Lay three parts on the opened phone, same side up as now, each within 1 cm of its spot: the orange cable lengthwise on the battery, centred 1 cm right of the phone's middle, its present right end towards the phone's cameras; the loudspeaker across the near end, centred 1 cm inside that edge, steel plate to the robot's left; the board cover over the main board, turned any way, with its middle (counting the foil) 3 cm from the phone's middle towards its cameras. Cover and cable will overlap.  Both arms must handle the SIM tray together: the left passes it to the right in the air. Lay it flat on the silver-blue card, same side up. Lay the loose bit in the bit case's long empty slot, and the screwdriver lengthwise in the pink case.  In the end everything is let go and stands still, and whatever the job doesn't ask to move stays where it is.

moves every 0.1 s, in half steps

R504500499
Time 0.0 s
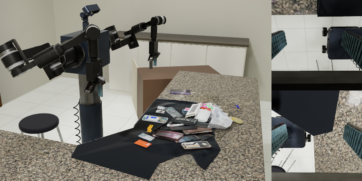C520 R452645598501600501464501407085 L532658797499600499465499406086

R516500498500494500500
R533502497500488500500
R547504496498484501500
R563506497498480501500
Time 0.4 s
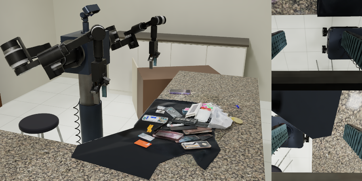C520 R459645596500600500472500404085 L532658797499600499465499406086

R578512500498476501500
R591518506499472503500
R603526515499468503500
R611534525496466501500
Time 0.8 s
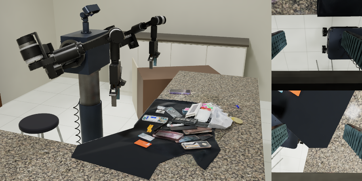C520 R480649598500600499493499400085 L532658797499600499465499406086

R614544534496464501500
R617556548499460503500
R617566560501460502500
R613574574501460502500
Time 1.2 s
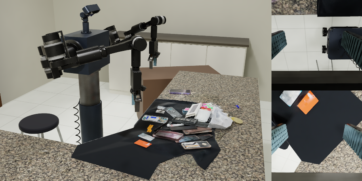C520 R504661607499600498521498402085 L532658797499600499465499406086

R605582588499458503500
R592588599499458503500
R580590607501458502500
R568590614503460501500
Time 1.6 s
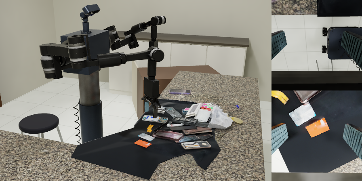C520 R524679626499600498549498413085 L532658797499600499465499406086

R554588617503462501500
R540582613502464499500
R528574609502466499500
R518566600503470501500
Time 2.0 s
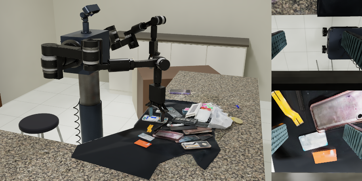C520 R532695648500600499569499428085 L532658797499600499465499406086

R511556590503474501500
R505544575502480499500
R502530554502486499500
R501518532500490500500
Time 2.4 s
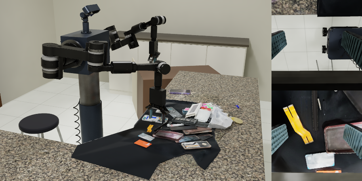C520 R533703661500600500578500437085 L532658797499600499465499406086

R499506515
R498500507
hold
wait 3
R501506502500500500484
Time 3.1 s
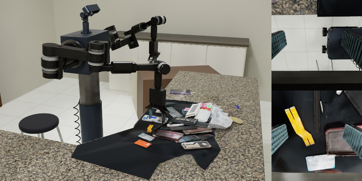C520 R533704662500600499578500438085 L532658797499600499465499406086

R503510501500500500484
R503512501500500500473
R503512501500500500488
R501512502500500500480
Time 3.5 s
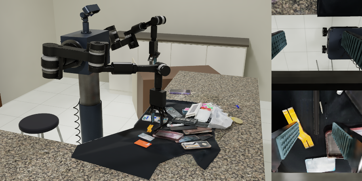C520 R534706662500600499578500438053 L532658797499600499465499406086

R500512500500500500486
R502514499500500500478
R503516501500500500489
R503520501500500500486
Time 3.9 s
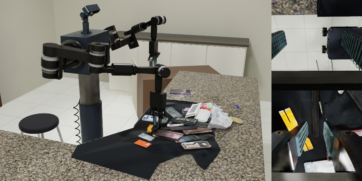C520 R534709662500600499578500437027 L532658797499600499465499406086

R501522502500498500495
R501520502
R500520500
R500516500
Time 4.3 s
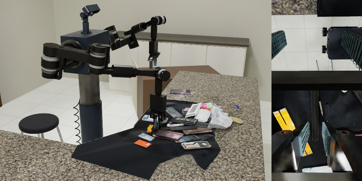C520 R534714662500600499579500438022 L532658797499600499465499406086

R498514501
R500508500500500500486
R500502500500500500486
R501500502500500500491
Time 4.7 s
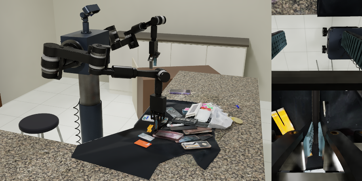C520 R534715662500600499578500438008 L532658797499600499465499406086

hold
hold
hold
R500490500
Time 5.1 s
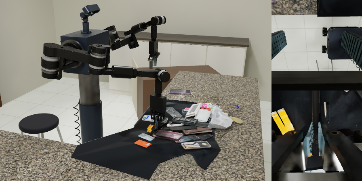C520 R534715662500600499579500438008 L532658797499600499465499406086

R500482500
R500478500
R500476500
R500474500
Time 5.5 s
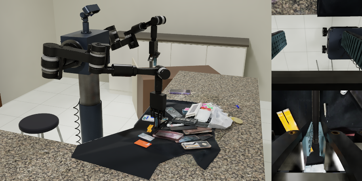C520 R534711662500600499579499438009 L532658797499600499465499406086

R502472499
R502474499
R500476500
R500486500
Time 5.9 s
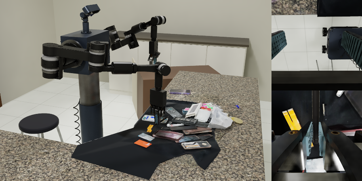C520 R534706662500600499579499438009 L532658797499600499465499406086

R502496499
hold
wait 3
R499500498500502500500
R500500494499510498500
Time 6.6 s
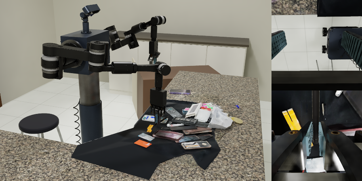C520 R534705662500600499577499437009 L532658797499600499465499406086

R502500489499518498500
R505502483501526497500
R505504479501534496500
R506502475499540496500
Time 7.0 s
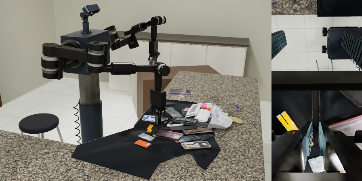C520 R535706658502600499561498421010 L532658797499600499465499406086

R507502472499542496500
R506504470501546496500
R506504468501550496500
R506504468501552496500
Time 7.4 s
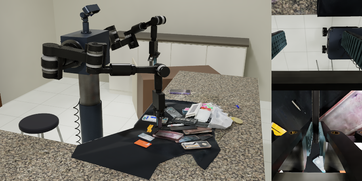C520 R537706652505600497529496404010 L532658797499600499465499406086

R506502468500552494500
R504502469502550493500
R502502470502546495500
R503502471502544495500
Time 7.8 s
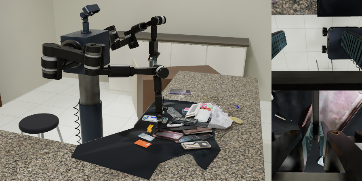C520 R537706646508600496492497400010 L532658797499600499465499406086

R502502476502540495500
R503502478502534495500
R502502480501530496500
R499500485501522497500
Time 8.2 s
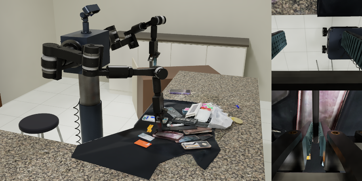C520 R538707642510599495468499405010 L532658797499600499465499406086

R499500492502510499500
hold
hold
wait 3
R501510502
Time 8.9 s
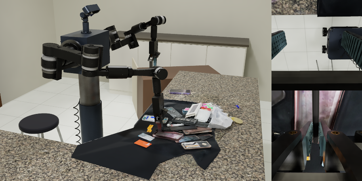C520 R538707641510599495465499406010 L532658797499600499465499406086

R500520500
R500514500
R500512500
R500516500
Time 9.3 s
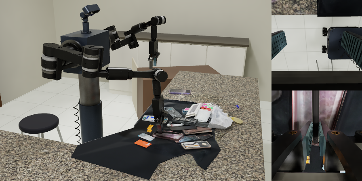C520 R538710641510599496465500406010 L532658797499600499465499406086

R498516501
R500514500
R500512500
R500508500500500500507
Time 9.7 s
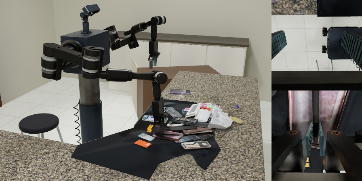C520 R538713641510599496465500406010 L532658797499600499465499406086

R500502500500500500507
R500500500500500500506
hold
hold
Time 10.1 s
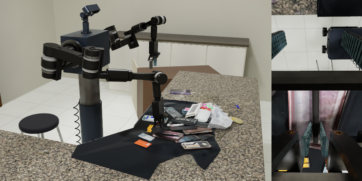C520 R538713641510599496464500407014 L532658797499600499465499406086

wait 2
R500492500
R500484500
R500480500
R500480500
R500480500
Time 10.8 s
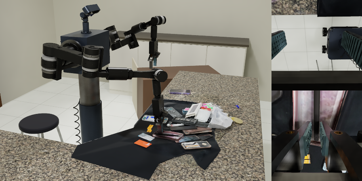C520 R538709641510599496465500406014 L532658797499600499465499406086

R500480500
R500488500
R500496500
hold
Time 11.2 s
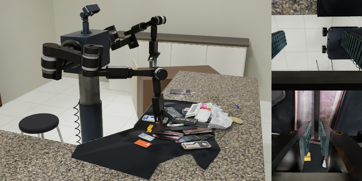C520 R538707641511599496465500406014 L532658797499600499465499406086

hold
R500500500500498500500
R501500504498492501500
R503500509498484501500
R503500516500476500500
R505500520500468500500
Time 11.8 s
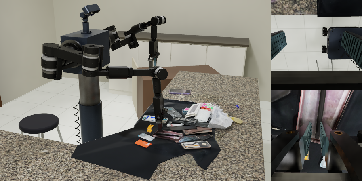C520 R538707643510599496479498402014 L532658797499600499465499406086

R506502523498464501500
R506502528498460501500
R506502530498454501500
R506502530498452501500
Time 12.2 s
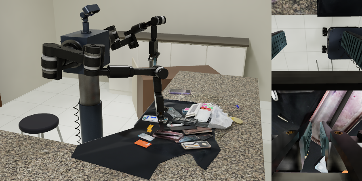C520 R540707649511599498511497401014 L532658797499600499465499406086

R505500532498450501500
R506500534498450501500
R504502535497450499500
R504502535497450499500
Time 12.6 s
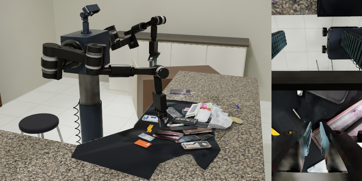C520 R541707655511599500548495412014 L532658797499600499465499406086

R505500532497450499500
R505500532497454499500
R504500528497458499500
R502500525500462500500
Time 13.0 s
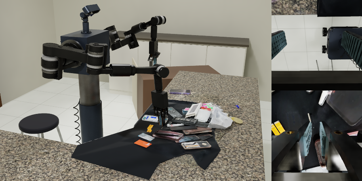C520 R542707661511599503575493434014 L532658797499600499465499406086

R502500523500468500500
R500500519499474498500
R501502515499480498500
R501502508500488500500
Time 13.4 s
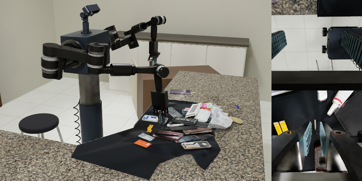C520 R542707665511599504585493448014 L532658797499600499465499406086

hold
hold
hold
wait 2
R504508505
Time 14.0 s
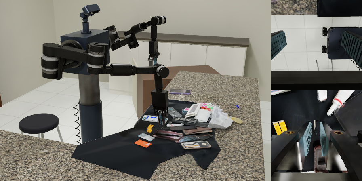C520 R542708665511599504586493449014 L532658797499600499465499406086

R505518509500502500500
R505522513
R506522511
R503522509
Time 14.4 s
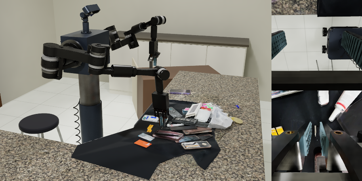C520 R543712667511599505585493448014 L532658797499600499465499406086

R500522506
R501518502
R500514500
R500506500500500500495
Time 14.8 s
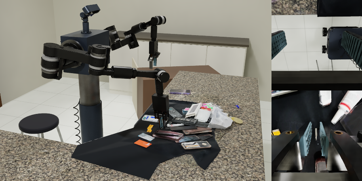C520 R543715668511599505585493448013 L532658797499600499465499406086

R500502500500500500495
R500502500500500500495
R500500500500500500495
R498498501500500500495
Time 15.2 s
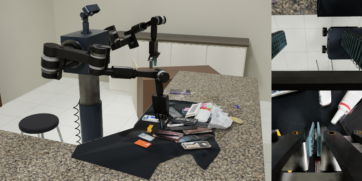C520 R543715668511599505585493448003 L532658797499600499465499406086

hold
hold
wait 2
R500492500500502500509
R502484499
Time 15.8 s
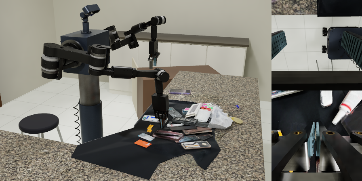C520 R543715668511599505585493448002 L532658797499600499465499406086

R502478499
R500474500
R500474500
R502474499
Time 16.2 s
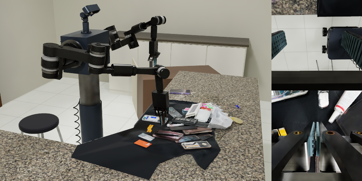C520 R543709668511599505585493448003 L532658797499600499465499406086

R500474500
R500474500
R500474500
R500476500
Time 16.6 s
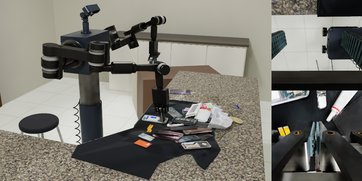C520 R543704668511599505585493448003 L532658797499600499465499406086

R502486499
R502496499
hold
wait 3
R504500501499504498500
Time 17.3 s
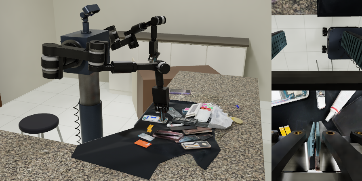C520 R543703668511599504584493447003 L532658797499600499465499406086

R509502501499512496500
R513504500499518496500
R517504500501522496500
R520504503500526494500
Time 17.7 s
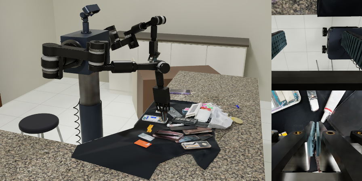C520 R546703668515599502575490435003 L532658797499600499465499406086

R524504502499530492500
R525504506500534489500
R528504507502536489500
R530504506504538488500
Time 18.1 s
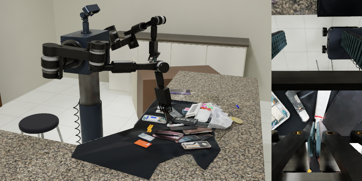C520 R552704669523597498554486417003 L532658797499600499465499406086

R532502508506540487500
R534500507506540487500
R534500511507540485500
R533498514509540484500
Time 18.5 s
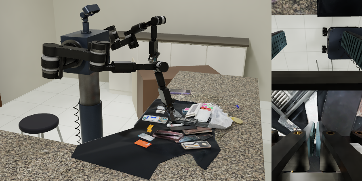C520 R559704670532595495523487404003 L532658797499600499465499406086

R533498514511540483500
R533496514511540483500
R531494515512538485500
R529494517514536485500
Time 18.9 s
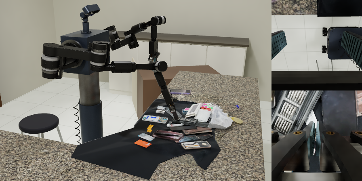C520 R566703673541591492492495400003 L532658797499600499465499406086

R529494517514534485500
R527492516514530486500
R523492517514528486500
R520494514512526487500
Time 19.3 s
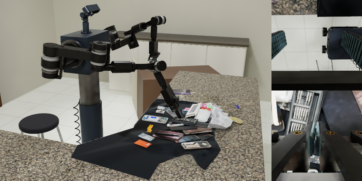C520 R572701676548587491468508405003 L532658797499600499465499406086

R518494515511520490500
R515494514510516492500
R512494511508514493500
R509496507506510494500
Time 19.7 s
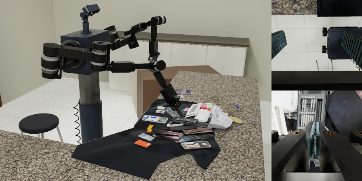C520 R575700679553585491458517411003 L532658797499600499465499406086

R506498504503506497500
hold
hold
hold
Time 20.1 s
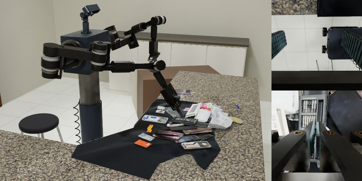C520 R575700679553584491457518412003 L532658797499600499465499406086

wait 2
R500510500
R500520500
R498526501
R500524500
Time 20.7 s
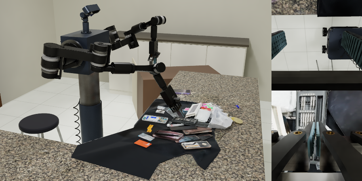C520 R575704679553584491456518412003 L532658797499600499465499406086

R500520500
R498514501
R498508501500500500514
R500502500500500500510
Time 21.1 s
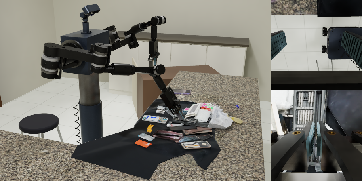C520 R575706679553584491457518412008 L532658797499600499465499406086

R500500500500500500508
hold
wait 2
R500492500
R500482500
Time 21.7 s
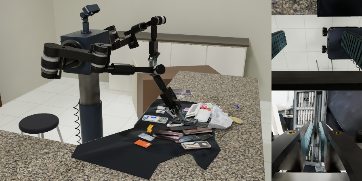C520 R575705680553584491457518412011 L532658797499600499465499406086

R502476499500500500507
R502476499500500500507
R500474500500500500516
R500474500500500500513
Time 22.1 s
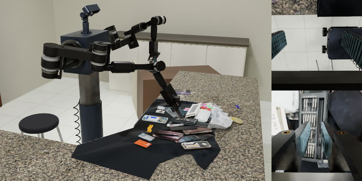C520 R575700680553584491457518412021 L532658797499600499465499406086

R502474499500500500518
R501476497500500500512
R499486498500500500508
R500496500
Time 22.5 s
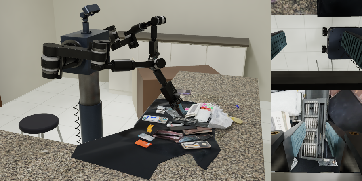C520 R575697680553584491457518412034 L532658797499600499465499406086

hold
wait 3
R497500499503502501500
R488506496505510502500
R477512489511518507500
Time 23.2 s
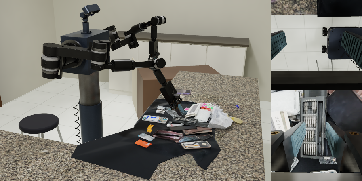C520 R574697679552585491454520414034 L532658797499600499465499406086

R466518487517526511500
R455522480522536514500
R444526480522542515500
R437526478523546517500
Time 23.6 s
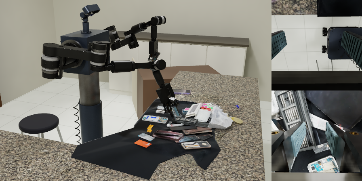C520 R563702675540591492428526436034 L532658797499600499465499406086

R429524480524550519500
R422522477523554522500
R419518480521554522500
R419516480518552521500
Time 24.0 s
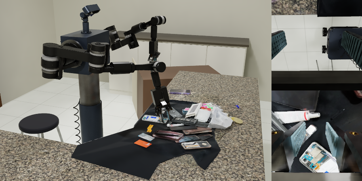C520 R549706672525597495408522469034 L532658797499600499465499406086

R419512482514550523500
R422508483512548521500
R428504487509544520500
R437500489508538516500
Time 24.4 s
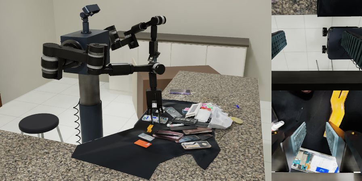C520 R531708669507600498401508509034 L532658797499600499465499406086

R448498491505530513500
R461500492504522511500
R477500495503514508500
R490500497
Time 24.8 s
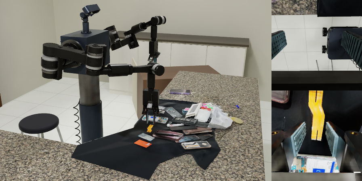C520 R524708667501600500403501523034 L532658797499600499465499406086

hold
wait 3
R500508500
R500520500
R500524500
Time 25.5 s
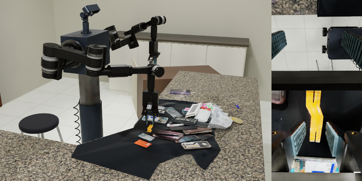C520 R523710667500600500403500524034 L532658797499600499465499406086

R500522500
R500514500499498498500
R498514501
R500516500
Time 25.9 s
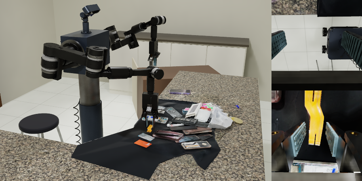C520 R523714667501600500403501523034 L532658797499600499465499406086

R500512500
R500508500
R500510500
R500506500500500500495
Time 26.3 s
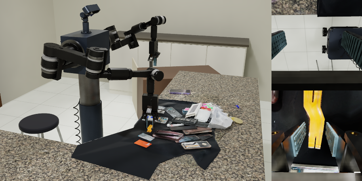C520 R523716667501600500403501524034 L532658797499600499465499406086

R500502500500500500495
R501500502500500500495
R500500500500500500495
R502500499500500500495
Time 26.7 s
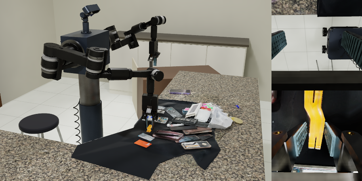C520 R523716667500600499403500524029 L532658797499600499465499406086

R503500501500500500495
R503494501500500500495
R502486499500500500495
R500482500500500500495
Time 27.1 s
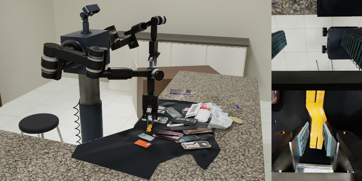C520 R523714667500600499403500524023 L532658797499600499465499406086

R502478499499500498495
R500478500500498500495
R500478500500500500495
R503488501500500500509
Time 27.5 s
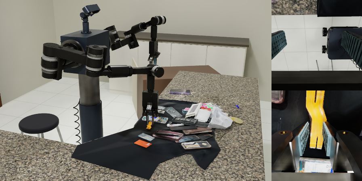C520 R523710667500600499403501523023 L532658797499600499465499406086

hold
hold
hold
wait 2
R501500504500492500500
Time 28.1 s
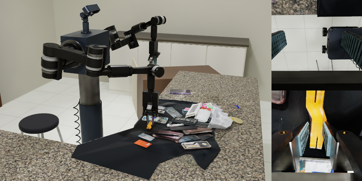C520 R524710667500600499403500522023 L532658797499600499465499406086

R504498511502484499500
R504498518502476499500
R507498521501470497500
R509498526501466497500
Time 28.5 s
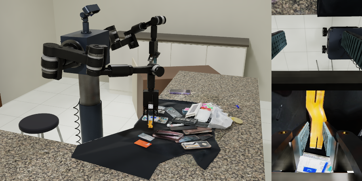C520 R525710671501600500400501502023 L532658797499600499465499406086

R509498531501460497500
R510496535501456497500
R510496535501454497500
R509496537501452497500
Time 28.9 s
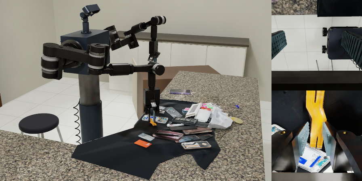C520 R527709677502600502405503468023 L532658797499600499465499406086

R508496540501450497500
R508496540501448497500
R508496540501450497500
R508494540501452496500
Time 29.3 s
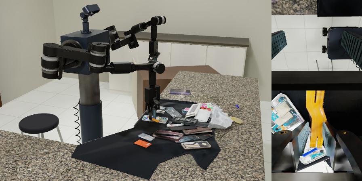C520 R528708685503600504424505435023 L532658797499600499465499406086

R505494538501452496500
R504496535501454496500
R505496532501460496500
R504496528499464498500
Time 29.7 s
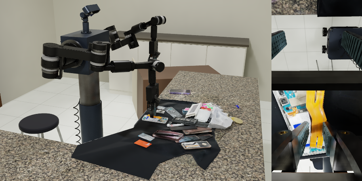C520 R529707692505600505450507413023 L532658797499600499465499406086

R502496525499468498500
R501498521501474497500
R501498515501482497500
R501498508499490498500
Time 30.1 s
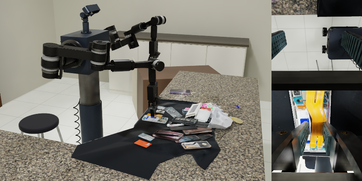C520 R530707696505600506466508406023 L532658797499600499465499406086

R501500504
hold
hold
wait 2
R500510500 L500500500500466500490
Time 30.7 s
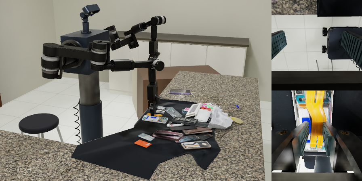C520 R530707696505600506467508406023 L532658797499600499471499404085

R502518499 L500500500500436500490
R502516499 L500500500500456500492
R500514500 L500500500500458500492
R500516500 L500500500500442500495
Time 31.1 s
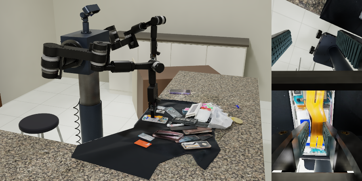C520 R530710696505600506467508406023 L532658798499600499511499401071

R500514500 L500500500501452502495
R500512500 L500500500503444501491
R501512502 L500500500502426499492
R500508500500500500514 L500500500500424500486
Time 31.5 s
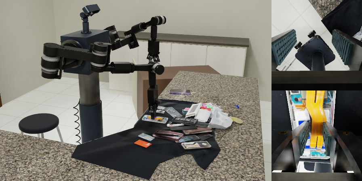C520 R530712696505600506467507406023 L532658797499600499551500414060

R500504500500500500513 L500500500500422500492
R500496500500502500510 L500500500500434500487
R500490500 L500500500500448500492
R501490497 L500500500501456502495
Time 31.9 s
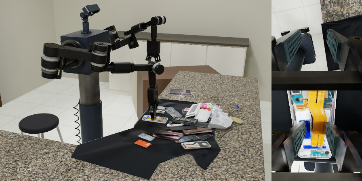C520 R530712697506600506467508406033 L532658798499600499589501454043

R500492500 L500500500501470502500
R500494500 L500500500502474499493
R500492500 L500500500502470499493
R500492500 L500500500500472500494
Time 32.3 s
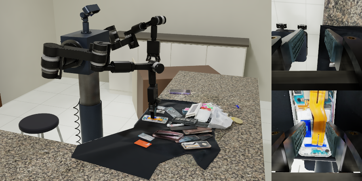C520 R530710697506600506467508406033 L532658797499600499597501475036

R500494500 L500500500500476500500
R499494498 L500500500500478500500
R499494498 L500500500500480500500
R500496500 L500500500500486500500
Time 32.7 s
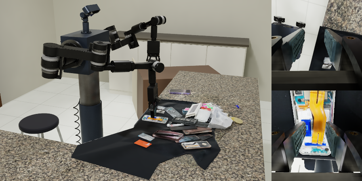C520 R530709697506600506467508406033 L532658797499600499599501489035

R502496499500500500496 L500500500500486500493
R500496500 L500500500500482500493
R500496500 L500500500500482500494
R500494500 L500500500500482500500
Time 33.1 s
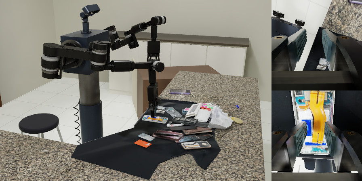C520 R531708696506600506467508406030 L532658798499600499600501503027

R500494500 L498500501500482500500
R500496500 L498500501500482500500
R500496500 L500500500500482500500
R499494498 L500500500500482500500
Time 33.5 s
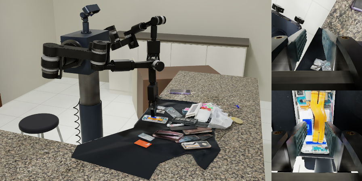C520 R530707697506600506467508406030 L532658798499600499598501517027

R500496500 L500500500500484500500
L500500500500492500500
hold
hold
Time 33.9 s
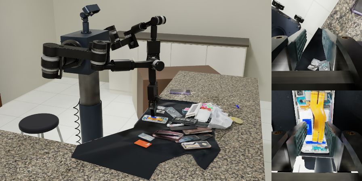C520 R530707697506600506467508406030 L532658798499600499597501523027

hold
R499500498
R497500499498494501500
R495500498497486499500
R492502496497480497500
R491504493495474498500
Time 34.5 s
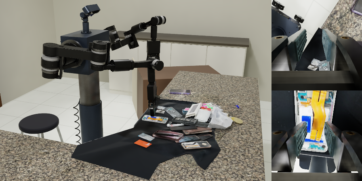C520 R529707696506600505478506403030 L532658798499600499597501523027

R489504493493468498500
R487504492493464498500
R486504490490460497500
R485504488490454497500
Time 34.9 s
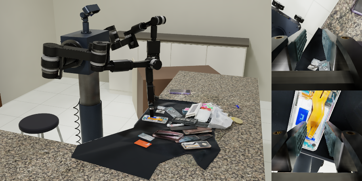C520 R527708695507600501508500400030 L532658798499600499597501523027

R481504490489450498500
R483502487488448496500
R481502488488444496500
R482502485486440496500
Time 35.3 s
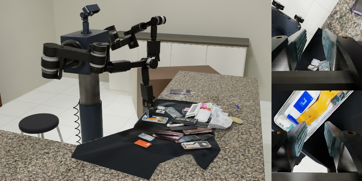C520 R523708693510599496542492410030 L532658798499600499597501523027

R482500485484438497500
R482498485484436497500
R480498486484436497500
R480496486482436498500
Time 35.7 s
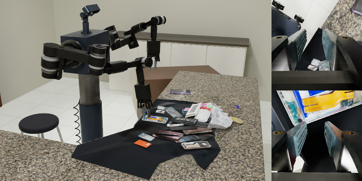C520 R519708690517598490583480447030 L532658798499600499597501523027

R481494488482434498500
R483492487482434498500
R483492487480434498500
R481490490480436498500
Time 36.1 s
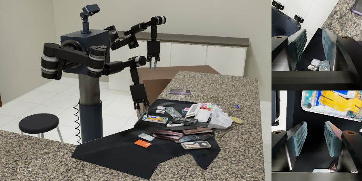C520 R515706688523596487597476491030 L532658798499600499597501523027

R482488491480438498500
R484488491480438497500
R484486491480440497500
R482486491480442498500
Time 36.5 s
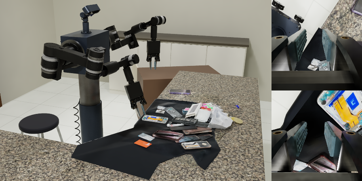C520 R511703686533593485586477545030 L532658798499600499597501523027

R483484495480446497500
R485484495480450497500
R486484496480450497500
R486484496482454498500
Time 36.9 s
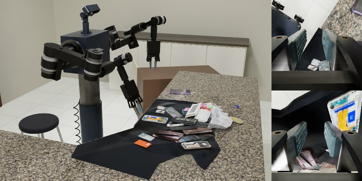C520 R508700686540590485561485578030 L532658798499600499597501523027

R486484496482460498500
R489486498484464497500
R489486500486466496500
R489488500486472496500
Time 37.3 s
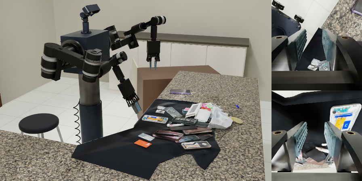C520 R505696685546588486538495592030 L532658798499600499597501523027

R491490499489478498500
R494492500491482499500
R496494499495486498500
R496496499497492499500
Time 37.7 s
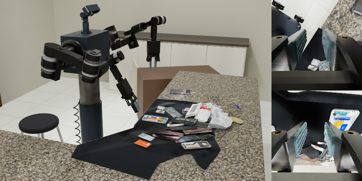C520 R504695685549586487526500596030 L532658798499600499597501523027

hold
hold
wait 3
L505502496
L518504490500494500500
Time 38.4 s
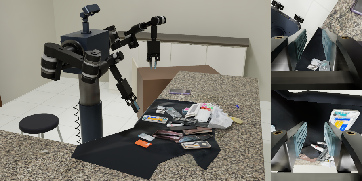C520 R504695685549586487526500597030 L533658797499600499597501524027

L534504482500488500500
L548508473500486500500
L560514460500482500500
L571520447500476500500
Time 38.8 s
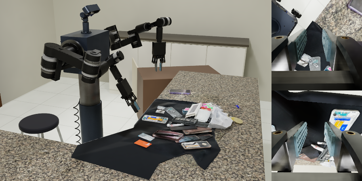C520 R504695685549586487526500597030 L544660790499600499593501536027

L577528435502474499500
L577538424502472499500
L576548414500470500500
L570556405501470502500
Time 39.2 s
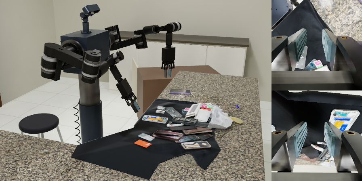C520 R504695685549586487526500597030 L561668774499600499582501557027

L561564398501470502500
L549572393502470499500
L538576393502470499500
L526578393500472500500
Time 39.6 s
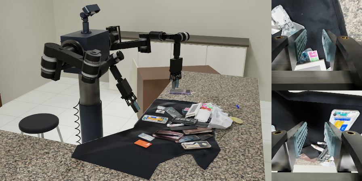C520 R504695685549586487526500597030 L571683753499600499566501575027

L515578397500474500500
L503576406500476500500
L493570415500478500500
L489560427502482499500
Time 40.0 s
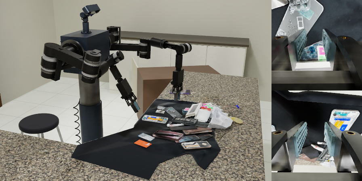C520 R504695685549586487526500597030 L572698734500600500551501586027

L486548441502486499500
L487534458500490500500
L491520475
L497508491
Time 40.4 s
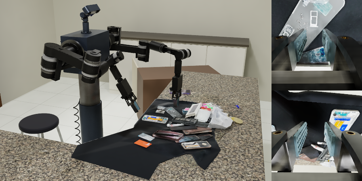C520 R504695685549586487526500597030 L570704727500600500546500589027

hold
hold
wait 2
L498510501500498500500
L496518501500496500500
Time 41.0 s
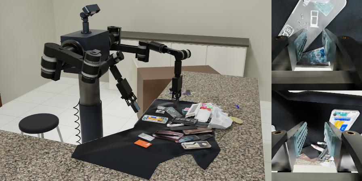C520 R504695685549586487526500597030 L570706727500600500545500589027

L494522502
L494524502500496500500
L496524501
L497522503500496500500
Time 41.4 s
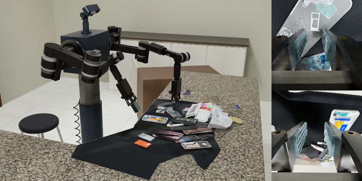C520 R504695685549586487526500597030 L569711727500600500542500591027

L496514501
L498514501
L500514500
L500510500
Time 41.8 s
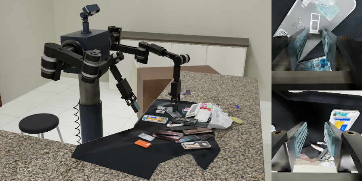C520 R504695685549586487526500597030 L569713727500600500541500591027

L500508500
L500510500
L500506500500500500495
L500502500500500500495
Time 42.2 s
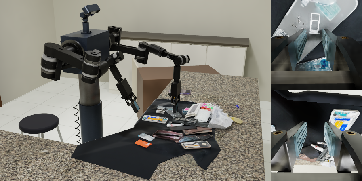C520 R504695685549586487526500597030 L569714727500600500542500591027

L498502501500500500495
L501502502500500500495
L501502502500500500495
L501502502500500500495
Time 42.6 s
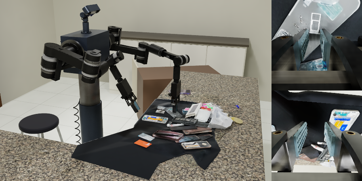C520 R504695685549586487526500597030 L569714726500600499542501591020

L501502502500500500495
L501502504502500499495
L501498502500500500495
L501500502500500500495
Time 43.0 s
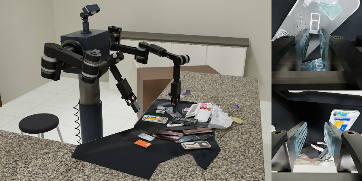C520 R504695685549586487526500597030 L569714726500600499542501591017

L499502503500500500495
L499502503500500500495
L501492502500500500509
L501486502
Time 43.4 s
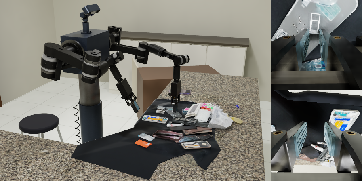C520 R504695685549586487526500597030 L569714727500600499542501591017

L501482502
L500478500
L500478500
L500478500
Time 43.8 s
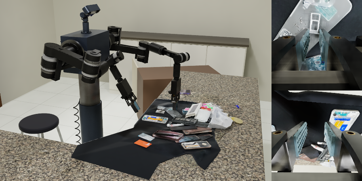C520 R504695685549586487526500597030 L569710727500600499542501591017

L500488500
hold
hold
hold
L492498490
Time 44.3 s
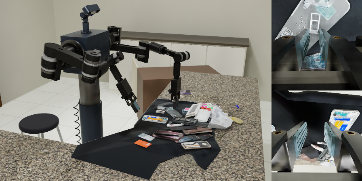C520 R504695685549586487526500597030 L569708727500600499542501591017

L473496467500494500500
L448492436500490500500
L421490409500490500500
L399486394498488501500
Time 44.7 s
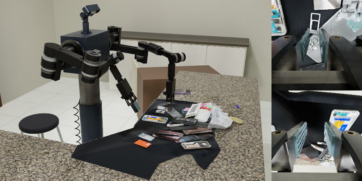C520 R504695685549586487526500597030 L556707713500600499533501594017

L382484389498484501500
L371484393500484500500
L368484403500486500500
L373486416498488501500
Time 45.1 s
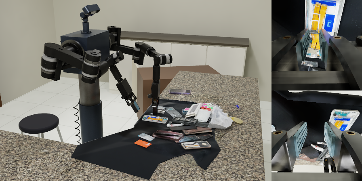C520 R504695685549586487526500597030 L533704693499600498522502598017

L387488434498490501500
L411490453500492500500
L446494473
L479498488
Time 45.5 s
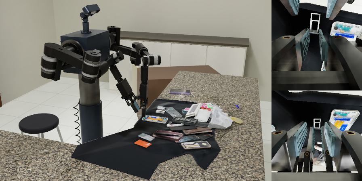C520 R504695685549586487526500597030 L514702683499600498516502599017

hold
hold
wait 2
L510500505
L536502519500504500500
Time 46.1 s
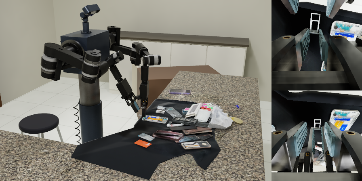C520 R504695685549586487526500597030 L515702684499600498517502599017

L572508540500508500500
L602512559501510502500
L621514578501512502500
L630514592500514500500
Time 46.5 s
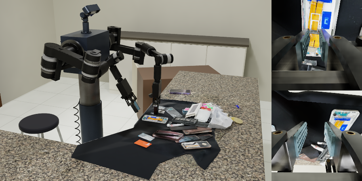C520 R504695685549586487526500597030 L538704697499600499527502596017

L630514604500514500500
L622514612500514500500
L607514611500512500500
L589510600500510500500
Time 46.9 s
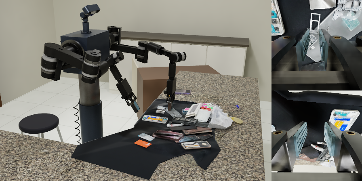C520 R504695685549586487526500597030 L561707719499600499538502593017

L564508579500508500500
L538506548
L513502519
L503500503
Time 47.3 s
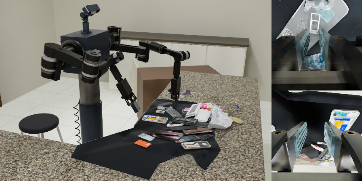C520 R504695685549586487526500597030 L568708728499600499540502592017

hold
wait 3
L500510500
L501520502
L501524502
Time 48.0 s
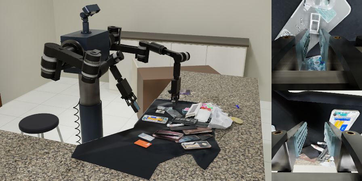C520 R504695685549586487526500597030 L568710728499600498540502592017

L500524500
L500514500
L500510500
L500510500
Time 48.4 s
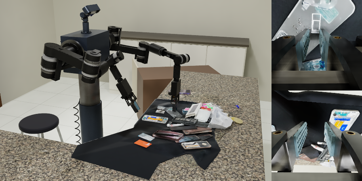C520 R504695685549586487526500597030 L568713728499600498540502592017

L500508500500500500514
L501502502500500500510
L500500500500502500508
hold
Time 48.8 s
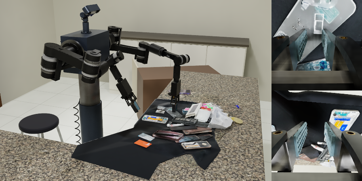C520 R504695685549586487526500597030 L568714728499600498541502591025

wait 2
L501492502
L501484502
L502480499
L505478496
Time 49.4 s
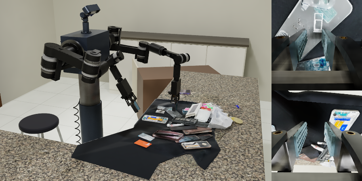C520 R504695685549586487526500597030 L568711728499600499541502591025

L507478495
L509478495
L509480495
L507480495
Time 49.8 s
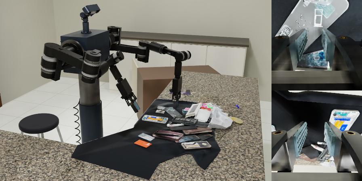C520 R504695685549586487526500597030 L570707727499600499541502591025

L504488499
hold
hold
hold
L497508503500498500500
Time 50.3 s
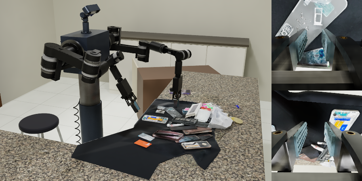C520 R504695685549586487526500597030 L570706727499600498541502591025

L496518506499496498500
L496522508501496497500
L497522510502496499500
L494520508502496499500
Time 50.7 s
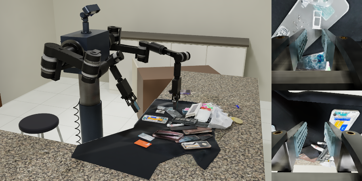C520 R504695685549586487526500597030 L570709728500600499538501592025

L494520508502496499500
L498512505
L501512502
L500516500
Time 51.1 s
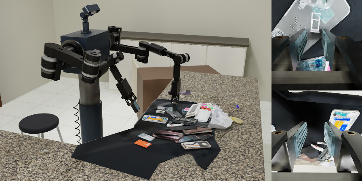C520 R504695685549586487526500597030 L569713729500600500536500593025

L500512500
L500508500
L500508500
L500506500500498500495
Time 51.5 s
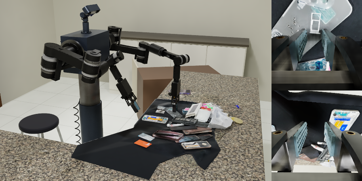C520 R504695685549586487526500597030 L569714729500600500537500593025

L501502502500498500495
L500502500500500500495
L501502502500500500495
L501498502500500500495
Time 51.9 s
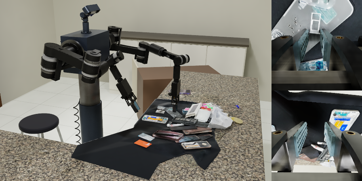C520 R504695685549586487526500597030 L569714729500600499536501593019

L501500502500500500495
L501500502500500500495
L501500502502500499495
L501500502502500499495
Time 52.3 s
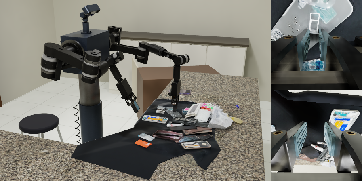C520 R504695685549586487526500597030 L569714729500600499536500593015

L501494502500500500495
L500488500500500500495
L500482500500500500495
L502478499500500500509
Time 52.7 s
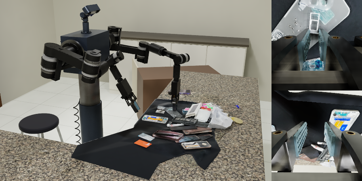C520 R504695685549586487526500597030 L569712729500600500536500593014

L502478499
L500478500
L500488500
hold
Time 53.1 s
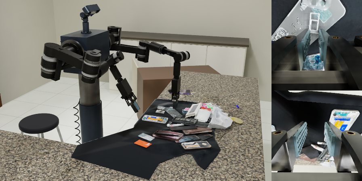C520 R504695685549586487526500597030 L569709729500600500536500593014

hold
hold
L491498486
L464494451500496500500
L425490408500490500500
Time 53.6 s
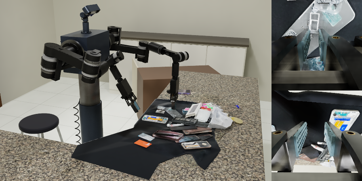C520 R504695685549586487526500597030 L564708723500600500532500595014

L393486377498488501500
L365482365498488501500
L346480366500488500500
L343480380501488497500
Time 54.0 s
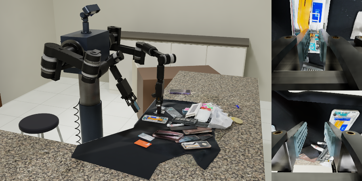C520 R504695685549586487526500597030 L535704696499600499521501598014

L353482402499490498500
L379486428500494500500
L427490460
L469496485
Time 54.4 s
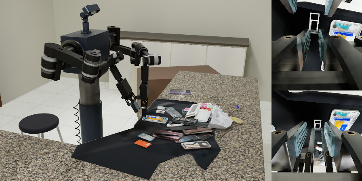C520 R504695685549586487526500597030 L515702683500600500517500598014

L495500498
hold
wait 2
R504506501
R504512501
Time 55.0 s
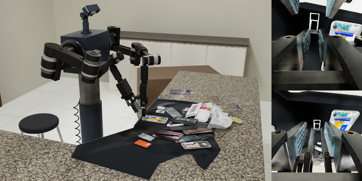C520 R504696685549586487526500597030 L514702683500600500517500599014

R504512501
R503510501
R503508501
R503508501
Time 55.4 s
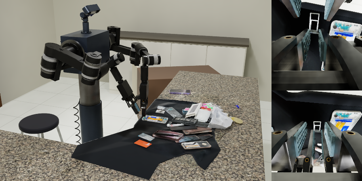C520 R505698685549586487526500597030 L514702683500600500517500599014

R504508501
R504508501
R503508501
R500506500
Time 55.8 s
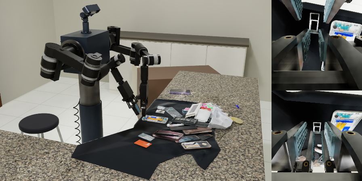C520 R506699685549586487526500597030 L514702683500600500517500599014

R502504499
R503504501
R503504501
R502504499
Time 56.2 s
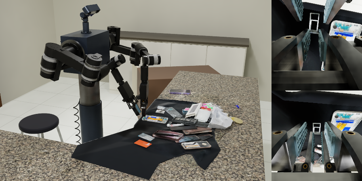C520 R506700685549586487526500597030 L514702683500600500517500599014

R502504499
R502504499
R502504499
R502504499
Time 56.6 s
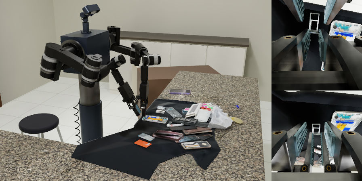C520 R506701685549586487526500597030 L514702683500600500517500599014

R503504501
R503504501
R502504499
R502504499
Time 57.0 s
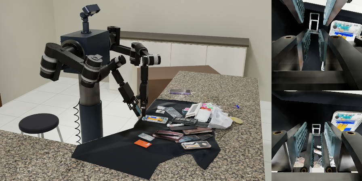C520 R507702685549586487526500597030 L514702683500600500517500599014

R502504499
R500502500502500499495
R500500500502500499495
R502500499500500500495
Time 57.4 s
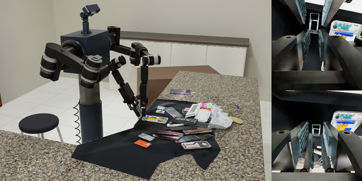C520 R507702685549586487526500597025 L514702683500600500517500599014

R500500500500500500495
R500500500500500500495
R500500500500500500495
R500500500500500500495
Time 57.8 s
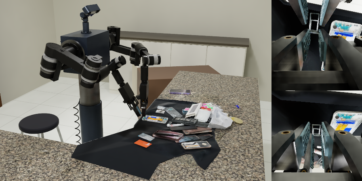C520 R507702685549586487526500597019 L514702683500600500517500599014

R500500500500500500495
R500500500500500500495
R500500500500500500495
R500500500500500500495
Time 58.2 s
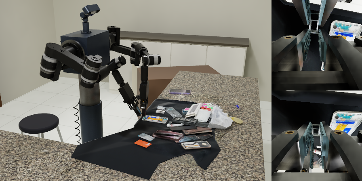C520 R507702685549586488526499597014 L514702683500600500517500599014

R500500500500500500495
R500500500500500500509
L500500500500498500514
L500500500500498500514
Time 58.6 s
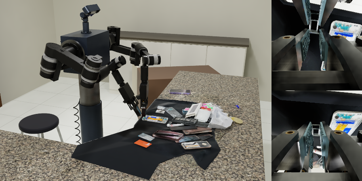C520 R507702685549586487526500597014 L514702683500600500517500599020

L500500500500500500512
hold
hold
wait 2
L506498498
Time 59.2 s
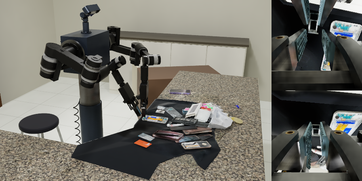C520 R507702685549586487526500597014 L514702683500600500516500599026

L510496499
L508496499
L506496500
L510492499
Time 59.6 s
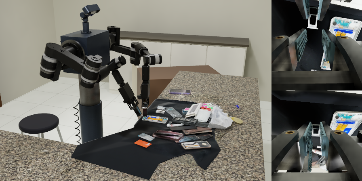C520 R507702685549586487526500597014 L516701683500600500516500599026

L514488497
L514486497
L514486497
L508492497
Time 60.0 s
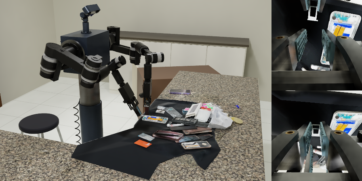C520 R507702685549586487526500597014 L519698682500600500516500599026

hold
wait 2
L500500500500498500500
L506502498498490501500
L513506495494478502500
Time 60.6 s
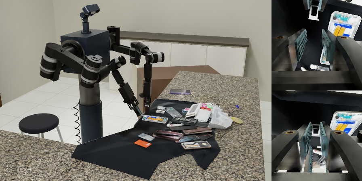C520 R507702685549586487526500597014 L520698682500600499511501599026

L523508494492468503500
L530510494491460505500
L533512492491452505500
L540512492490446508500
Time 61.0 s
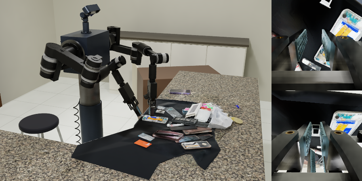C520 R507702685549586487526500597014 L526700680498600492478508597026

L542512494489442510500
L549514495489438510500
L552514497489436510500
L552514498489436512500
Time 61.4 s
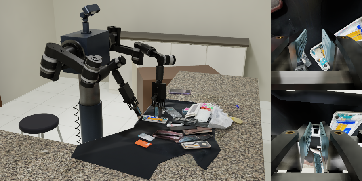C520 R507702685549586487526500597014 L537703679496598482436511576026

L553514500489438512500
L552512503489440512500
L551510505491444512500
L549510506491450512500
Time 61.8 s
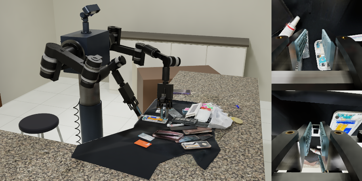C520 R507702685549586487526500597014 L546705679497597474411509544026

L542510504493458511500
L534508507494464508500
L525504504496474506500
L516502503497486503500
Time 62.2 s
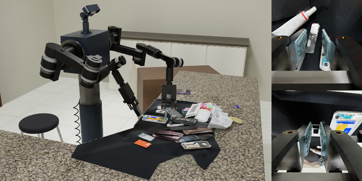C520 R507702685549586487526500597014 L553706680498595469402504518026

L507502502499494503500
L503500501
hold
hold
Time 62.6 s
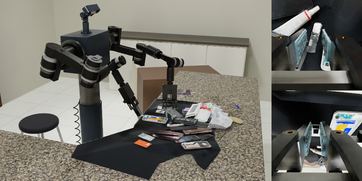C520 R507702685549586487526500597014 L554707680498595468401504516026

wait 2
R502502489
R511510458499500504500
R522518418498500507500
R528518386498500505500
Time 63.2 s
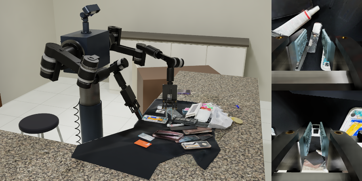C520 R510705673546588487525501597014 L554707680498595468401504516026

R527514365498502505500
R522510359499504504500
R515502363
R510496378501504502500
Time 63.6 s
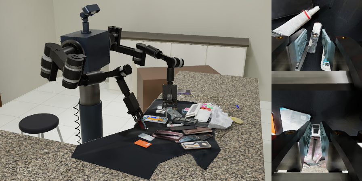C520 R514706646544589486525503597014 L554707680498595468401504516026

R506494404
R503494444
R501496478
R501500496
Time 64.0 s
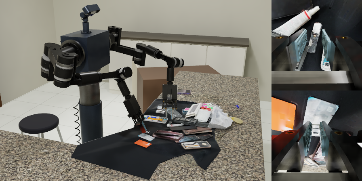C520 R514705635543589486527502596014 L554707680498595468401504516026

hold
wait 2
R500504500502496506500
R500510500504494511500
R499516498504490518500
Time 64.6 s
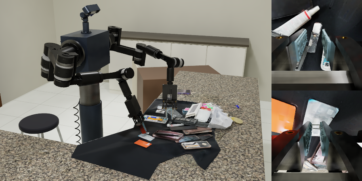C520 R514707636538592489522503597014 L554707680498595468401504516026

R500520500504486524500
R500518500504492518500
R501516502501496510500
R498514501
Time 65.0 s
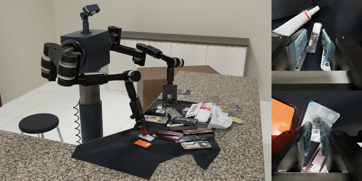C520 R515710636529595493516503599014 L554707680498595468401504516026

R500514500
R500508500500502500514
R500502500500500500512
R500500500500500500509
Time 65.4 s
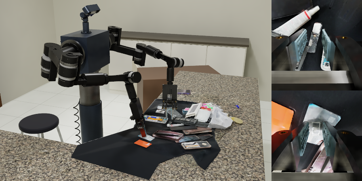C520 R514712636528596493516503599023 L554707680498595468401504516026

hold
hold
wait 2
R500492500
R500482500
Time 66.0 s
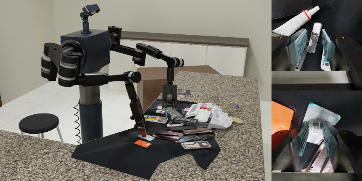C520 R514711636528596493516503599024 L554707680498595468401504516026

R498478501
R497476499
R497476497
R495476498
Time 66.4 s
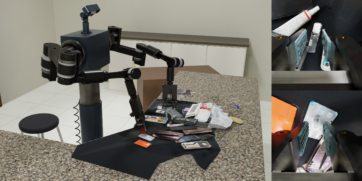C520 R514706636528596493516503599024 L554707680498595468401504516026

R493476498
R493476498
R489478498500500500505
R486478496500500500505
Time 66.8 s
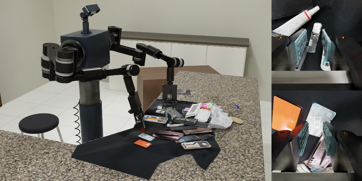C520 R512701636528596493516503599025 L554707680498595468401504516026

R486480496500500500507
R483480495500500500505
R483480495500500500506
R483482495500500500505
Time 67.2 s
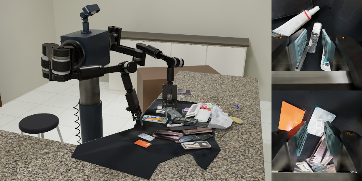C520 R508697635528596493516503599029 L554707680498595468401504516026

R483482495500500500507
R484482497500500500506
R491490499
hold
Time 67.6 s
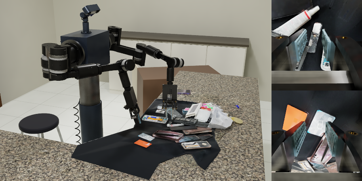C520 R506694634528596493516503599033 L554707680498595468401504516026

hold
hold
L499506498496506499500
L497510497492510501500
L499514496492510503500
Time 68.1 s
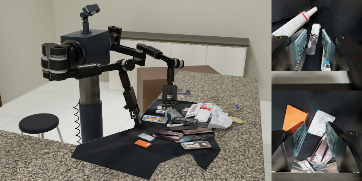C520 R506694634528596493516503599033 L554708680496594465402504521026

L498516494492510503500
L497518492494506502500
L497520492
L497518492
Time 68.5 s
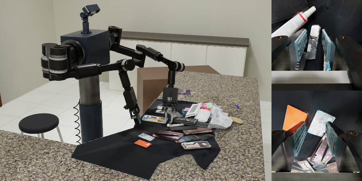C520 R506694634528596493516503599033 L553712679494593463403503525026

L497518492
L500514494
L498510494
L499506496500500500495
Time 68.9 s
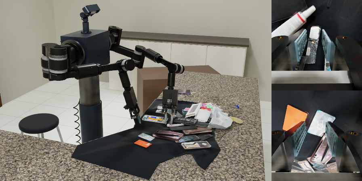C520 R506694634528596493516503599033 L553714677494593463403503525026

L499502498500500500495
L500500500500500500495
L500500500500500500495
L500500500500500500495
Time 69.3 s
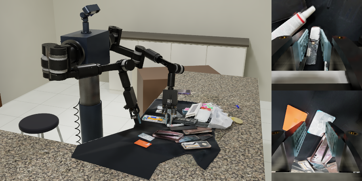C520 R506694634528596493516503599033 L553714677494593463403503525021

L500500500500500500495
L500500500500500500495
L500500500500500500495
L500500500500500500495
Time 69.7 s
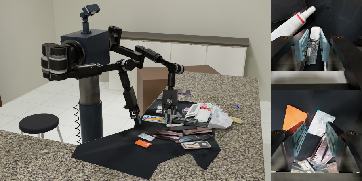C520 R506694634528596493516503599033 L553714677494593463403503525019

L494500500500500500509
L487498500
L490492501
L494486500
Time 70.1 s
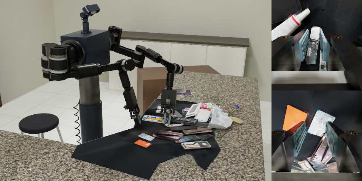C520 R506694634528596493516503599033 L550714677493592462403503525019

L498480501
L500476500
L500474500
L500472500
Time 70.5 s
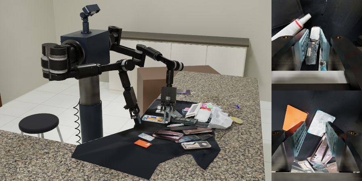C520 R506694634528596493516503599033 L550710677493593463403503525019

L502474499
L500476500
L500486500
L501496502
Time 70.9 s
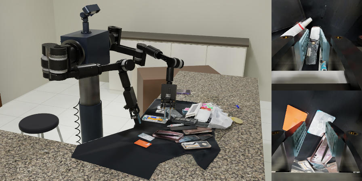C520 R506694634528596493516503599033 L550705677494593463403503525019

hold
hold
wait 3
L498500501501504497500
L494502502501510496500
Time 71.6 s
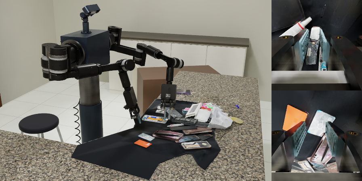C520 R506694634528596493516503599033 L550705677493593463404504527019

L491502503502516495500
L487502505504522494500
L482504504504526492500
L481504507503530490500
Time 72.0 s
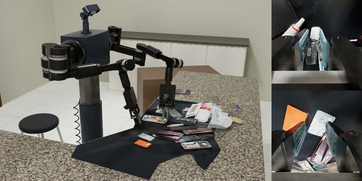C520 R506694634528596493516503599033 L547706678492594466410508543019

L478504510505534490500
L476504511505538490500
L476504511505542490500
L475504513507544489500
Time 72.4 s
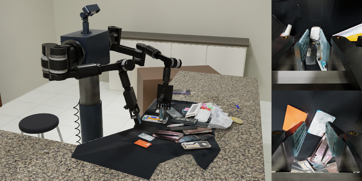C520 R506694634528596493516503599033 L542707681490596472428513568019

L473504514507546489500
L473504514507550489500
L474504516507552489500
L472504516507554489500
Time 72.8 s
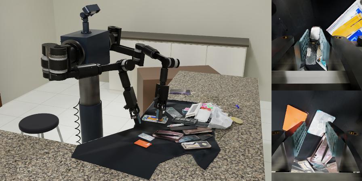C520 R506694634528596493516503599033 L537707683489597479455514588019

L473502518507556489500
L473500520507558491500
L473500520507560491500
L473500520508560493500
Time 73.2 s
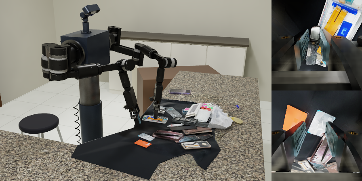C520 R506694634528596493516503599033 L531708688490599490504510599019

L474500522509560495500
L476498523507558495500
L478496523507558495500
L478496523508560497500
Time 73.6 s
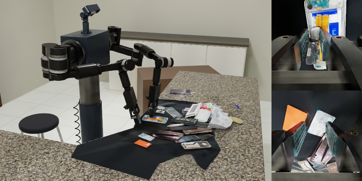C520 R506694634528596493516503599033 L526707693491600500547504588019

L480496522508558499500
L483494523508556499500
L483492523508556499500
L483492523509554501500
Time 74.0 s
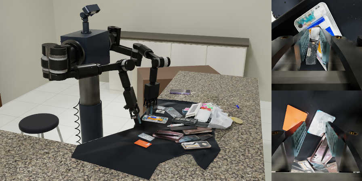C520 R506694634528596493516503599033 L522706698493599510580500561019

L484492521510552503500
L486492520510550503500
L488492519510546503500
L489492517508544504500
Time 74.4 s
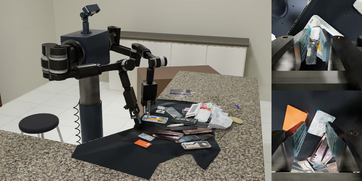C520 R506694634528596493516503599033 L520705702495598518596500528019

L489492517508540504500
L491492516508538504500
L492492513506534504500
L494492513506530504500
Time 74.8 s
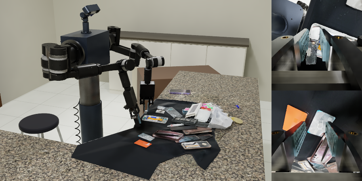C520 R506694634528596493516503599033 L518703705498597524600502501019

L495492510505526502500
L494494508505522502500
L496496508505516502500
L498496505503512501500
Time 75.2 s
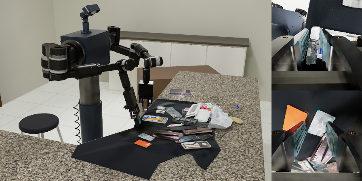C520 R506694634528596493516503599033 L517702707499596527599504487019

L499498503501508502500
hold
hold
hold
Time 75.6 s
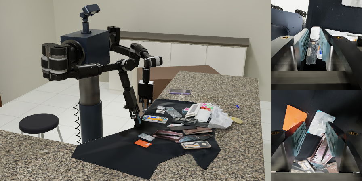C520 R506694634528596493516503599033 L517702707499596528599505484019

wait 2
L500508500
L500518500
L500524500
L498524501
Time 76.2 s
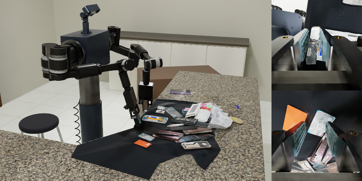C520 R506694634528596493516503599033 L517704707500596528599505484019

L498524501
L500522500
L499514498
L499512498
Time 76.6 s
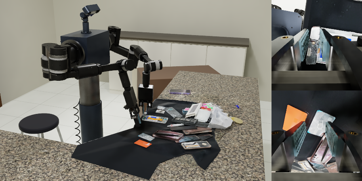C520 R506694634528596493516503599033 L517708707500596528599505484019

L500516500
L498512501
L498510501
L500510500
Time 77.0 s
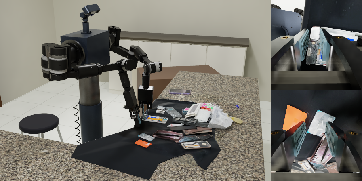C520 R506694634528596493516503599033 L517711707500596528599505484019

L500506500500500500514
L500502500500500500508
L500500500500500500505
hold
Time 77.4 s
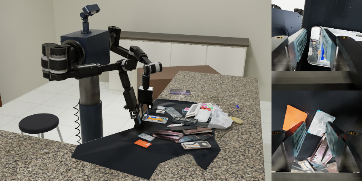C520 R506694634528596493516503599033 L517712708500596528599505484027

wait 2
L502492499
L502484499
L500482500500500500513
L500484500500500500513
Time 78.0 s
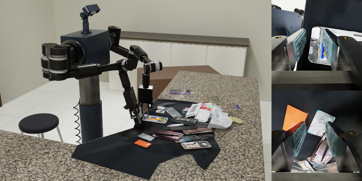C520 R506694634528596493516503599033 L517710707500596528599505484028

L500488500500500500524
L500490500500500500517
L500492500500500500526
L500492500500500500518
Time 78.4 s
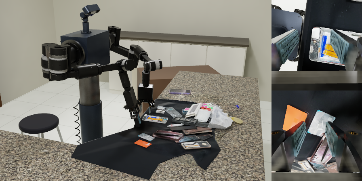C520 R506694634528596493516503599033 L517707707500596528599505484058

L500492500500500500527
L500492500500498500518
L500494500500498500513
L498498501500500500505
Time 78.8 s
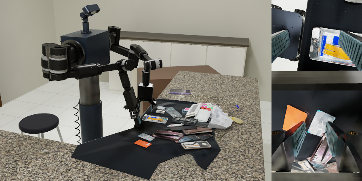C520 R506694634528596493516503599033 L517706707500596528599505484079

hold
hold
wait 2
L508500504
L524504513496502501500
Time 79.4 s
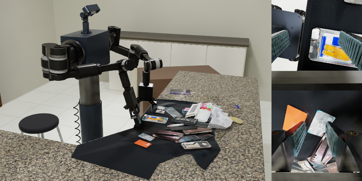C520 R506694634528596493516503599033 L518706708500596527599505484079

L545506524494504502500
L565508539492504503500
L576506552489504504500
L580506563487504505500
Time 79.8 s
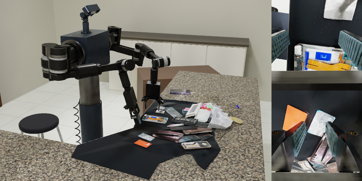C520 R506694634528596493516503599033 L531707717498598521598506480079

L577504573486504503500
L567502576485504501500
L559500577487504500500
L547498573489504500500
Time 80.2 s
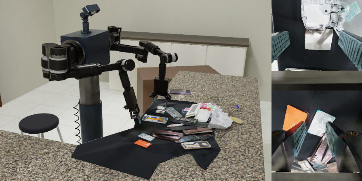C520 R506694634528596493516503599033 L544708732498599511597505475079

L535496562490504501500
L524496549492502501500
L513496529
L504498511
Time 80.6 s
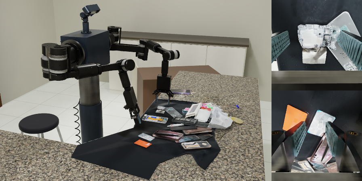C520 R506694634528596493516503599033 L548707740498600507596504474079

hold
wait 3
L499510496497502503500
L497522492494504506500
L498524494494504508500
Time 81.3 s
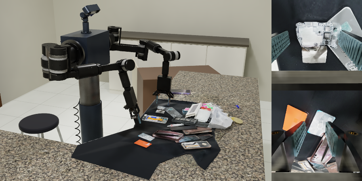C520 R506694634528596493516503599033 L548709739495600504596506471079

L496522495494502508500
L499516496496502506500
L499516498
L499518498
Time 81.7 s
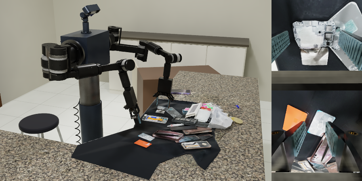C520 R506694634528596493516503599033 L547713738491600502595509470079

L499514498
L499512498
L500512500
L500508500501500502494
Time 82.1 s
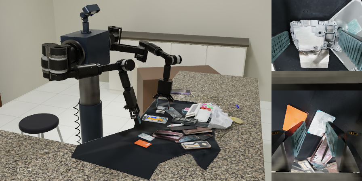C520 R506694634528596493516503599033 L548715738491600502595509470079

L500502500501500502494
L500500500500500500494
L500500500500500500488
L500500500500500500488
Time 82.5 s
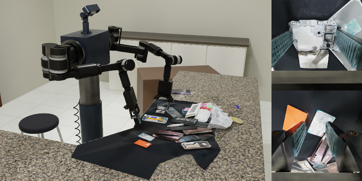C520 R506694634528596493516503599033 L548715738491600502595509470069

L500500500500500500488
L498502501500500500489
L500500500500500500494
L498500501500500500494
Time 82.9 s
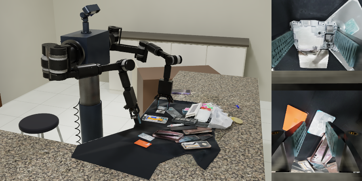C520 R506694634528596493516503599033 L548715738492600501595509469067

L498494501500500500494
L500486500500500500504
L501482502
L501478502
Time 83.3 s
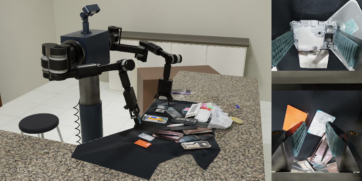C520 R506694634528596493516503599033 L547713738491600502595509469067

L500478500
L500480500
L500488500
hold
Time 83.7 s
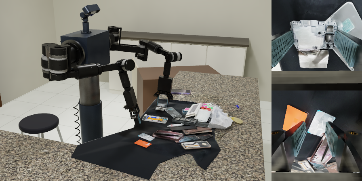C520 R506694634528596493516503599033 L547710738491600502595509469067

hold
hold
L500500483
L500500441497498497500
L494498388492498494500
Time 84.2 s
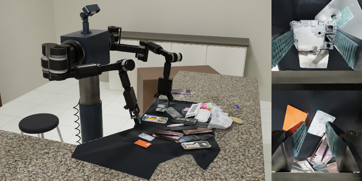C520 R506694634528596493516503599033 L547710730492600500595508470067

L485496355492500494500
L473494351492500494500
L467492370492500494500
L474494416494500496500
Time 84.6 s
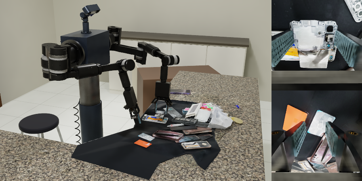C520 R506694634528596493516503599033 L542708703496600494596502471067

L488498466
L498500494
hold
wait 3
L500510500
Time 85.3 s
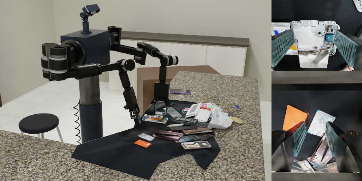C520 R506694634528596493516503599033 L542708700497600493596501471067

L500522500
L498526501
L498526501
L500522500
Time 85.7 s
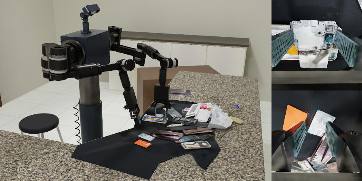C520 R506694634528596493516503599033 L542713700497600493596501471067

L500516500
L498508501501502502518
L500502500501502502518
L499500498500500500515
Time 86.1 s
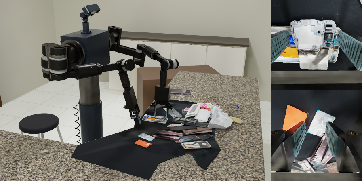C520 R506694634528596493516503599033 L542715700497600494596501471078

L497500499500500500506
hold
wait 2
L500492500
L500482500
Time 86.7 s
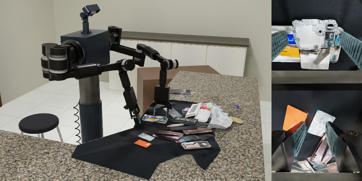C520 R506694634528596493516503599033 L542714700496600494595502470082

L498478501
L500476500
L499476503
L499474503
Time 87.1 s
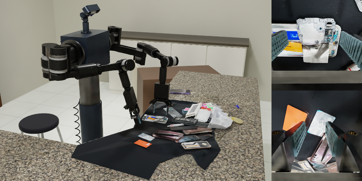C520 R506694634528596493516503599033 L541709701496600494595502470082

L498474501
L496474501
L495474504
L494476506
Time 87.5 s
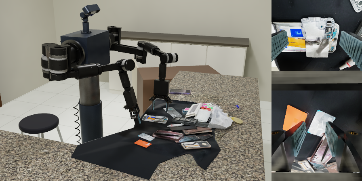C520 R506694634528596493516503599033 L541704701496600494595502470082

L493476505
L493476505
L493476505
L494478506
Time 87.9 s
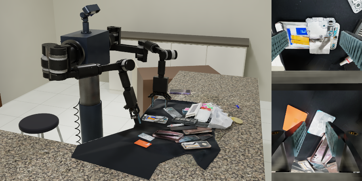C520 R506694634528596493516503599033 L539699702496600494595502470082

L495486504
L498496501
hold
hold
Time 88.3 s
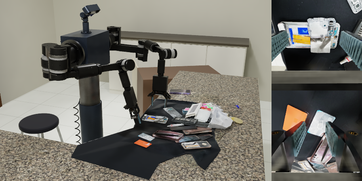C520 R506694634528596493516503599033 L539698702496600494595502470082

hold
hold
hold
hold
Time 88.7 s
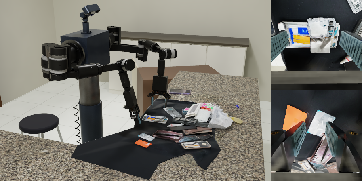C520 R506694634528596493516503599033 L539698702496600494595502470082

hold
hold
hold
hold
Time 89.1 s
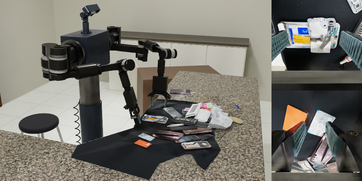C520 R506694634528596493516503599033 L539698702496600494595502470082

hold
hold
hold
hold
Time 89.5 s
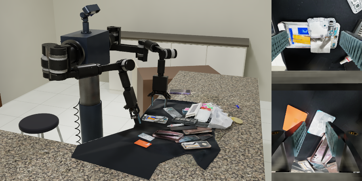C520 R506694634528596493516503599033 L539698702496600494595502470082

done
